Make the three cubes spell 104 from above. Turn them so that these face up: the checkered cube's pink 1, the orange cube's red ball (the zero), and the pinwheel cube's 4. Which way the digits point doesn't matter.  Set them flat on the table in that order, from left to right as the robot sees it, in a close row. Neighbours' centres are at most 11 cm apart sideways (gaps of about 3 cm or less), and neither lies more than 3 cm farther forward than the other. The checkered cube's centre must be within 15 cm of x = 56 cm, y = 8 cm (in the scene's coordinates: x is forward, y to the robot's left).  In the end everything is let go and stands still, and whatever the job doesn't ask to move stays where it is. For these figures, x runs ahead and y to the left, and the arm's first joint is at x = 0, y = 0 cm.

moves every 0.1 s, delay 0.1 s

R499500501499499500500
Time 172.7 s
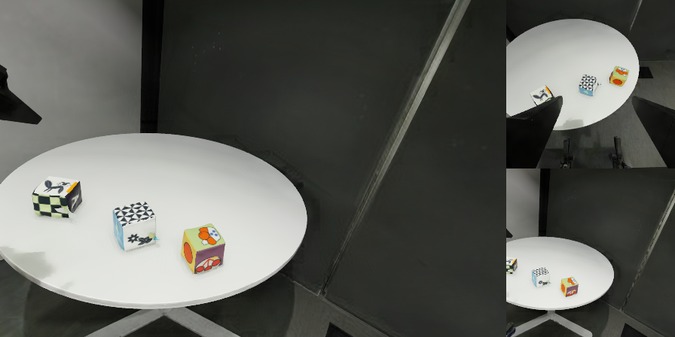C525 R428535337541565564585499447087

R497501503498498501500
R490507511495494501500
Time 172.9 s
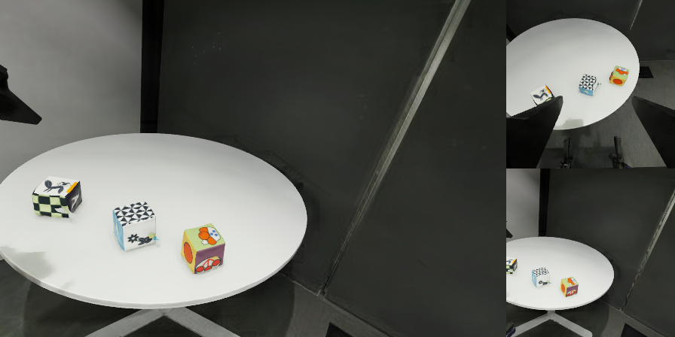C525 R427535337540566564585499448086

R484513519492491502500
R478529529488488503500
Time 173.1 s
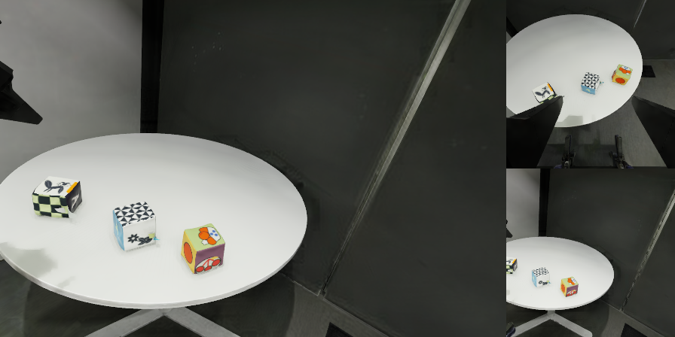C525 R425537340536569563587498451086

R475540536487487503500
R473549540487486503500
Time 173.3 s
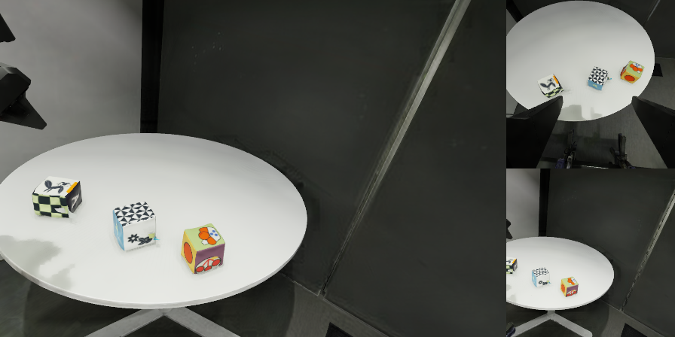C525 R420544346529575560591497460086

R474551541487486502500
R474551541487486502500
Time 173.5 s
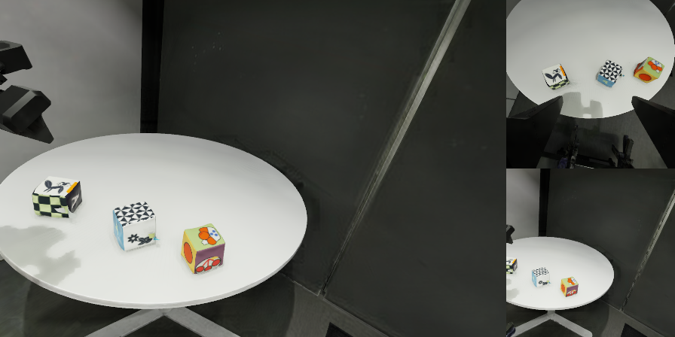C525 R415554354522581555595495469086

R474551541487486502500
R474550541487486503500
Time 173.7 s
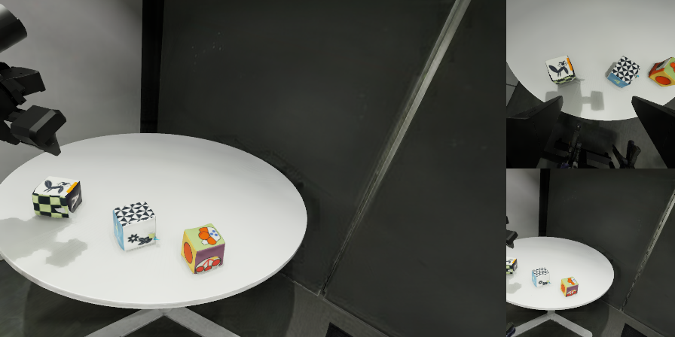C525 R410565362516586549598494479086

R474551541487486502500
R474550541487487502500
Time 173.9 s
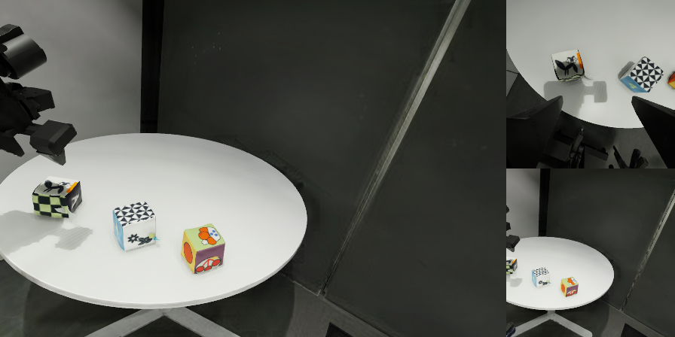C525 R405575371509590542599495489086

R474550541487487502500
R477544538489489502500
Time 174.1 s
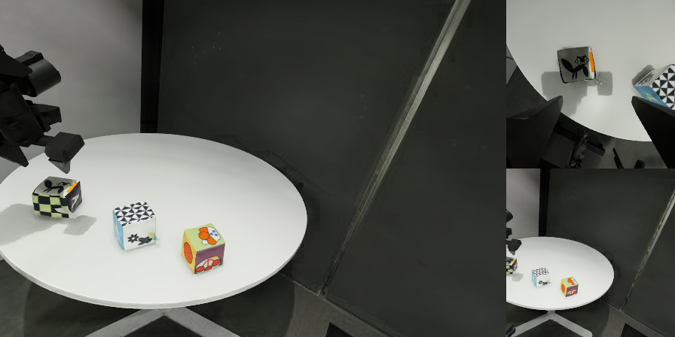C525 R400586379505594534600496498086

R479539533490490501500
R486525521493494501500
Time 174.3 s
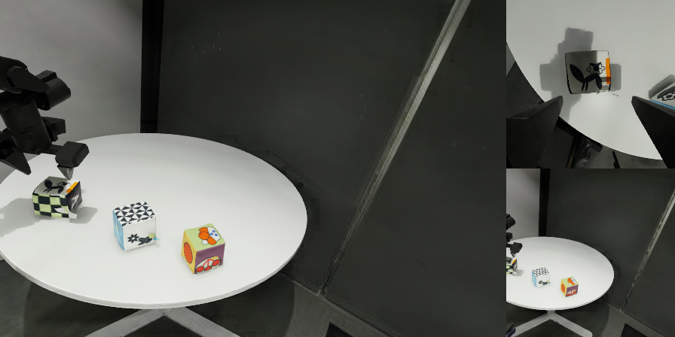C525 R395595386501596527600497507086

R493513511497496501500
R499504504
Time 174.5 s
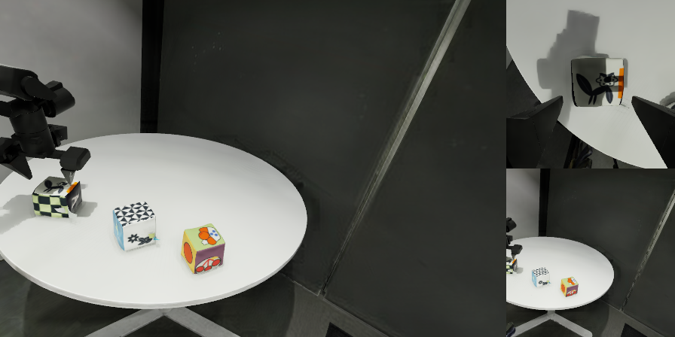C525 R392600390499597522599499510086

hold
hold
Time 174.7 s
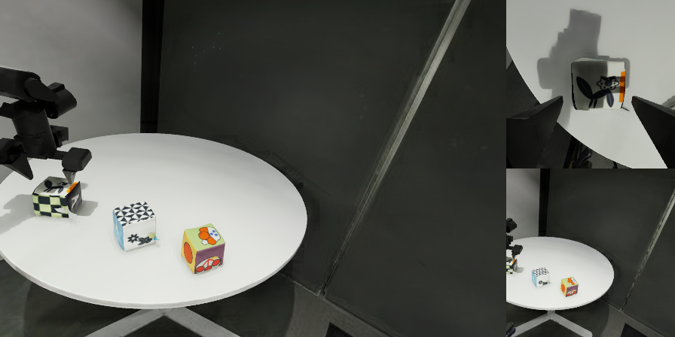C525 R392600390498597522599499511086

hold
hold
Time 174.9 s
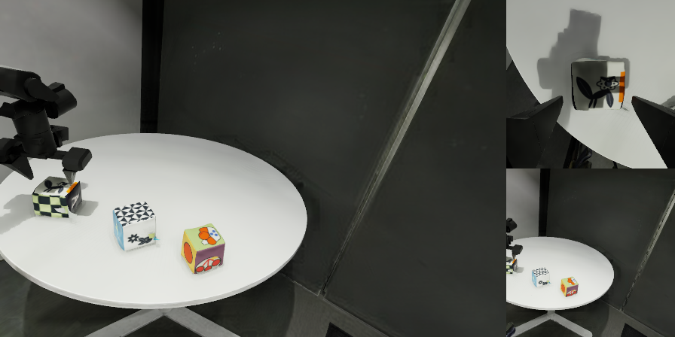C525 R392600390498597522599499511086

R500502499
R501504499
R500510502
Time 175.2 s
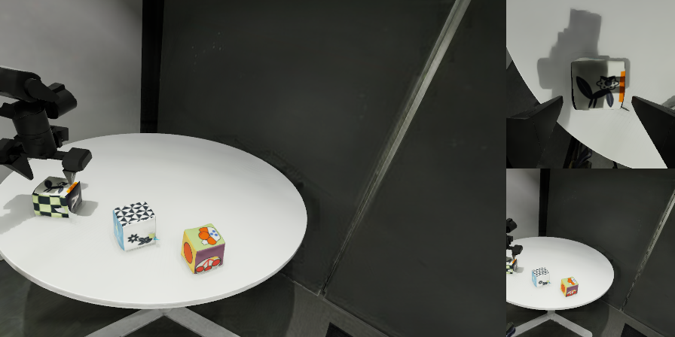C525 R392601390498598522599499511086

R499514505
R499520506
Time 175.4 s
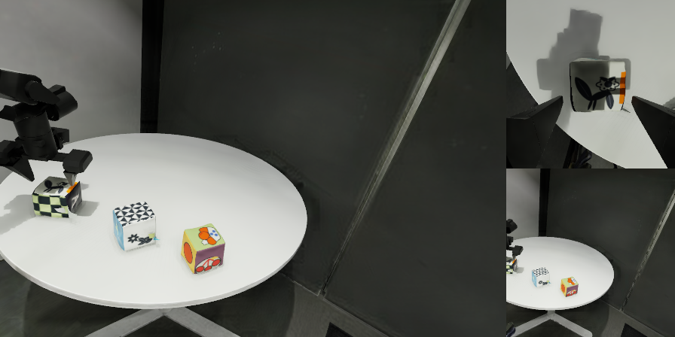C525 R392603391498597522599499511086

R499521508
R499519508
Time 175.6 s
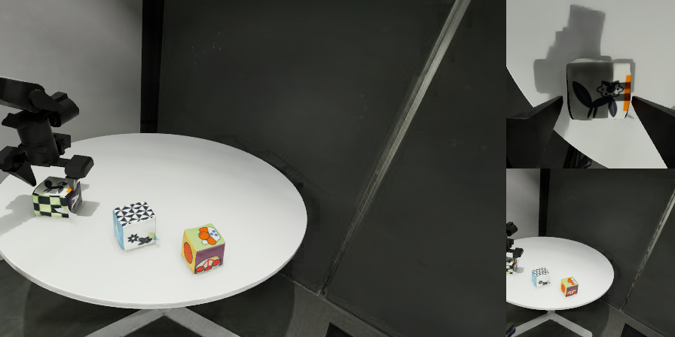C525 R392607392498598522599499512086

R500518507
R500512505
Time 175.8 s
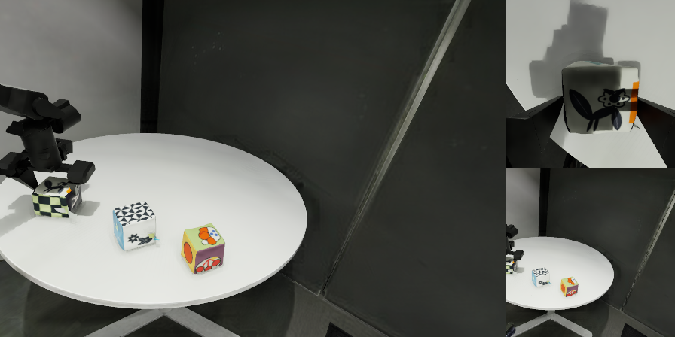C525 R392611393498598522599499512086

R500506503
R500502501500500499460
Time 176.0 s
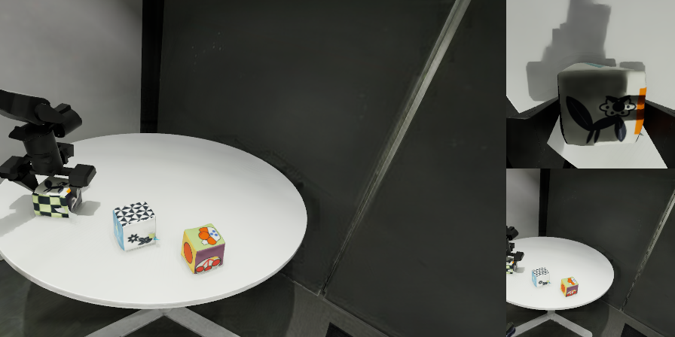C525 R392613394498598522599499512086

R500500501500500499460
R500499501500500500460
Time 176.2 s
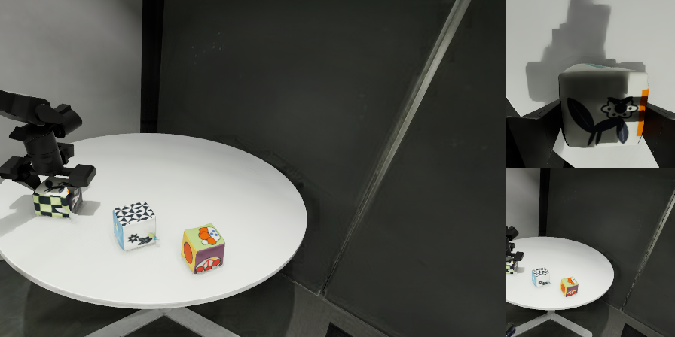C525 R392614394498598522599499512069

R500500500500500500462
R500500500500500500462
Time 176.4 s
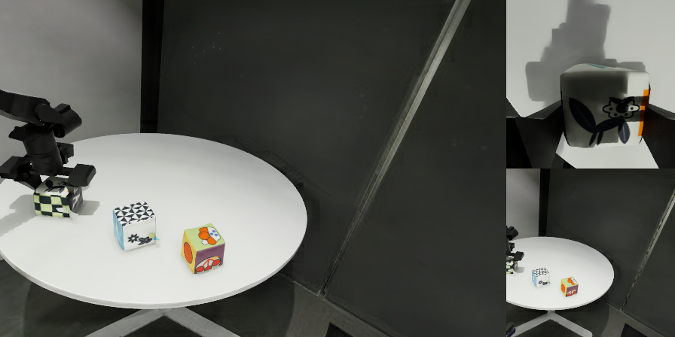C525 R392614394499598522599499512065

R500500500500500500462
R500496499
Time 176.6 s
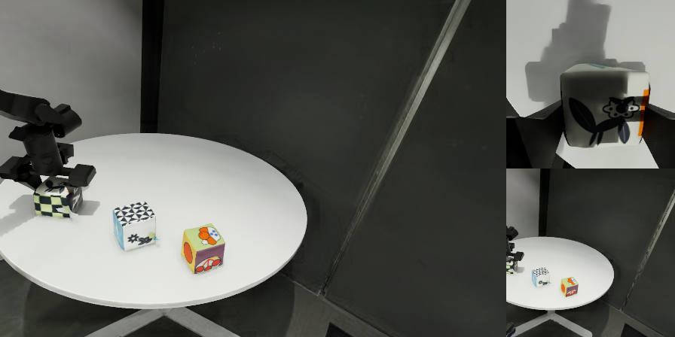C525 R392614394499598522599499512065

R501493498
R501488495
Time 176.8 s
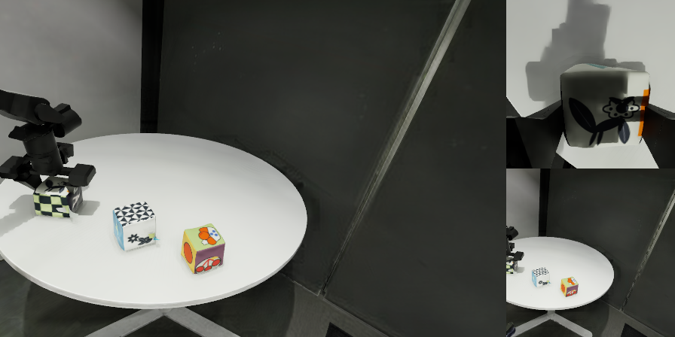C525 R392613394499598522599499512065

R501484494
R500486494
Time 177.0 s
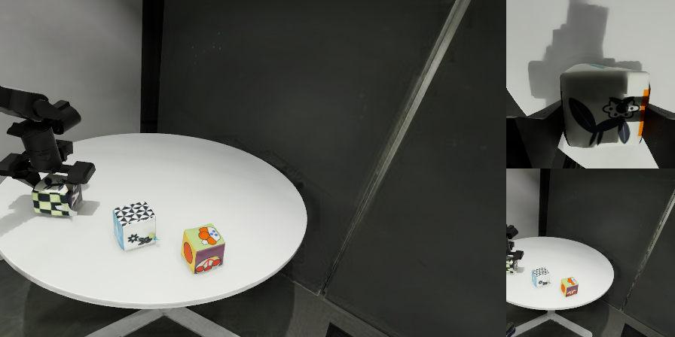C525 R392610393499598522599499512065

R501490496
R500496498
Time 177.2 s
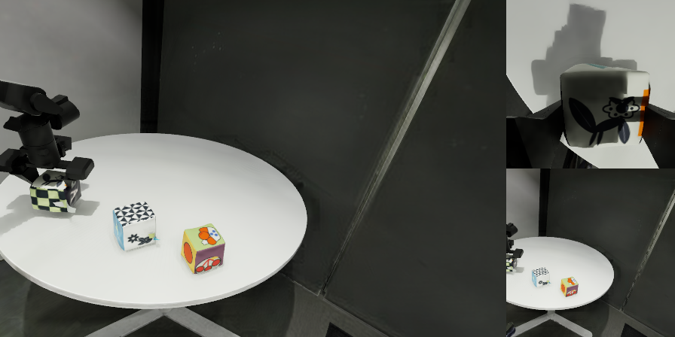C525 R392607392499598522599499512065

R500498499
hold
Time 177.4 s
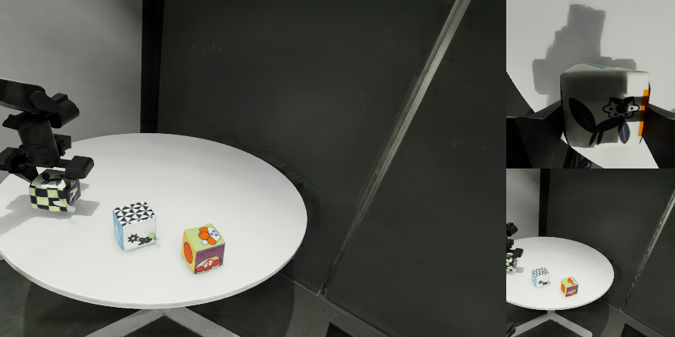C525 R392607392499598522599499512065

hold
R501500499499498500490
R502500498499496499490
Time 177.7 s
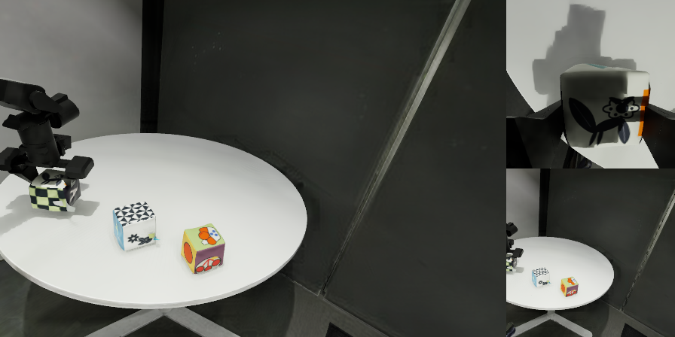C525 R392607392499598522599499512065

R507500494499485498490
R510501490498475498490
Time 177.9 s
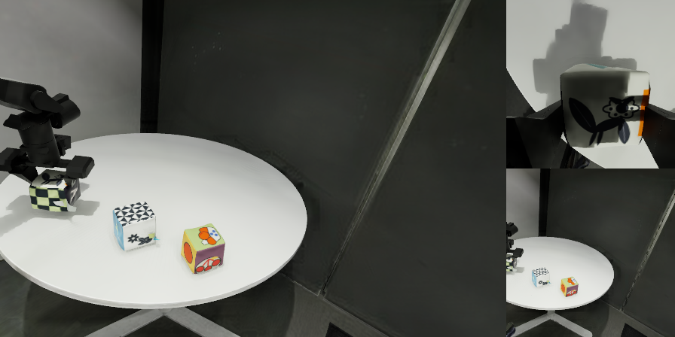C525 R393607391498598521599498517065

R515501486498464498490
R517500484498458499490
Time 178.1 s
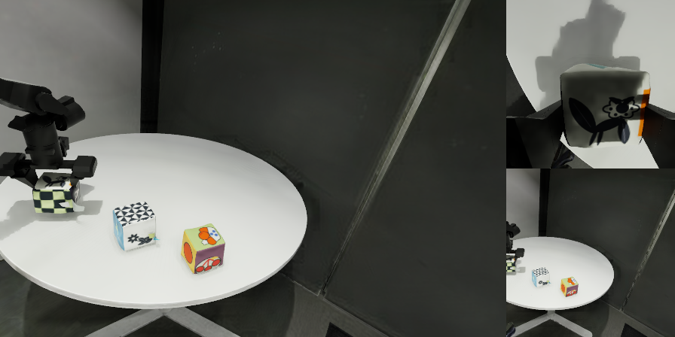C525 R395607389495598519593498536065

R518501484499457499490
R517502486501459500490
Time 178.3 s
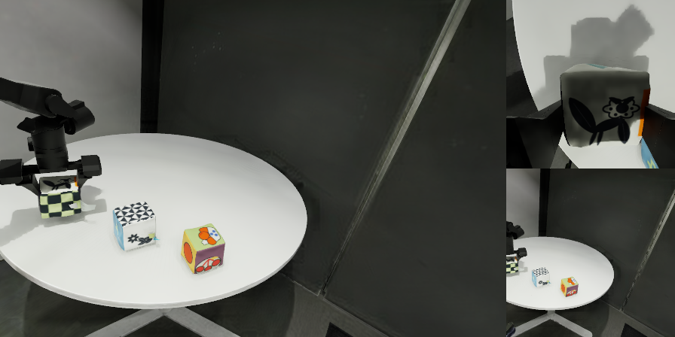C525 R399607386489598515578499562065

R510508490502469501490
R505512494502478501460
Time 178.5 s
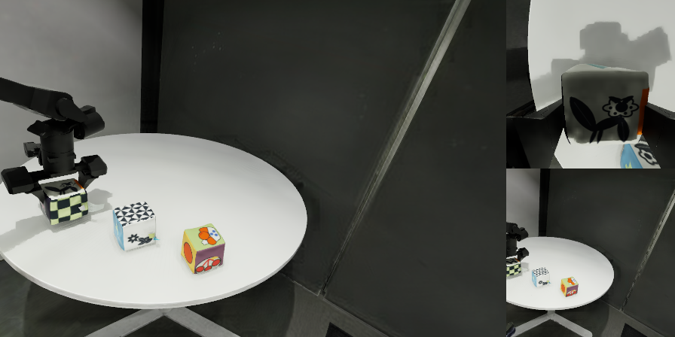C525 R402607383485598512559499581069

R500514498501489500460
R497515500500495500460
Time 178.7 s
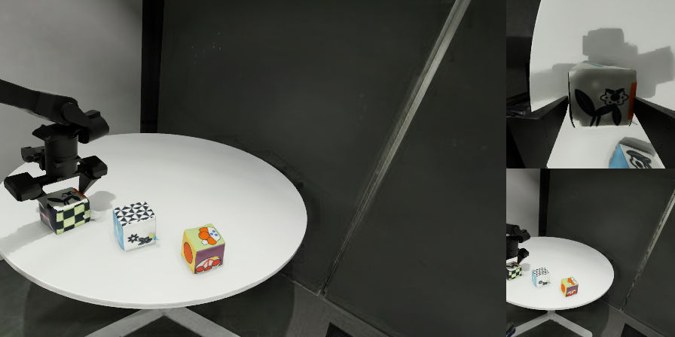C525 R403609382482598512548498587072

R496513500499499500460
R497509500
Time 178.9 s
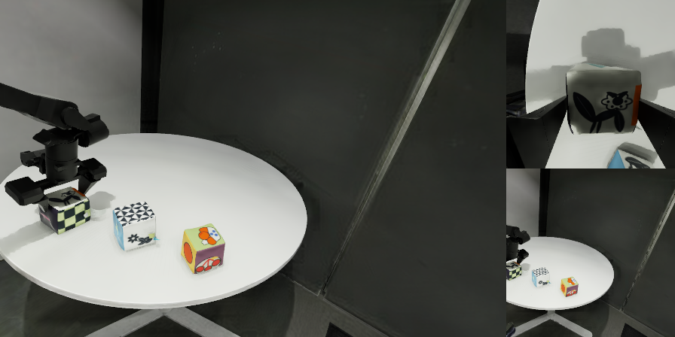C525 R402612382482598512546498589072

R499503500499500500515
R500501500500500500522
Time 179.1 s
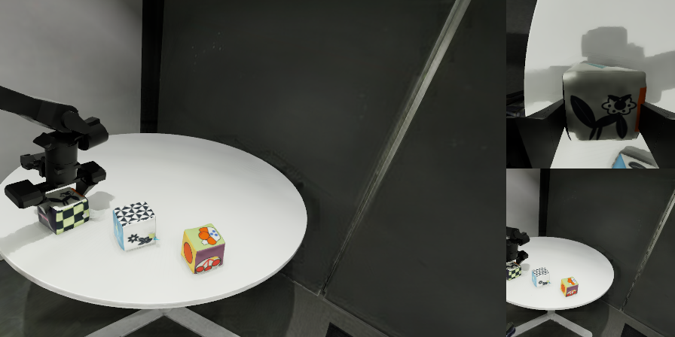C525 R402613382482598511546499589066

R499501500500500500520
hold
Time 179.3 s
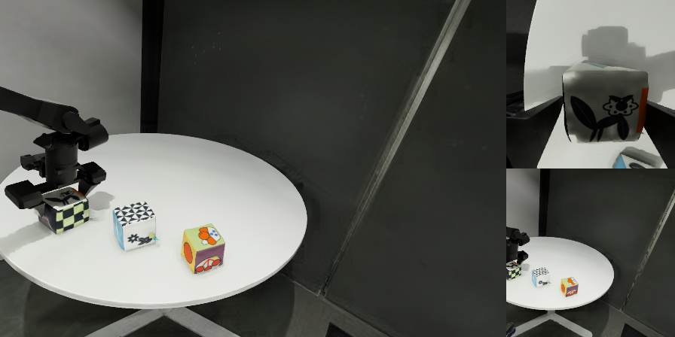C525 R402613382482598511546499589086

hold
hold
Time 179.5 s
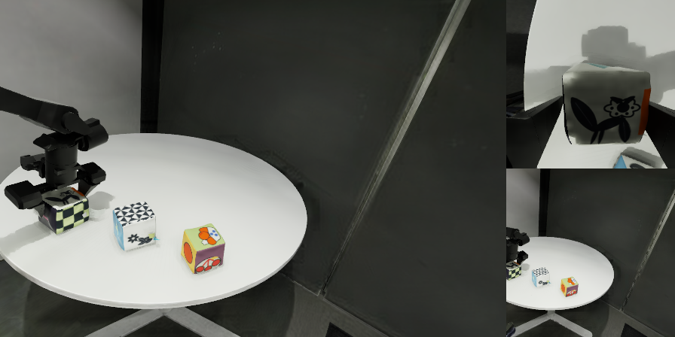C525 R401614382482598511546499589086

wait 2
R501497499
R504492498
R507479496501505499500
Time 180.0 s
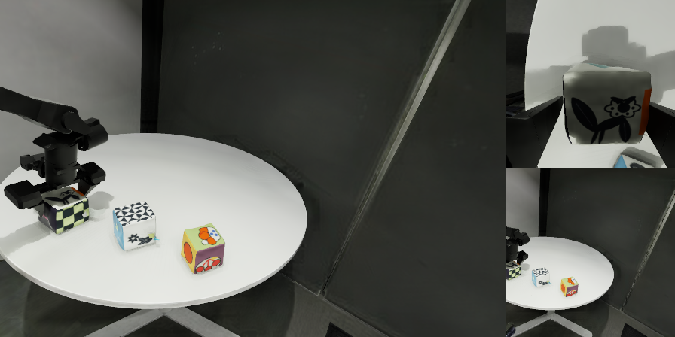C525 R402613382482598510546499589086

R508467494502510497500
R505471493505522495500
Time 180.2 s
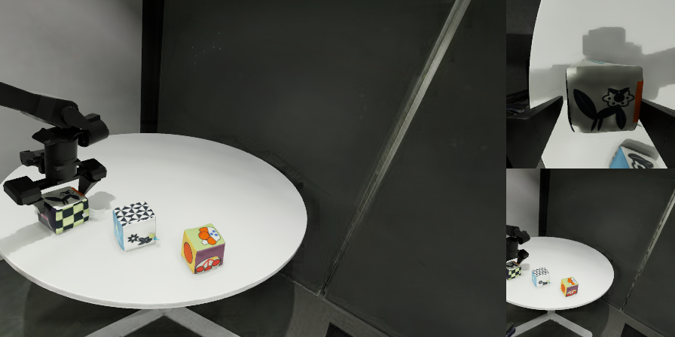C525 R403608381483598512550498587086

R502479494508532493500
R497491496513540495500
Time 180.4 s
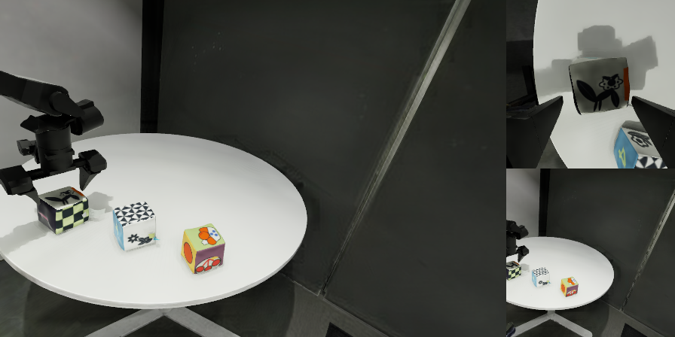C525 R404602380490598518564492577086

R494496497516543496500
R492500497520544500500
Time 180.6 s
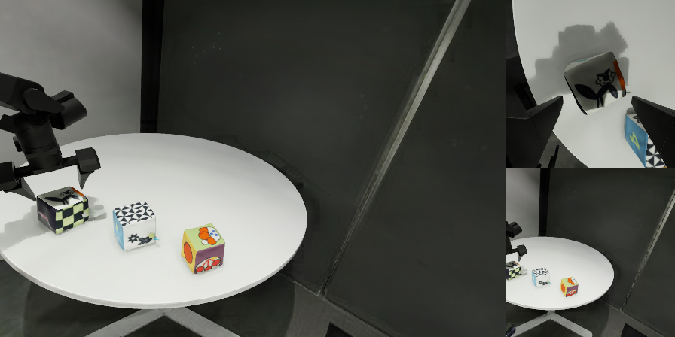C525 R403601379502596528582482554086

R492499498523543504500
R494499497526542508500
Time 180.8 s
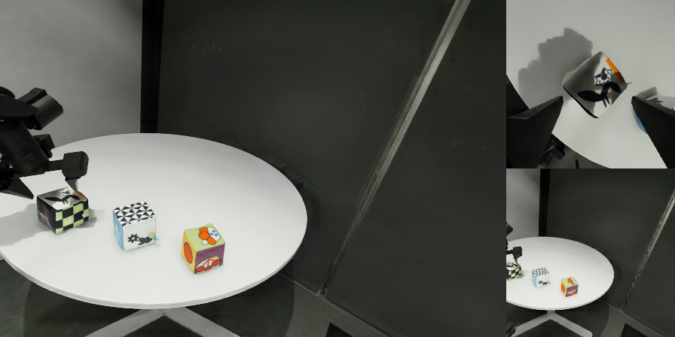C525 R401601379513591540594476524086

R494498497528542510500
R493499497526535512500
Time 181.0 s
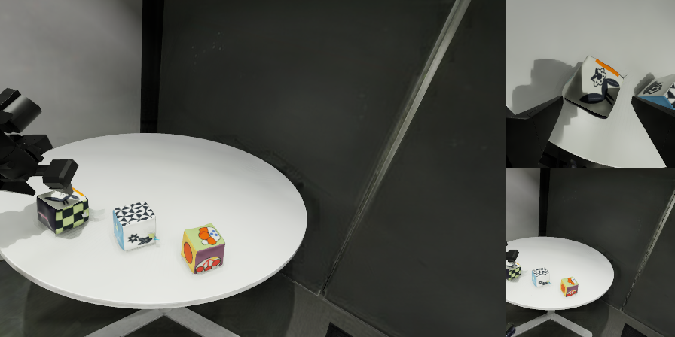C525 R401600378523583551597479491086

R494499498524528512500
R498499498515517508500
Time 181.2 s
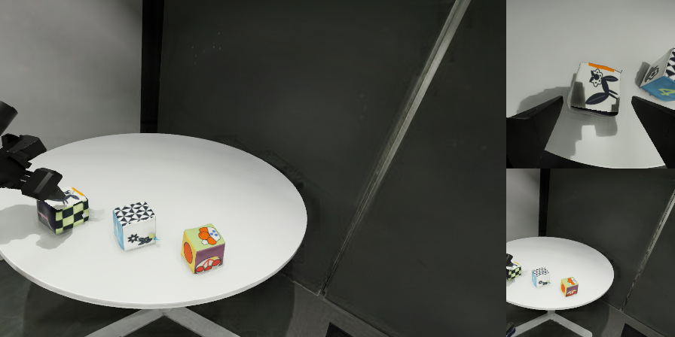C525 R399600378530575559593490465086

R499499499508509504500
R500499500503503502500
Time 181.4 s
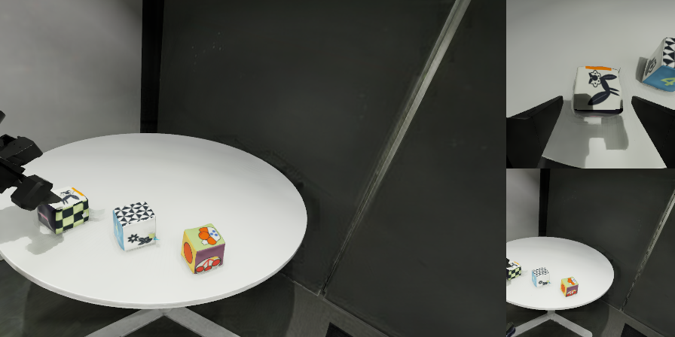C525 R399600378533571562589498454086

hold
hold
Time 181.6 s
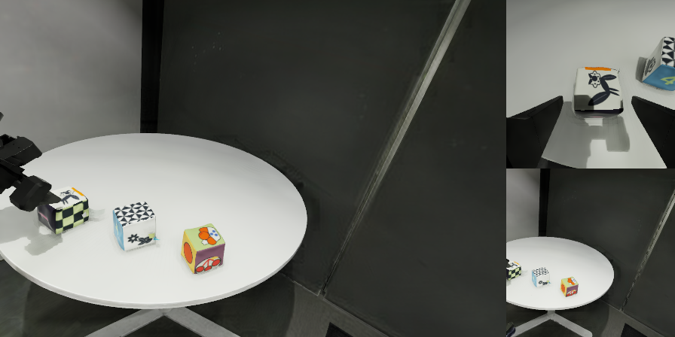C525 R399600378534570563588499453086

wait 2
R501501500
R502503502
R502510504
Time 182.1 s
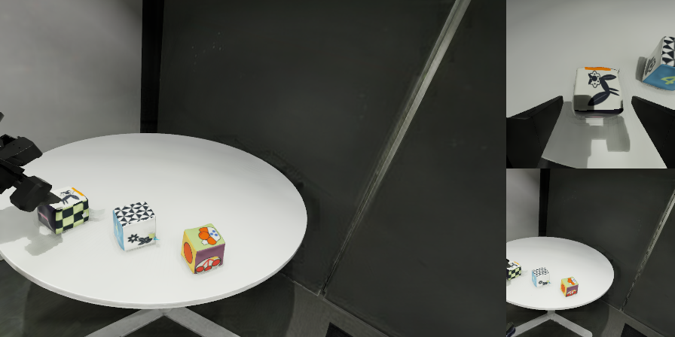C525 R399600378534570563588500453086

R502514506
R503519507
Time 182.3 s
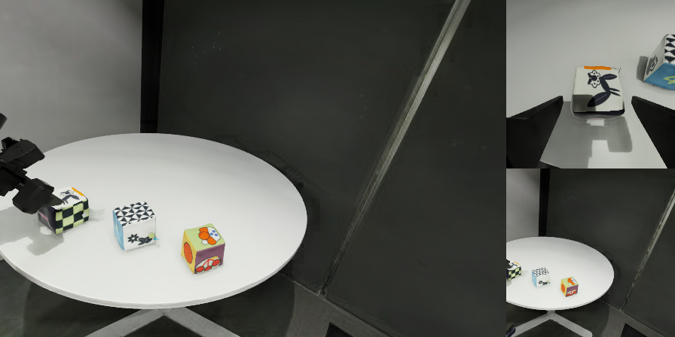C525 R400602378534570563588500453086

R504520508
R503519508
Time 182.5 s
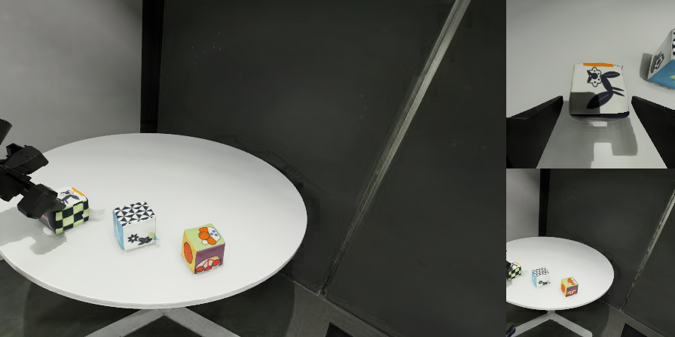C525 R400606380534570563588500453086

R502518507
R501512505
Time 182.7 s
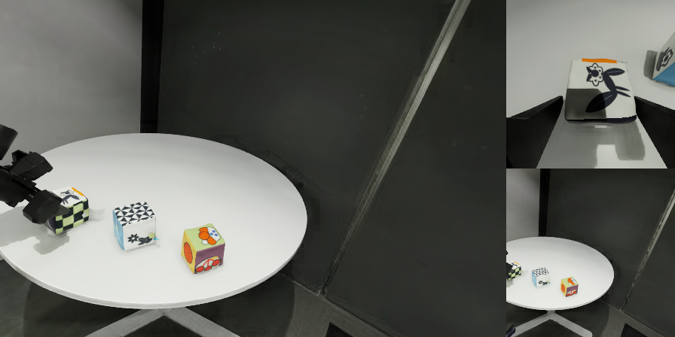C525 R401610381534570563588500453086

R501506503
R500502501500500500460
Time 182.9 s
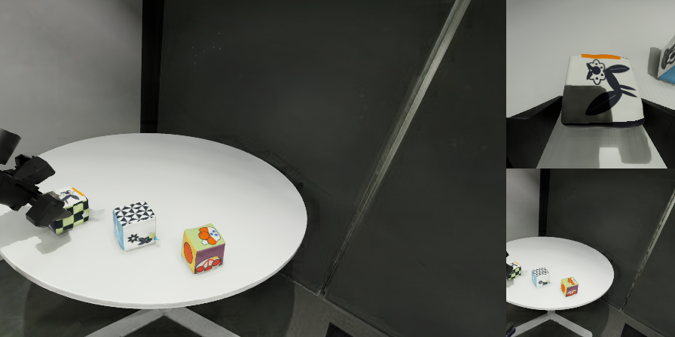C525 R401613382534570563588500453086

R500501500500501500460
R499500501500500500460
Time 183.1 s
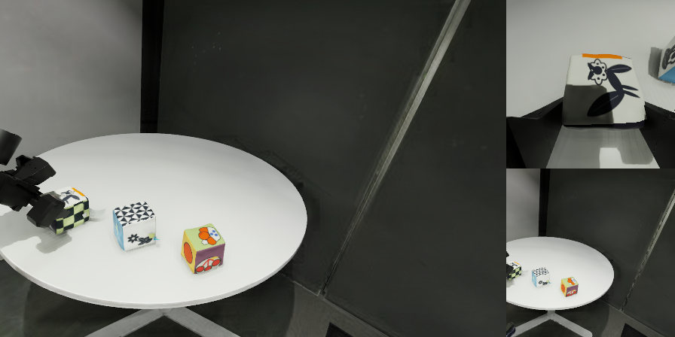C525 R401613382534570563588500453068

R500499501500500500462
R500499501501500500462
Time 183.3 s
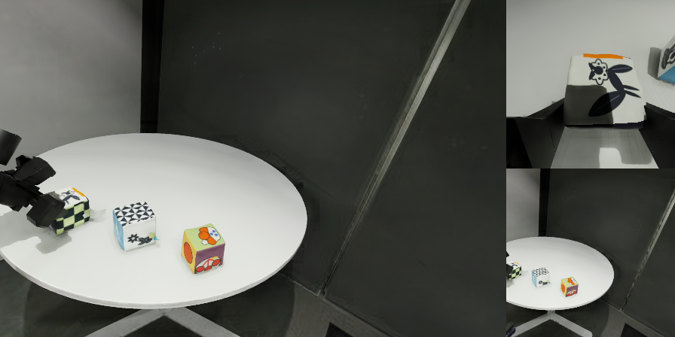C525 R401613382534570563588500453065

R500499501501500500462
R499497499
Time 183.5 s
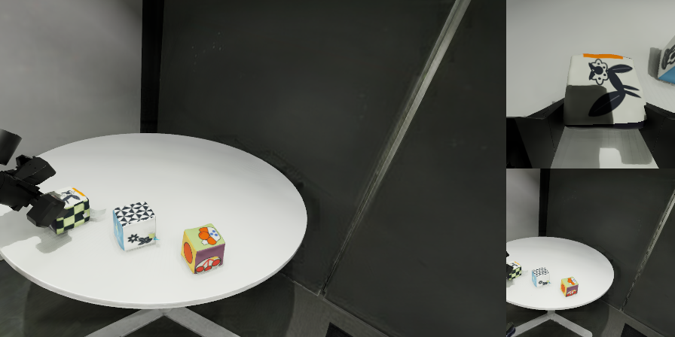C525 R401613382534570563588500453065

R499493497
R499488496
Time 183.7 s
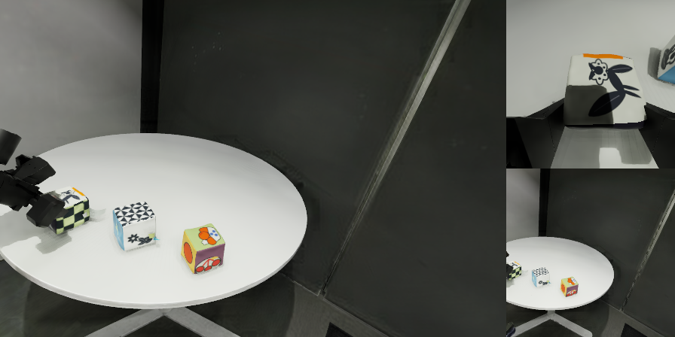C525 R401612381534570563588500453065

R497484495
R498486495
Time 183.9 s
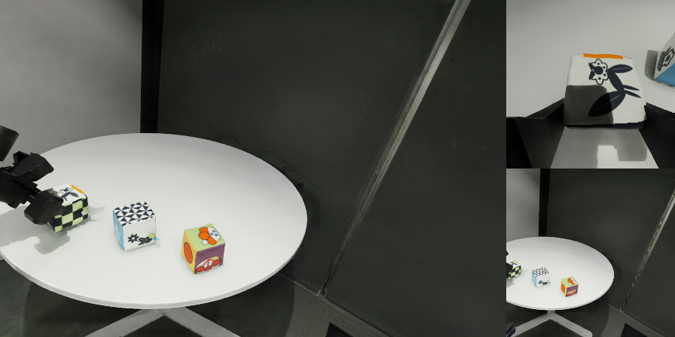C525 R401609381534570563588500453065

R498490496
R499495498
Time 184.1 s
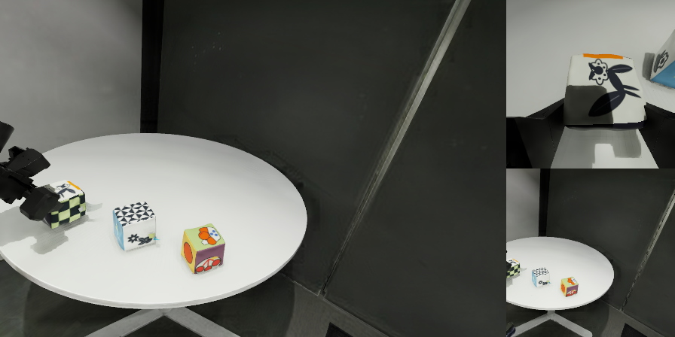C525 R400607380534570563588500453065

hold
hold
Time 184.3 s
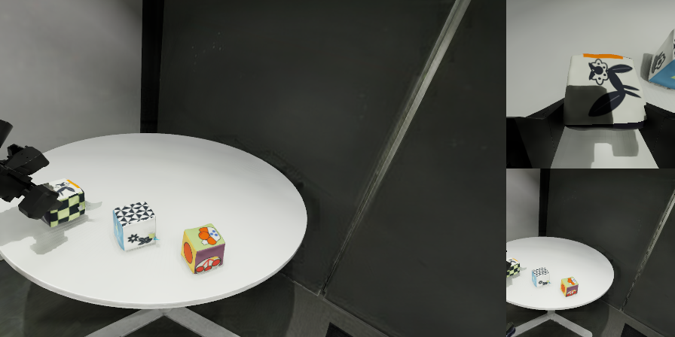C525 R400606380534570563588500453065

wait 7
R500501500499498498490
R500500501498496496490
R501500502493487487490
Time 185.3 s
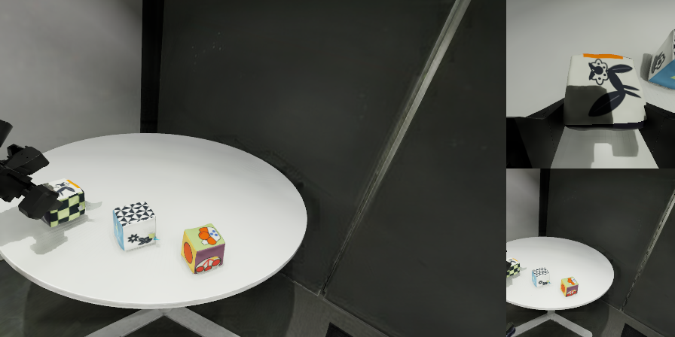C525 R400606380534570563589499454065

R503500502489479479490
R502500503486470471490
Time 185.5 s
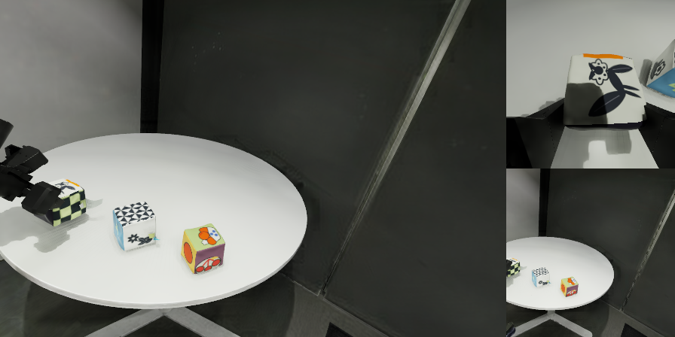C525 R400606380534570563592487464065

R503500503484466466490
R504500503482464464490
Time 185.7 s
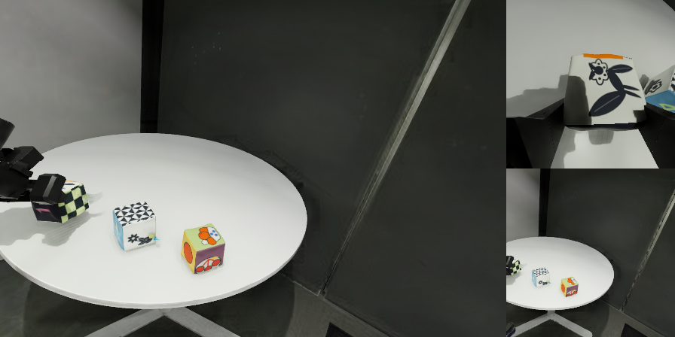C525 R401606380534570563593466487065

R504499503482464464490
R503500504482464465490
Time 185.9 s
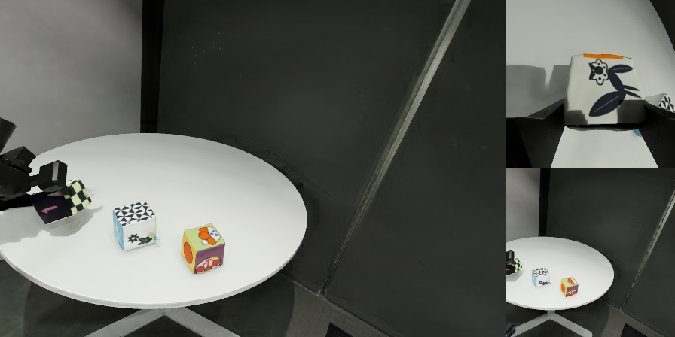C525 R401606381534570563582445516065

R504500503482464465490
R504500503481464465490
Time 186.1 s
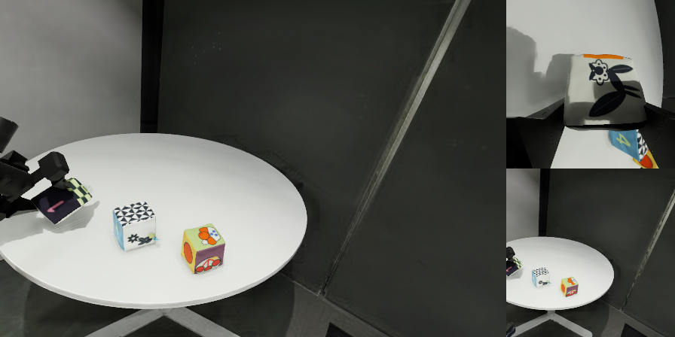C525 R402606381534570563559432543065

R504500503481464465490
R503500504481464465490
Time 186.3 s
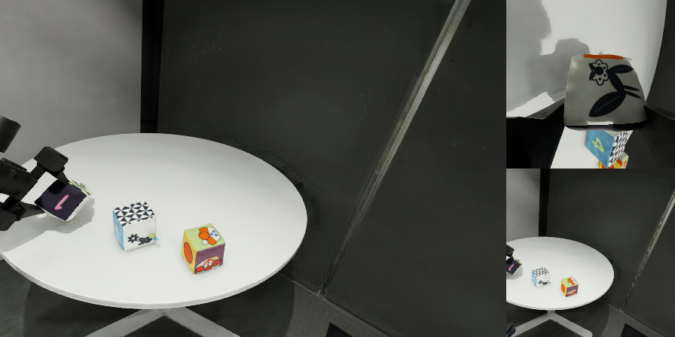C525 R402606382534570562528429564065

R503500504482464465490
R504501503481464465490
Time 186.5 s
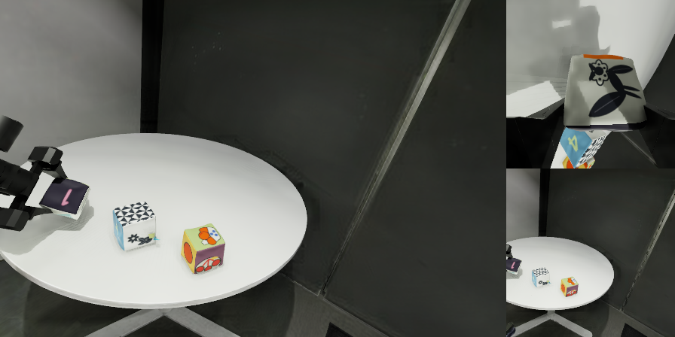C525 R403606382535570562494436576065

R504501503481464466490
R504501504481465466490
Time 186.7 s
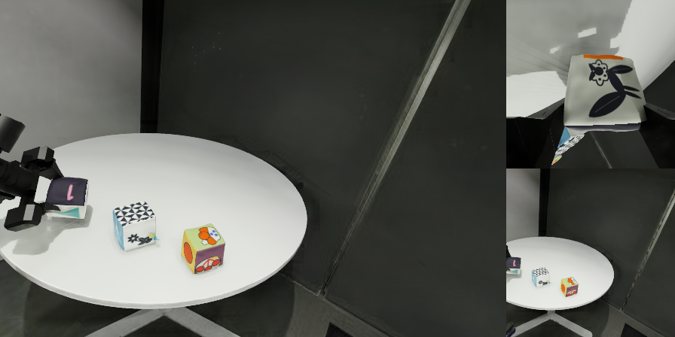C525 R404607383535571562460452578065

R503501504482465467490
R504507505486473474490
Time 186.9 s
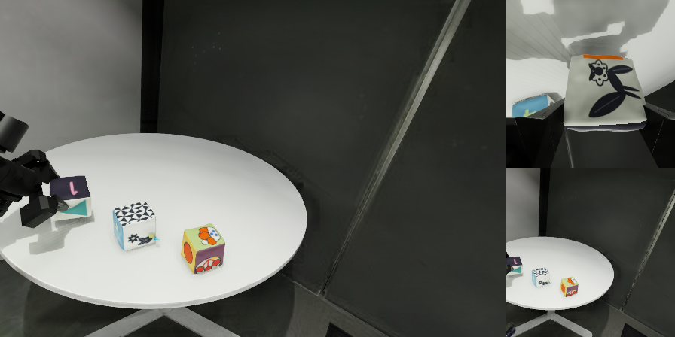C525 R405607383535571561433474569065

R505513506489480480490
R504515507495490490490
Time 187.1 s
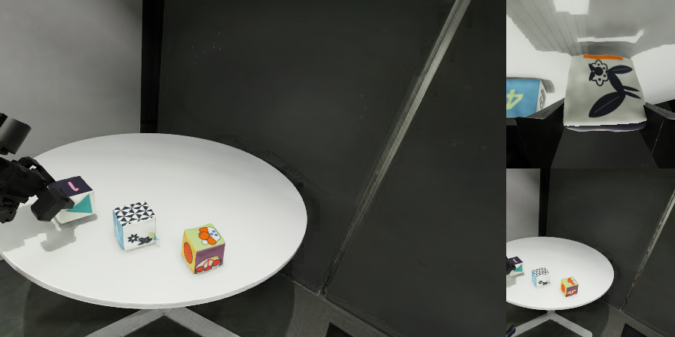C525 R406609384536571561418493557065

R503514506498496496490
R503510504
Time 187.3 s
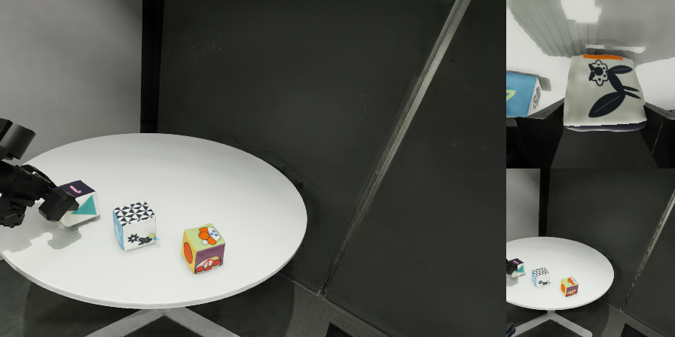C525 R407612385536571560414500551065

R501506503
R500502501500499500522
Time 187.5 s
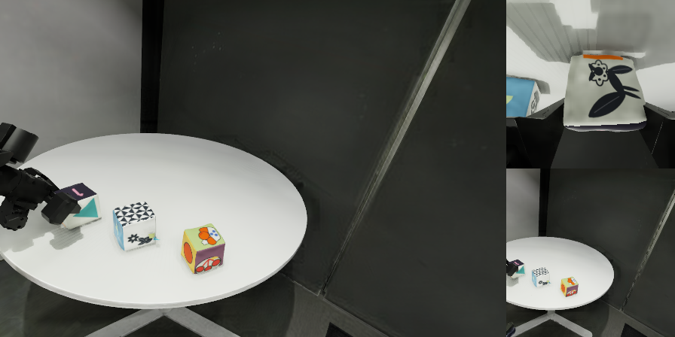C525 R407614386536571560414500552065

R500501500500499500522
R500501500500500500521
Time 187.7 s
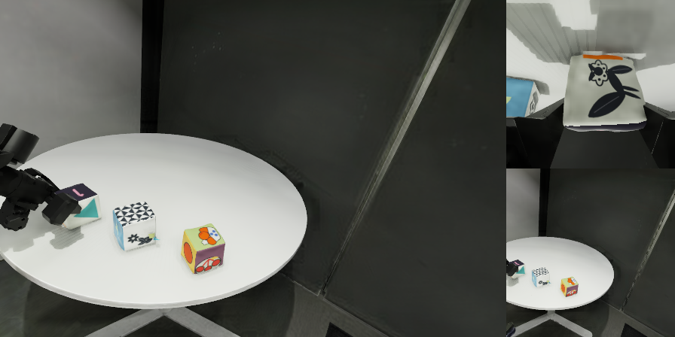C525 R407614386536571560414500551075

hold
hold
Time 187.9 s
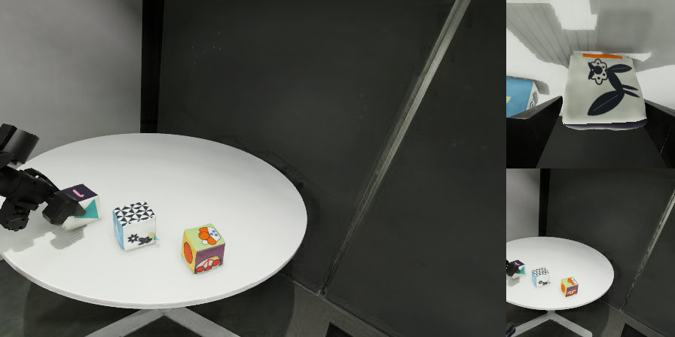C525 R407614386536571561414500551087

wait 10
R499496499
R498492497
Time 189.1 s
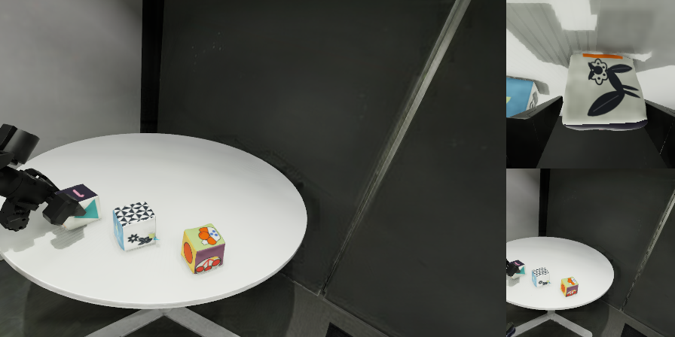C525 R407614386536571560414500551086

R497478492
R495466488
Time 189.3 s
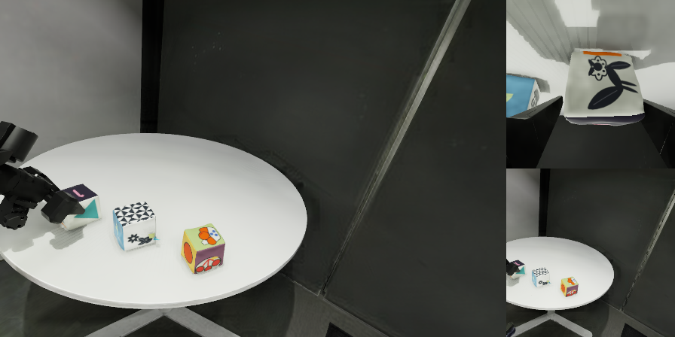C525 R407611385536571560414500551086

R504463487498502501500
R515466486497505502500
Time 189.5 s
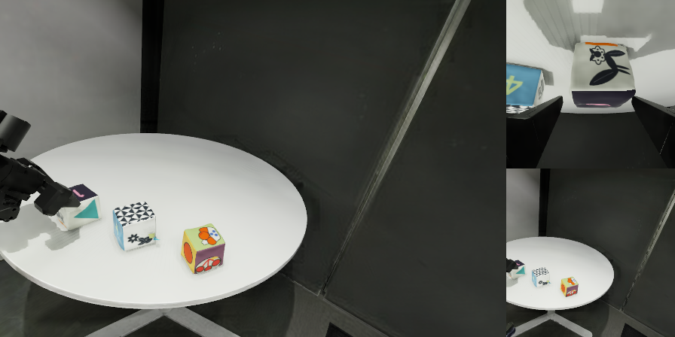C525 R406604383536571560414500551086

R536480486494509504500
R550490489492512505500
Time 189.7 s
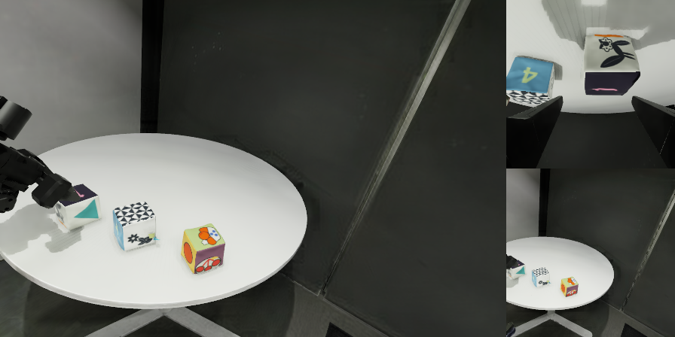C525 R410598380537574556417500555086

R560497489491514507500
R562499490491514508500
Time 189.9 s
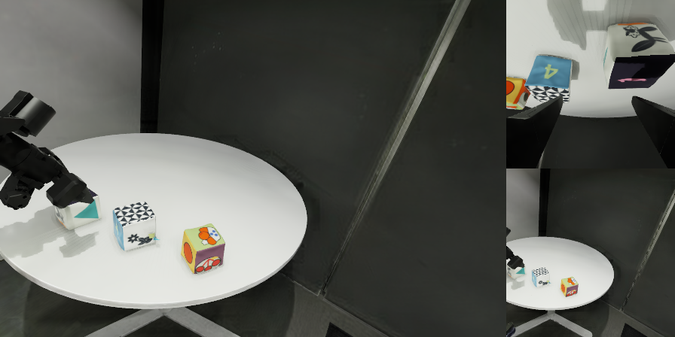C525 R421597378539578548422500563086

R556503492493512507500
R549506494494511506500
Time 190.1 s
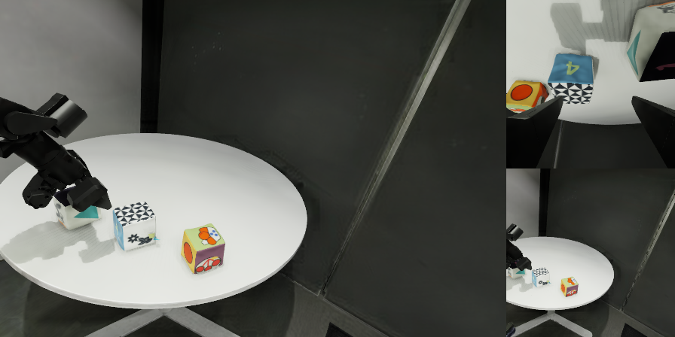C525 R433597376539583540429500570086

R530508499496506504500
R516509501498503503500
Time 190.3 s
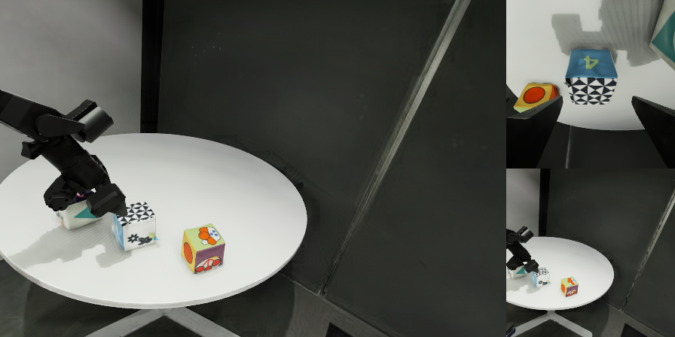C525 R442599374538586534434500575086

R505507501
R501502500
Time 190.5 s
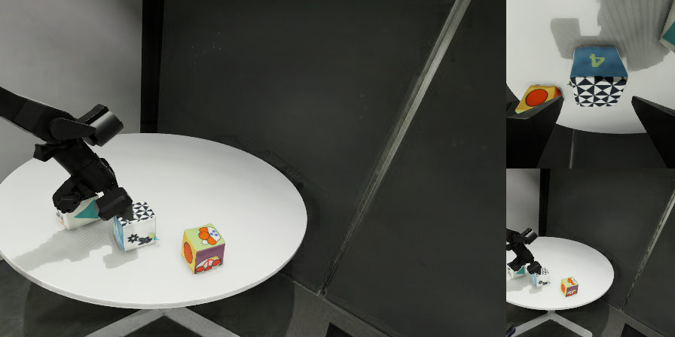C525 R444600375537587532435500576086

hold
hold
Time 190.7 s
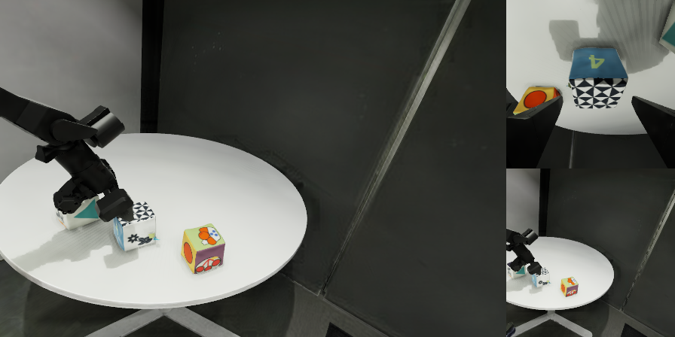C525 R444601375537587532435499576086

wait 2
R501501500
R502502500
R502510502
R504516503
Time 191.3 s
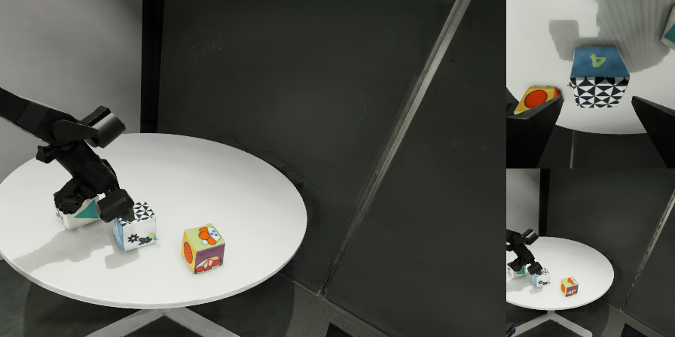C525 R445601375537587533435499576086

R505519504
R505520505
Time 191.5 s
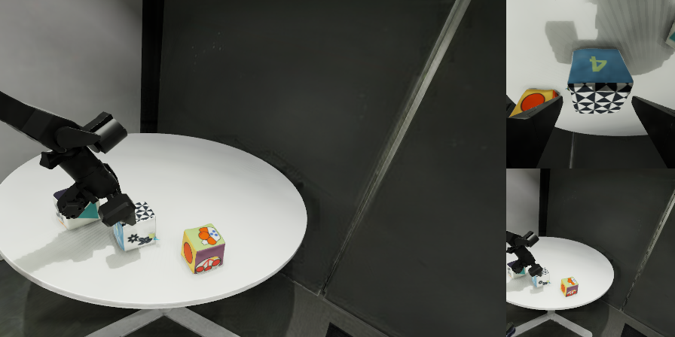C525 R446605375537587532435499576086

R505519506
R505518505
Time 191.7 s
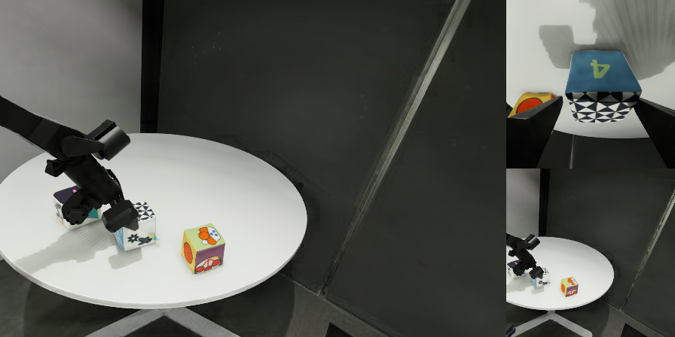C525 R447609376537587532435500576086

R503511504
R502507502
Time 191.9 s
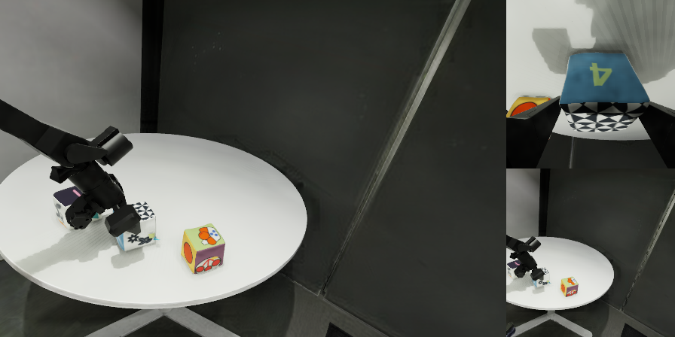C525 R448612377537587532435500576086

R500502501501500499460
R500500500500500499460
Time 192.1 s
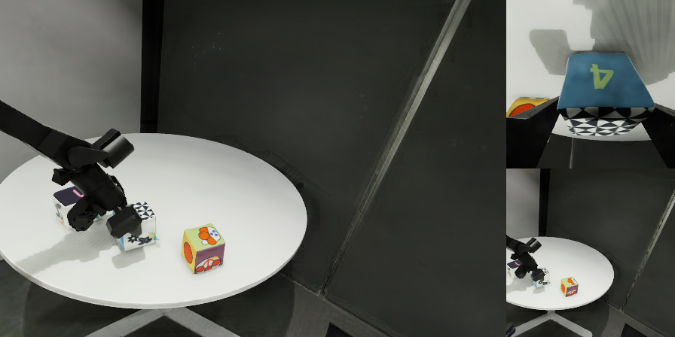C525 R448613377537587533435499576079

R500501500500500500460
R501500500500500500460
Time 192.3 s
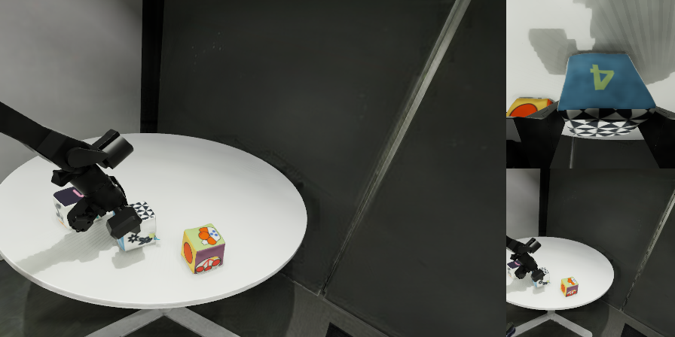C525 R448613377538587533435500576066

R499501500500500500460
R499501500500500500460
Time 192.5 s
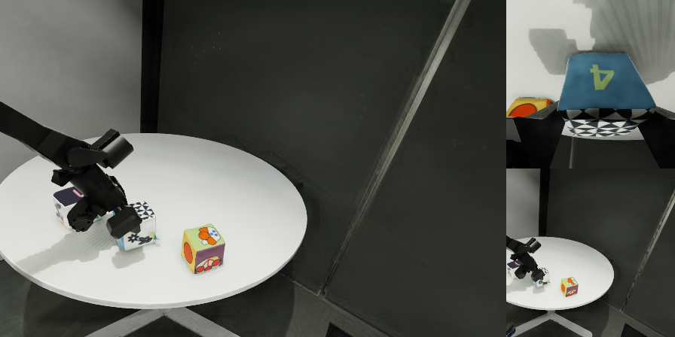C525 R448613377538587533435500576066

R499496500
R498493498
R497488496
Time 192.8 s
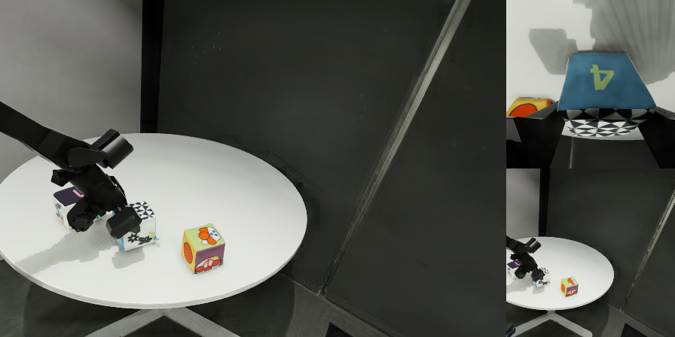C525 R448612377537587533435500576066

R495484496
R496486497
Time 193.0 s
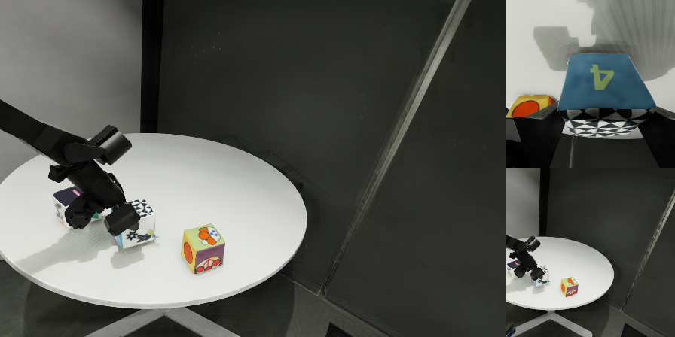C525 R447610376538587533435500576066

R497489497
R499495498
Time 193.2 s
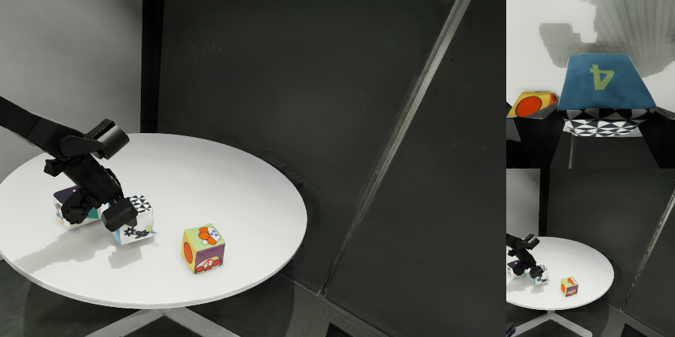C525 R446607376538587533434500575066

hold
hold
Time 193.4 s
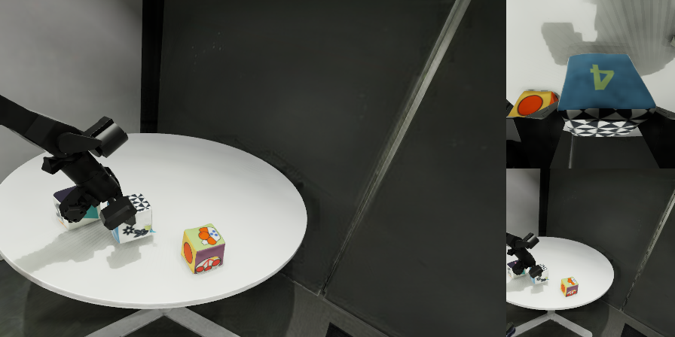C525 R446606376537587533434500575066

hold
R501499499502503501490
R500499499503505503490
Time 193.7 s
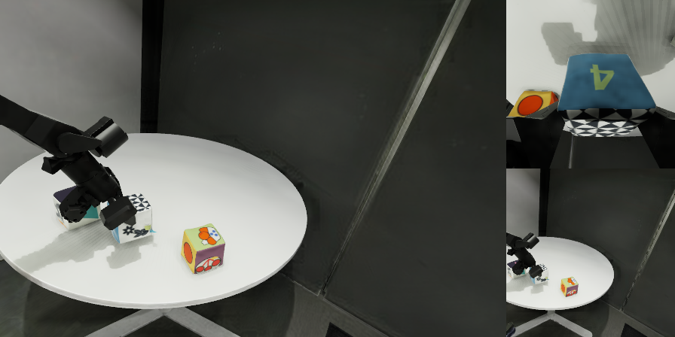C525 R446606376538587533435499576066

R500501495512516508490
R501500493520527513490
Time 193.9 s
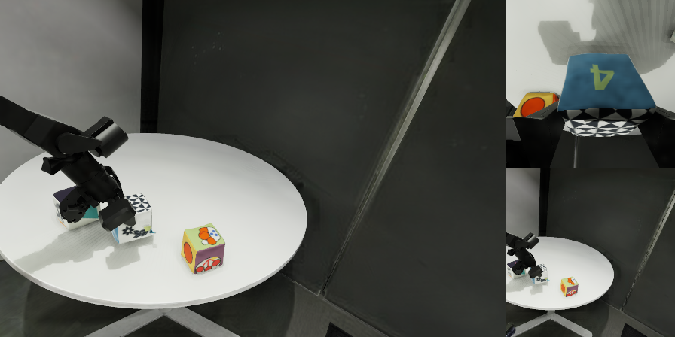C525 R446606375538586534440495580066

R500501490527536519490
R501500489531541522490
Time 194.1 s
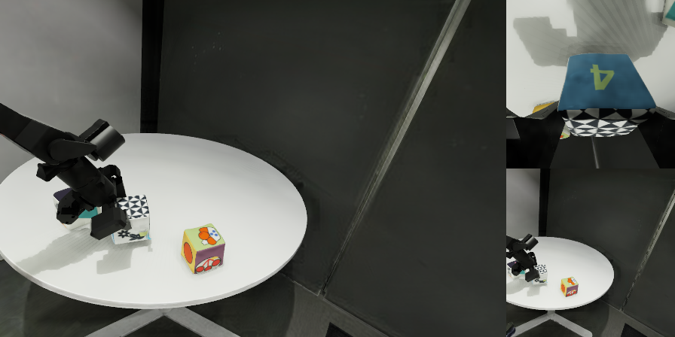C525 R446606374538584539459477588066

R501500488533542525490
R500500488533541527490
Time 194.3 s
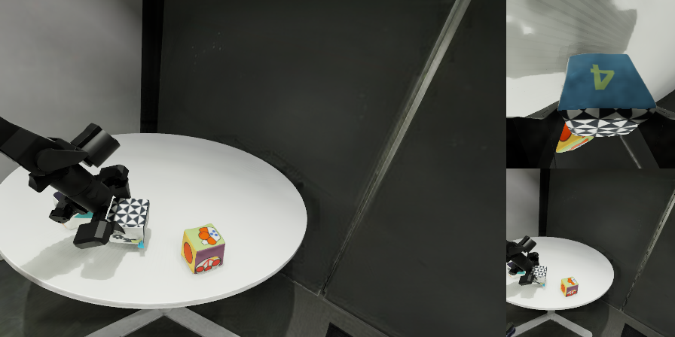C525 R446606371538580546491454588066

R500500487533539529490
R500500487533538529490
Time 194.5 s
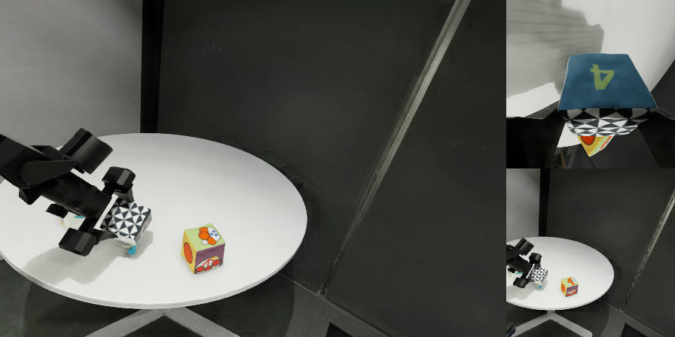C525 R446606369539576553525436573066

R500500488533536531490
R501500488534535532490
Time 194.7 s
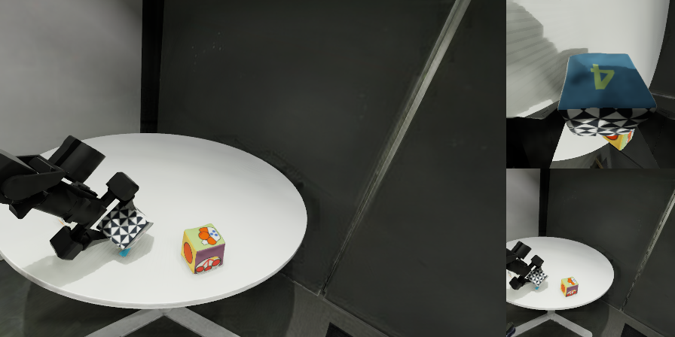C525 R447606367540570559555430546066

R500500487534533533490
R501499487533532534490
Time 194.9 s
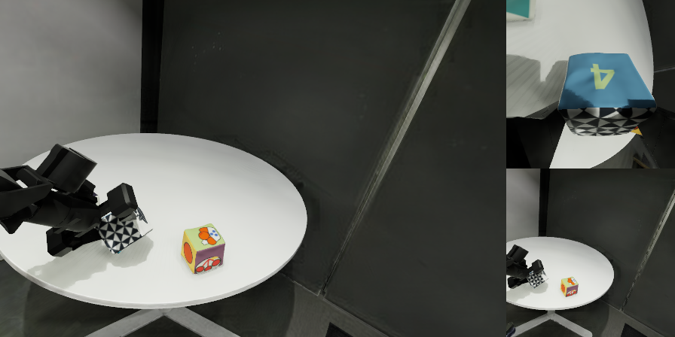C525 R447606365541564565577438513066

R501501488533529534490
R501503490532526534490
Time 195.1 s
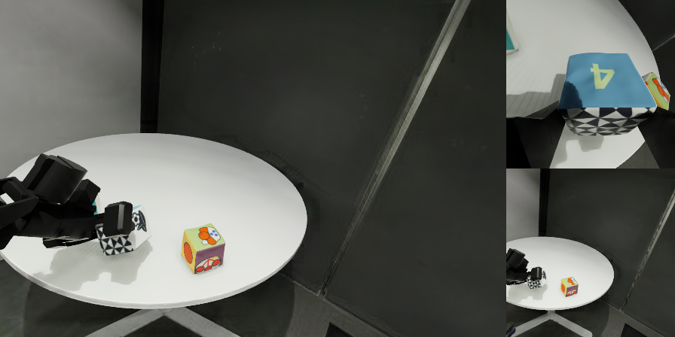C525 R447605362543558569588457481066

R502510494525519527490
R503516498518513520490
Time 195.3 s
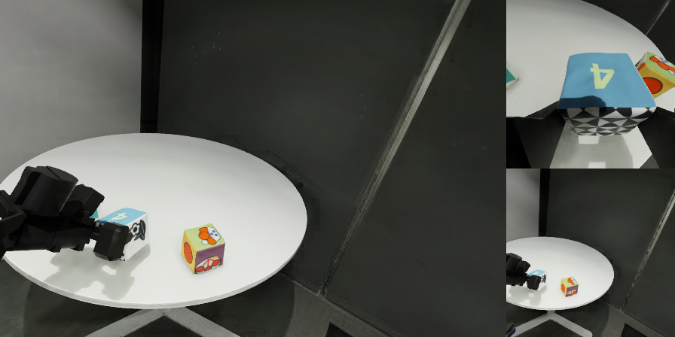C525 R448606360544552573589483458066

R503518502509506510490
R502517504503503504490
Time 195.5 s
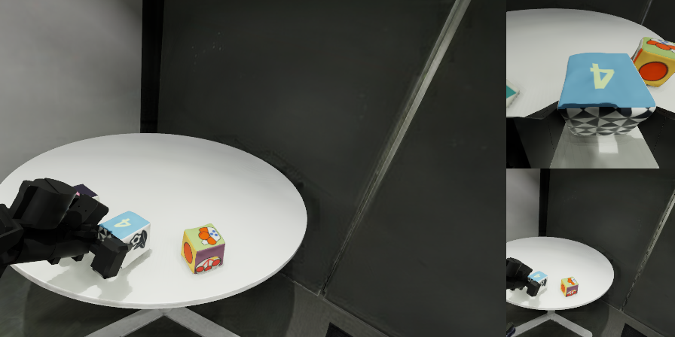C525 R449609360545549575586498449066

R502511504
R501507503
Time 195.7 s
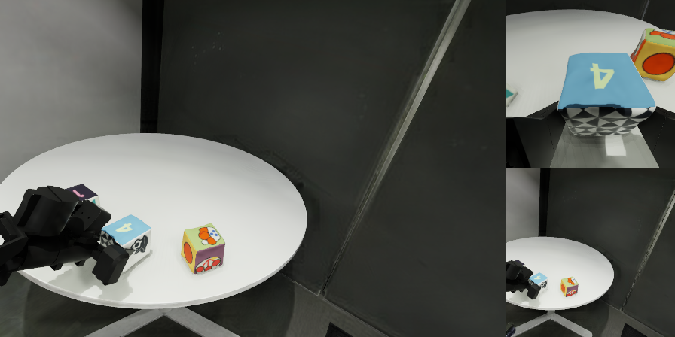C525 R449612361545549575586501448066

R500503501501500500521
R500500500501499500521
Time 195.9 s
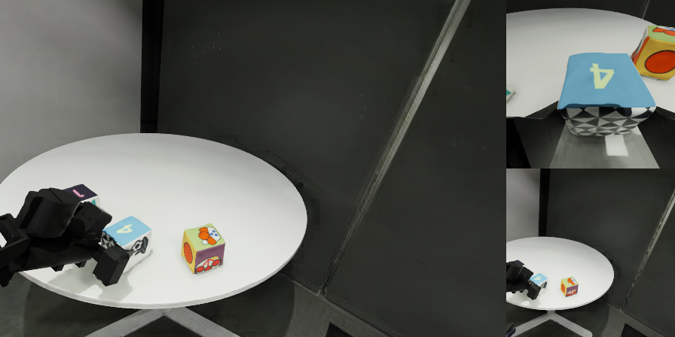C525 R449614362545549575586500448067

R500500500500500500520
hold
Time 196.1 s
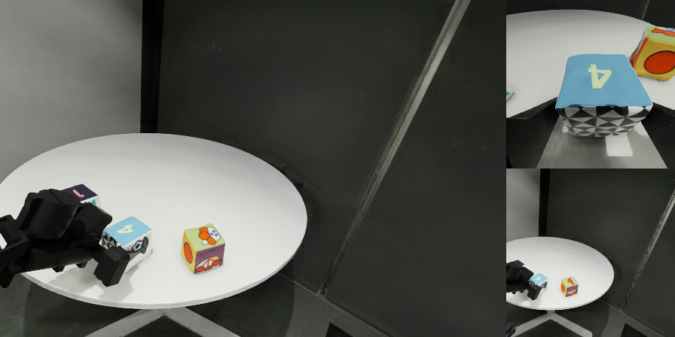C525 R449614361545548575586500448086

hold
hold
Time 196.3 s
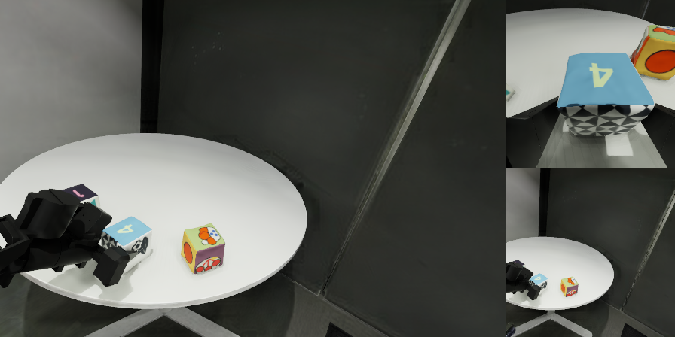C525 R449614362545549575586500448086

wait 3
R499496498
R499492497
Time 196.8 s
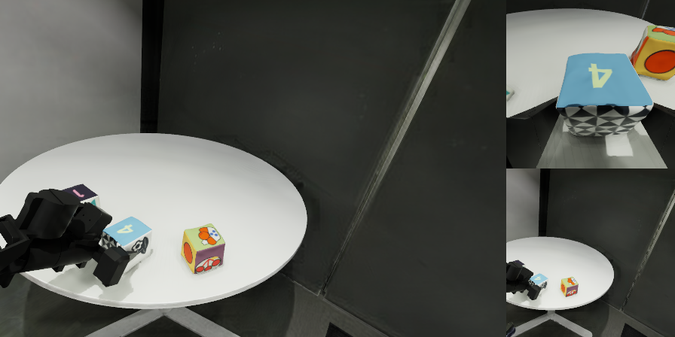C525 R449613361545548575586500448086

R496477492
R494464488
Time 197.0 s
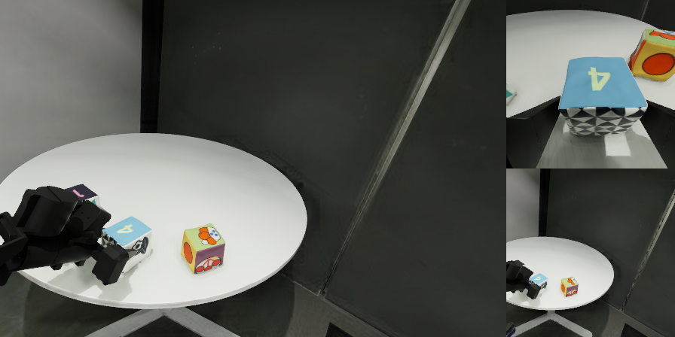C525 R449611361545548575585500448086

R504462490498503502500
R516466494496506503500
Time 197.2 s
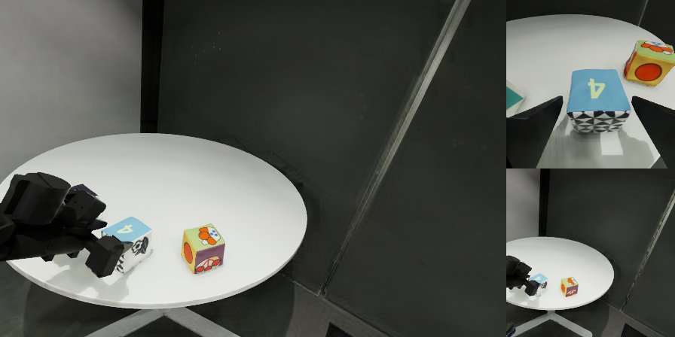C525 R448603358546549575585500448086

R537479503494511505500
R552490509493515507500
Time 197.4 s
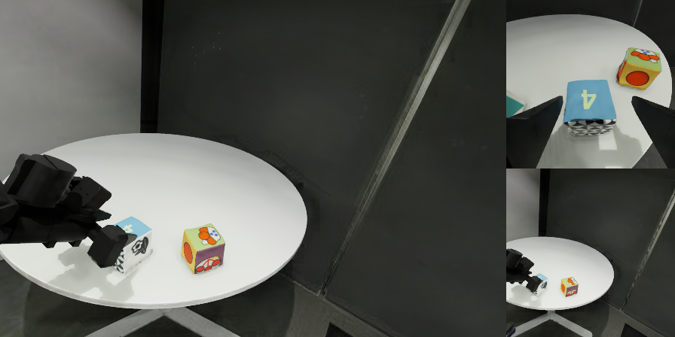C525 R453597358548552571583501444086

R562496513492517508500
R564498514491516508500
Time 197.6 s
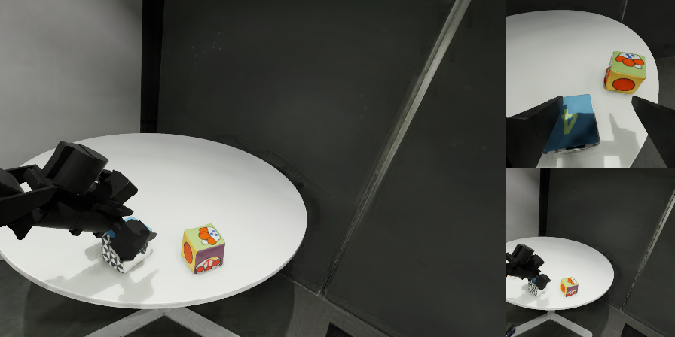C525 R464595360552558562576502435086

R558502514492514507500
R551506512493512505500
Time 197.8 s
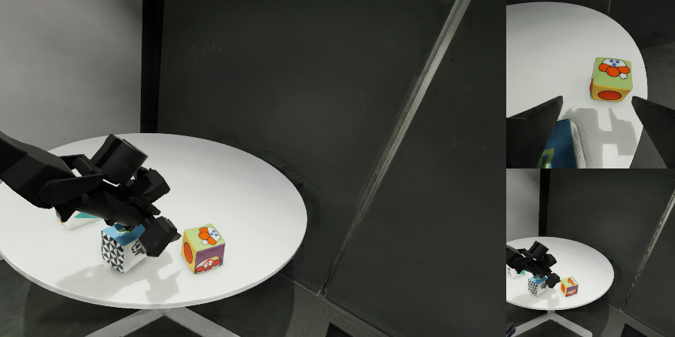C525 R477596363555565553568501427086

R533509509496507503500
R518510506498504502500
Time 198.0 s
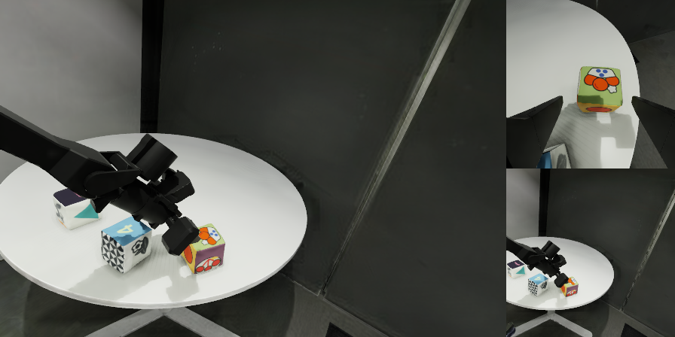C525 R486597365557569545562500422086

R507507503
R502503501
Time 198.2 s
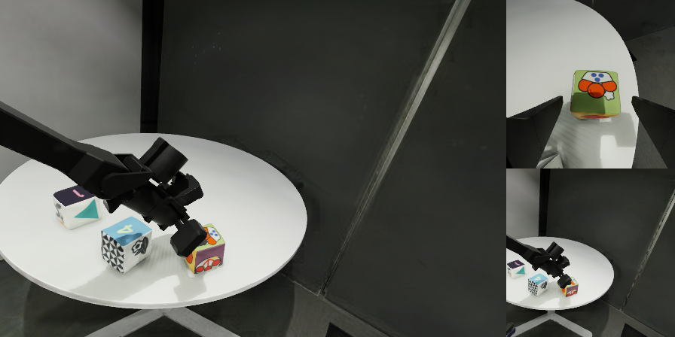C525 R489599366557570543561500420086

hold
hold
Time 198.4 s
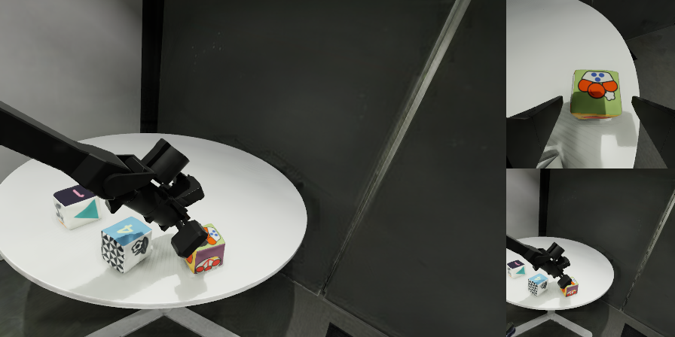C525 R489600366557570543560500420086

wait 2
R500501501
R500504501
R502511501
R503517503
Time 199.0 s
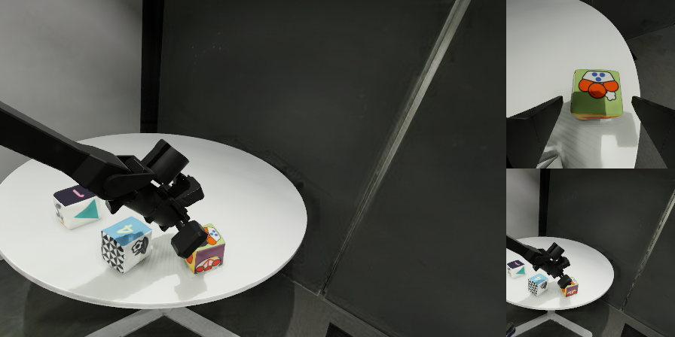C525 R489600366557570543560500420086

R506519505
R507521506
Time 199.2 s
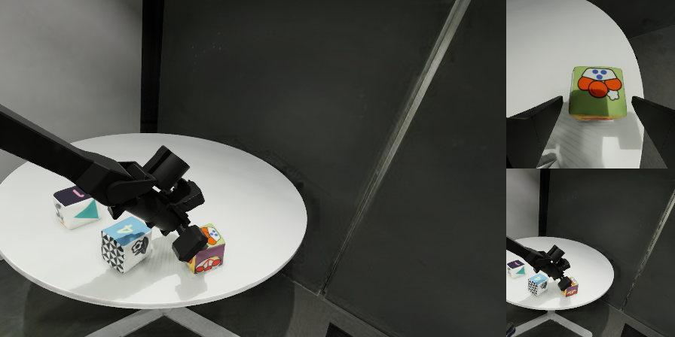C525 R490604367557570543560500420086

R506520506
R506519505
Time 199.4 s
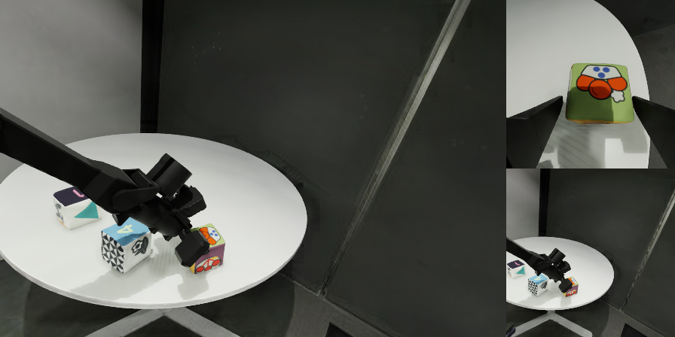C525 R491608368557570543560500420086

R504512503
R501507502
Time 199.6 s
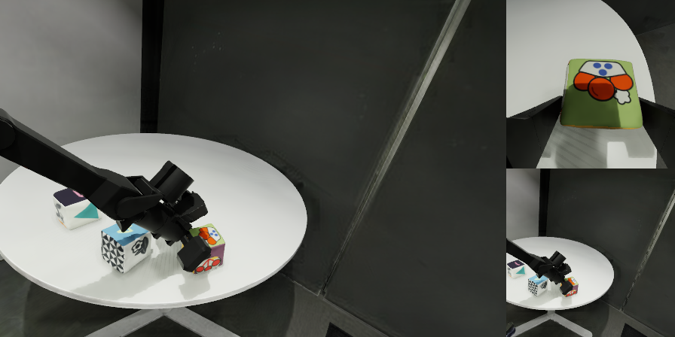C525 R492612369557570543560500420086

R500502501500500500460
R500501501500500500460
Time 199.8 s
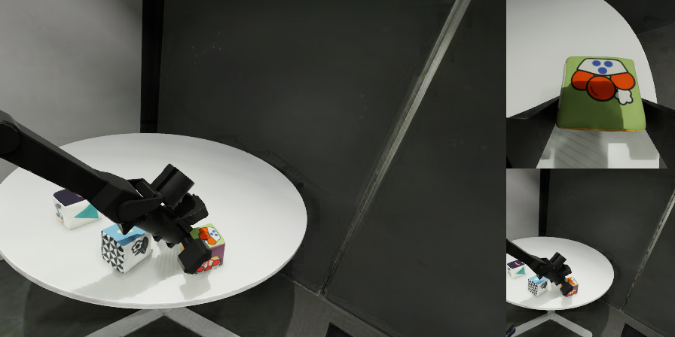C525 R492613369557570543560500420079

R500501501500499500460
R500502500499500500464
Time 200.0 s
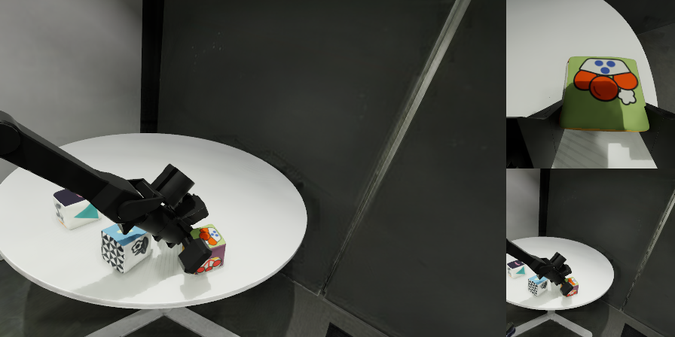C525 R492613369557570543560500420063

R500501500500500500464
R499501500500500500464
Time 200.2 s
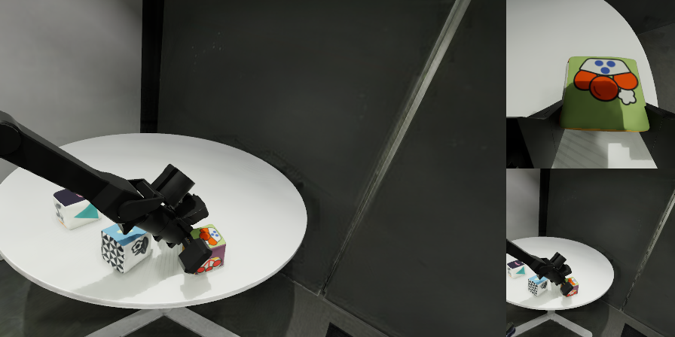C525 R492613369557570543560500420063

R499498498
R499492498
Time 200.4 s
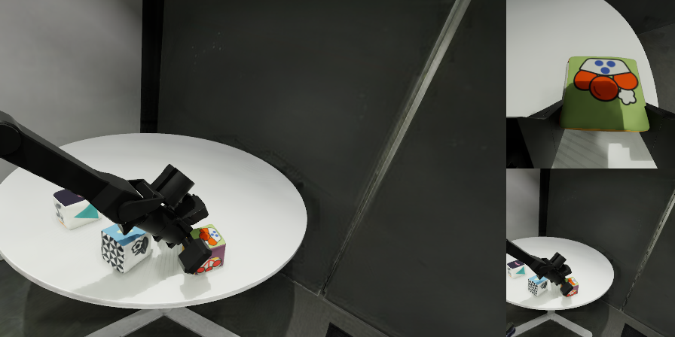C525 R492613369557570543560500420063

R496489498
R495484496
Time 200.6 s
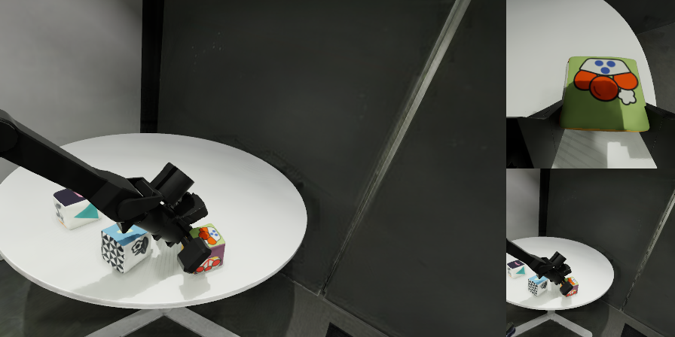C525 R492611368557570543560500420063

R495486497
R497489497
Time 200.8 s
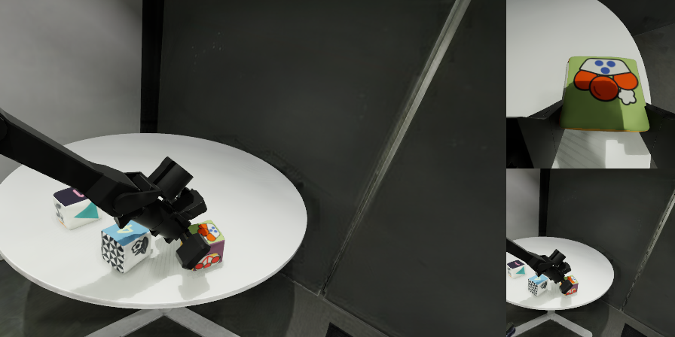C525 R491608368557570543560500420063

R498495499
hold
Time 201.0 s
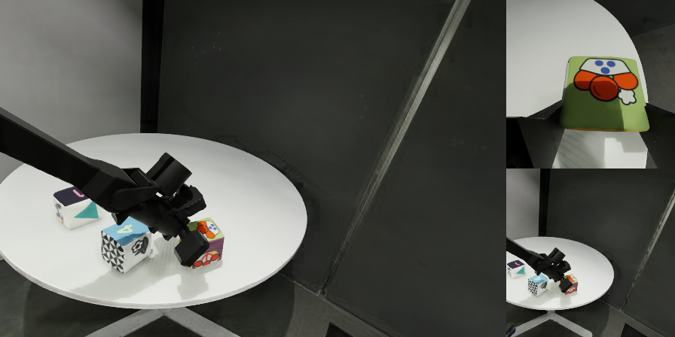C525 R490606367557570543560500420063

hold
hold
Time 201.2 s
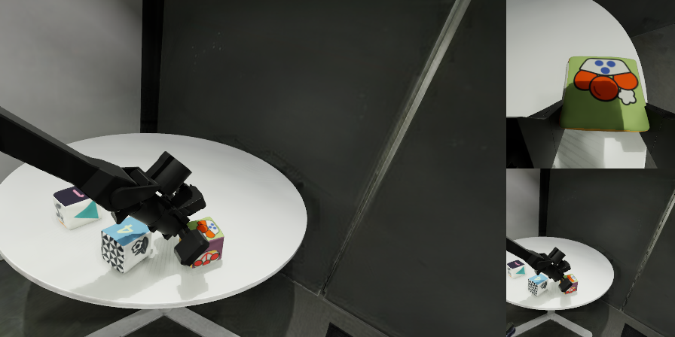C525 R490606367557570543560500420063

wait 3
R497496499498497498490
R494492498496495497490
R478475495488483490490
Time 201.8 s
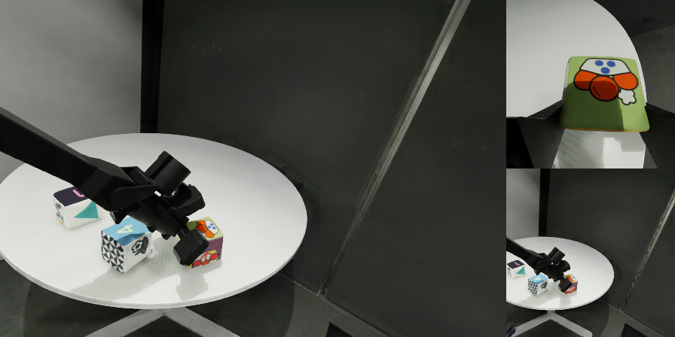C525 R490605367557570543562498421063

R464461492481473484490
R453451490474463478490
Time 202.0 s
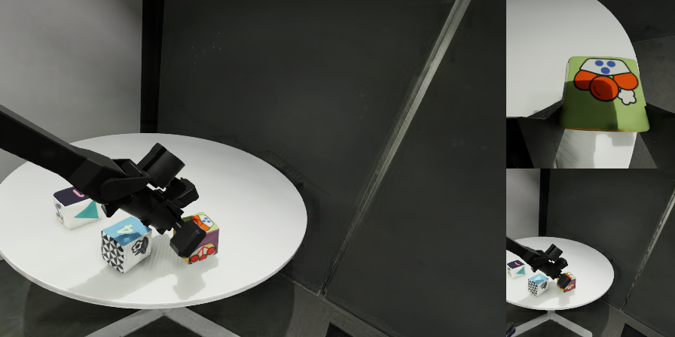C525 R485600366556570544571486431063

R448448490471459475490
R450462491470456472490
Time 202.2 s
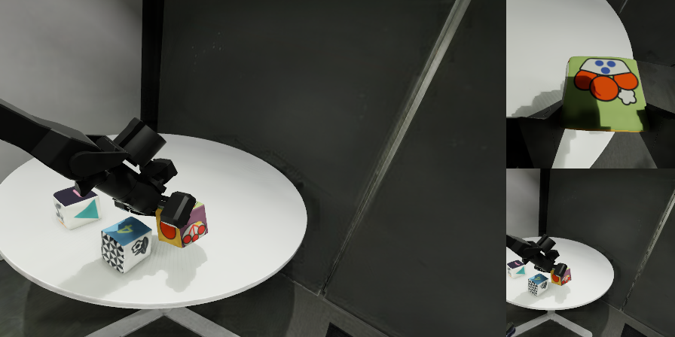C525 R475589364554570546583464457063

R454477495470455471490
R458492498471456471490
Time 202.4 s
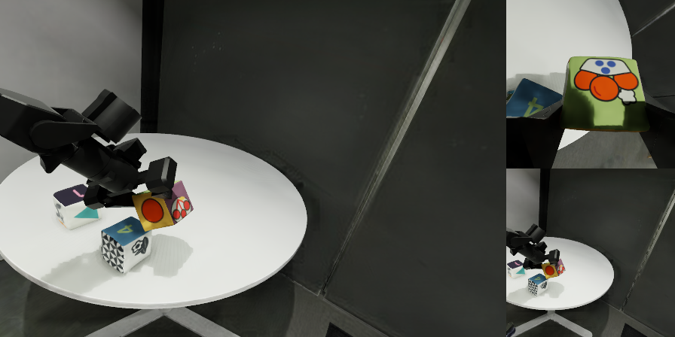C525 R465582363552570549582443495063

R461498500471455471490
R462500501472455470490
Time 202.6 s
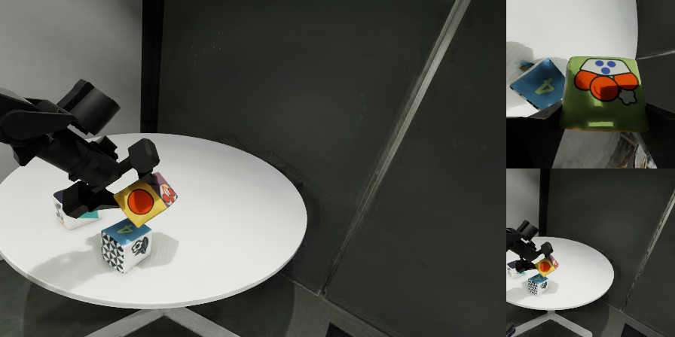C525 R457581362550570551566431531063

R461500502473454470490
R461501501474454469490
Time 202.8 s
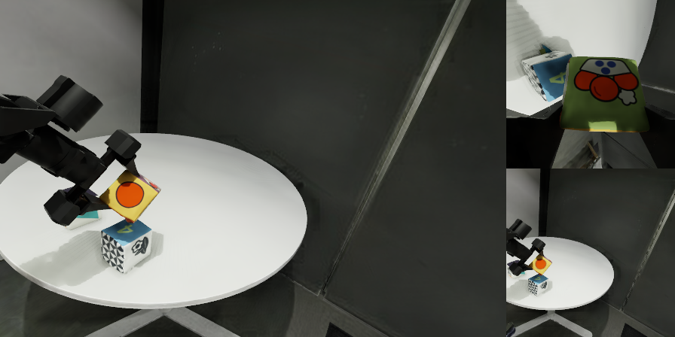C525 R449581363546571553536430562063

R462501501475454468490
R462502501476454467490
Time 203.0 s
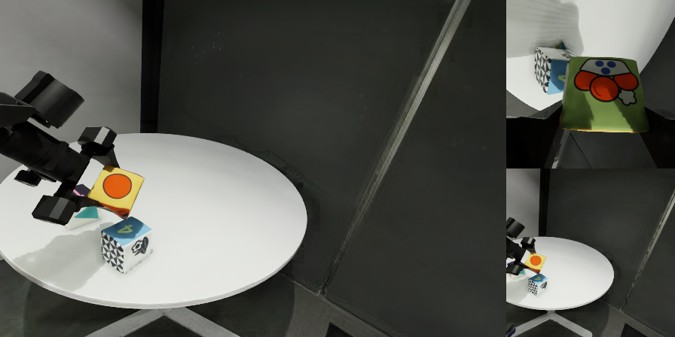C525 R441581363543572555499440580063

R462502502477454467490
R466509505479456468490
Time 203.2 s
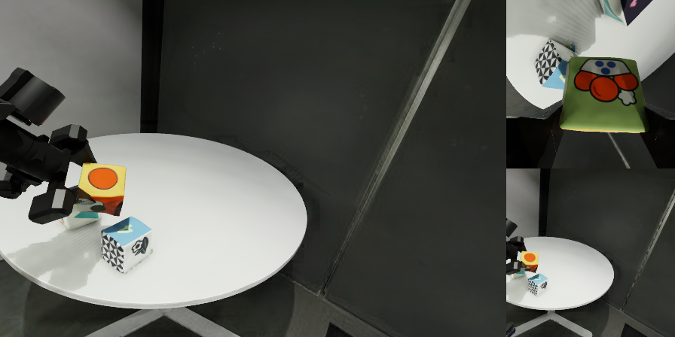C525 R434581363540572557460458581063

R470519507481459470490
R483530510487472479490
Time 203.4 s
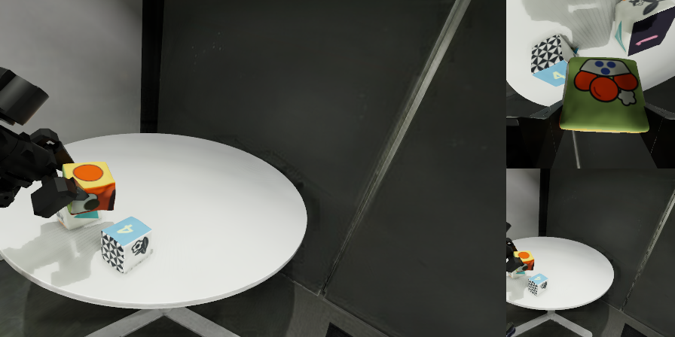C525 R427583364537572559429481568063

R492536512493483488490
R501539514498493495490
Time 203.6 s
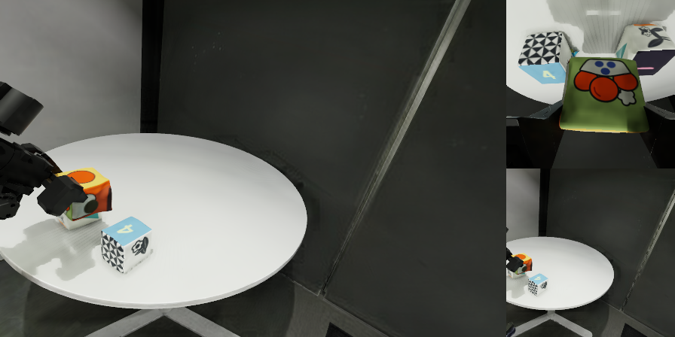C525 R424590366535572559416496555063

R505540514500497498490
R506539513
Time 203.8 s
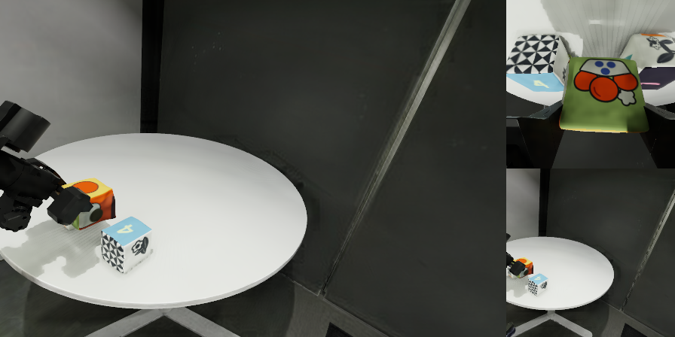C525 R425598368535572560414500551063

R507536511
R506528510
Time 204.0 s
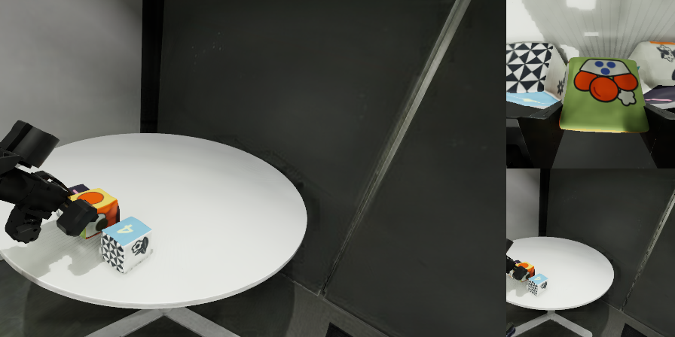C525 R426606370535572560414499551063

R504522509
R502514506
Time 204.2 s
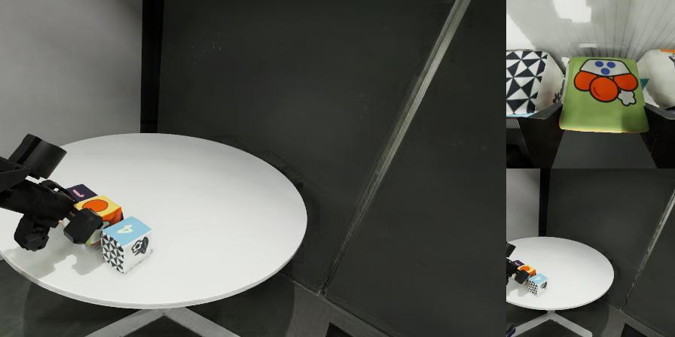C525 R428611372535572560414499551063

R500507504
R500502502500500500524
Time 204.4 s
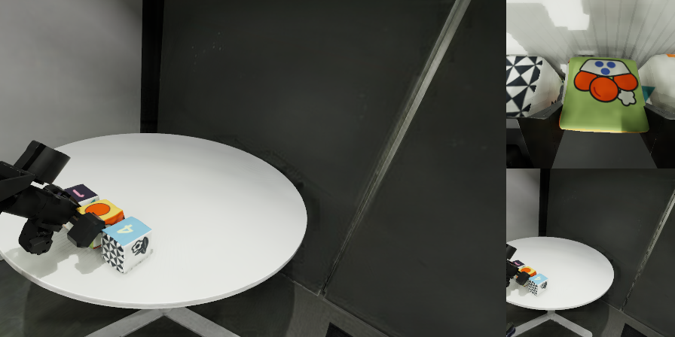C525 R428614373535572560414499551063

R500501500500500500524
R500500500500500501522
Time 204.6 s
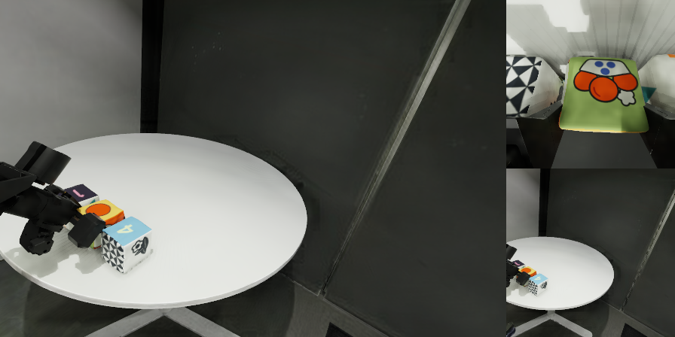C525 R428614373535572560414499551074

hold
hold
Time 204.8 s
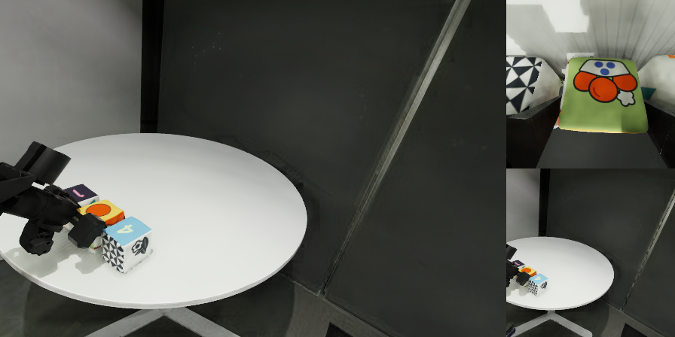C525 R428614373535572560414499551086

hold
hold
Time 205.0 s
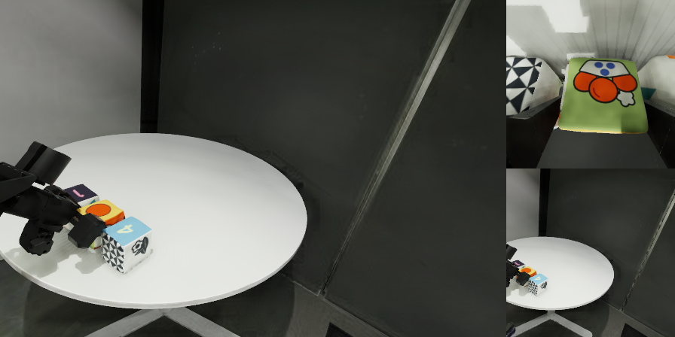C525 R428614373535572560414499551086

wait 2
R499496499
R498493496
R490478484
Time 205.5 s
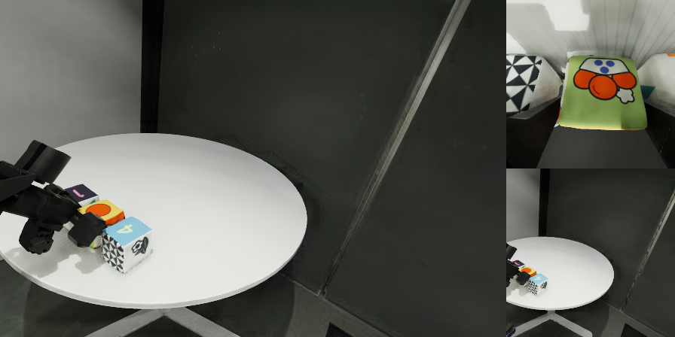C525 R428613373535572560414499551086

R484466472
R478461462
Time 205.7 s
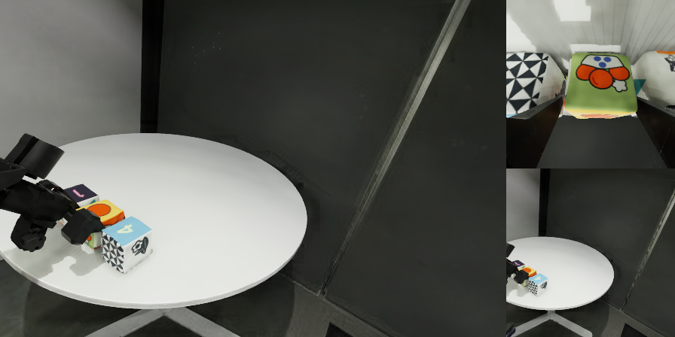C525 R426608369535572560414499551086

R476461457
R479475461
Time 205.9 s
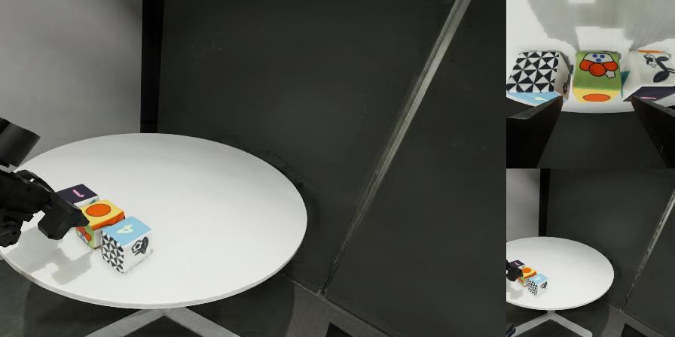C525 R421599362535572560414499551086

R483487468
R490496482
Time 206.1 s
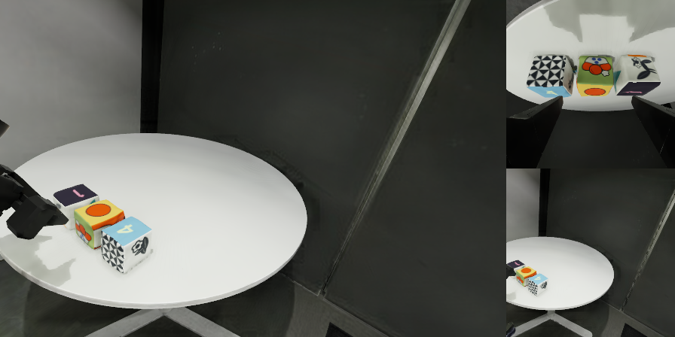C525 R417594355535572560414499551086

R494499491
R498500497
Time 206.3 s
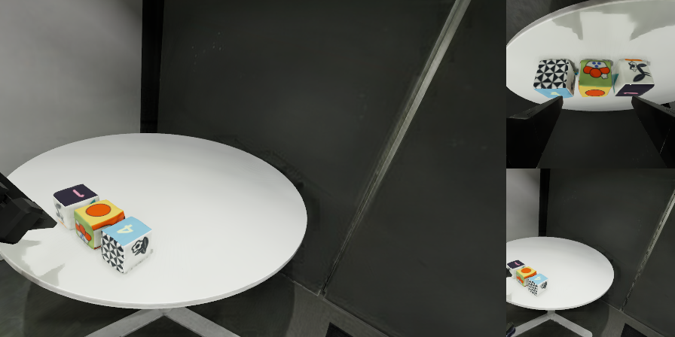C525 R415593352535572560414499551086

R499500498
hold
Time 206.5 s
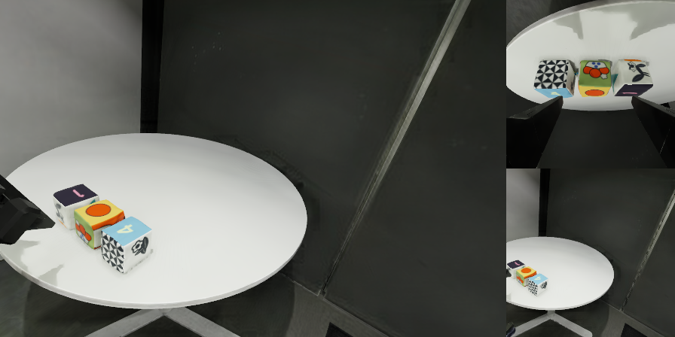C525 R415593351535572560414499551086

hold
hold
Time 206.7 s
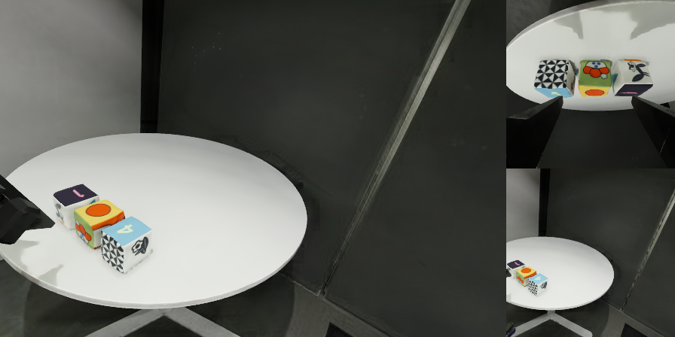C525 R415593351535572560414499551086

hold
hold
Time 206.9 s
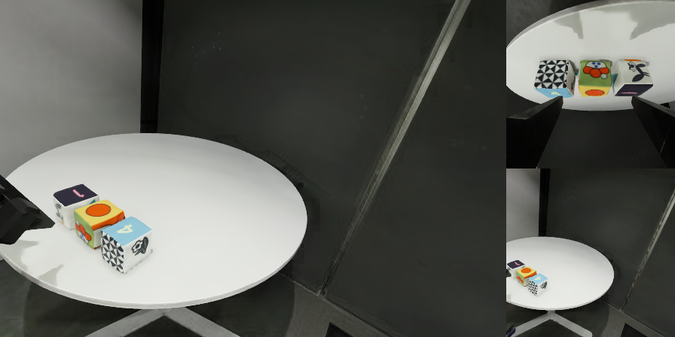C525 R415593351535572560414499551086

hold
hold
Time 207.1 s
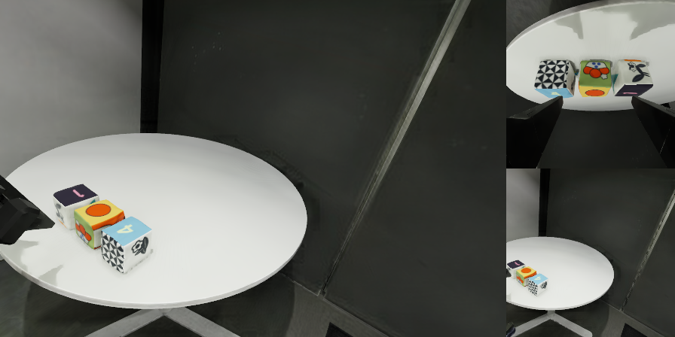C525 R415593351535572560414499551086

hold
hold
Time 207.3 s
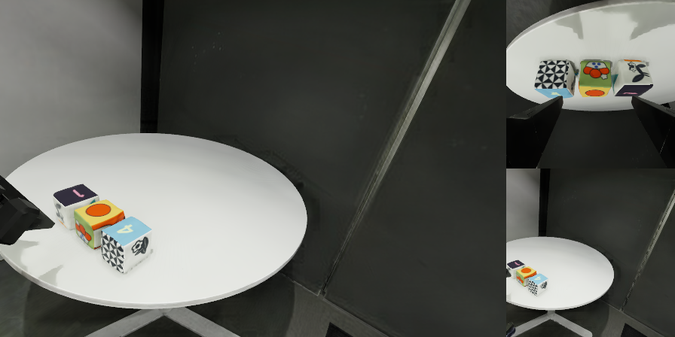C525 R415593351535572560414499551086

hold
hold
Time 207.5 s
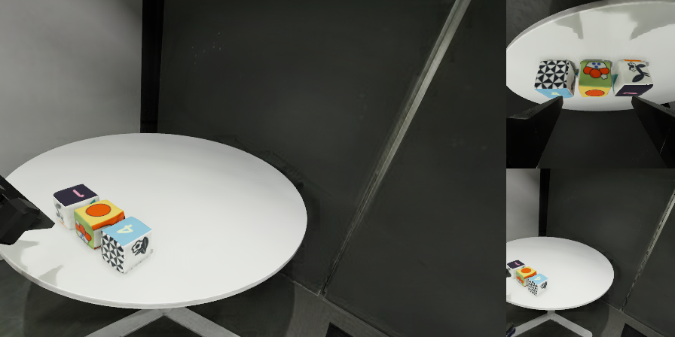C525 R415593351535572560414499551086

hold
hold
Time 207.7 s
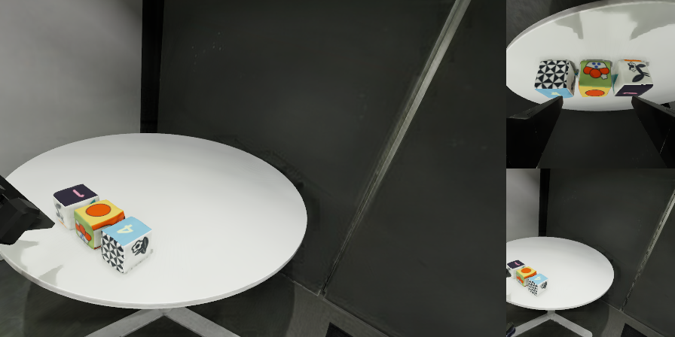C525 R415593351535572560414499551086

done
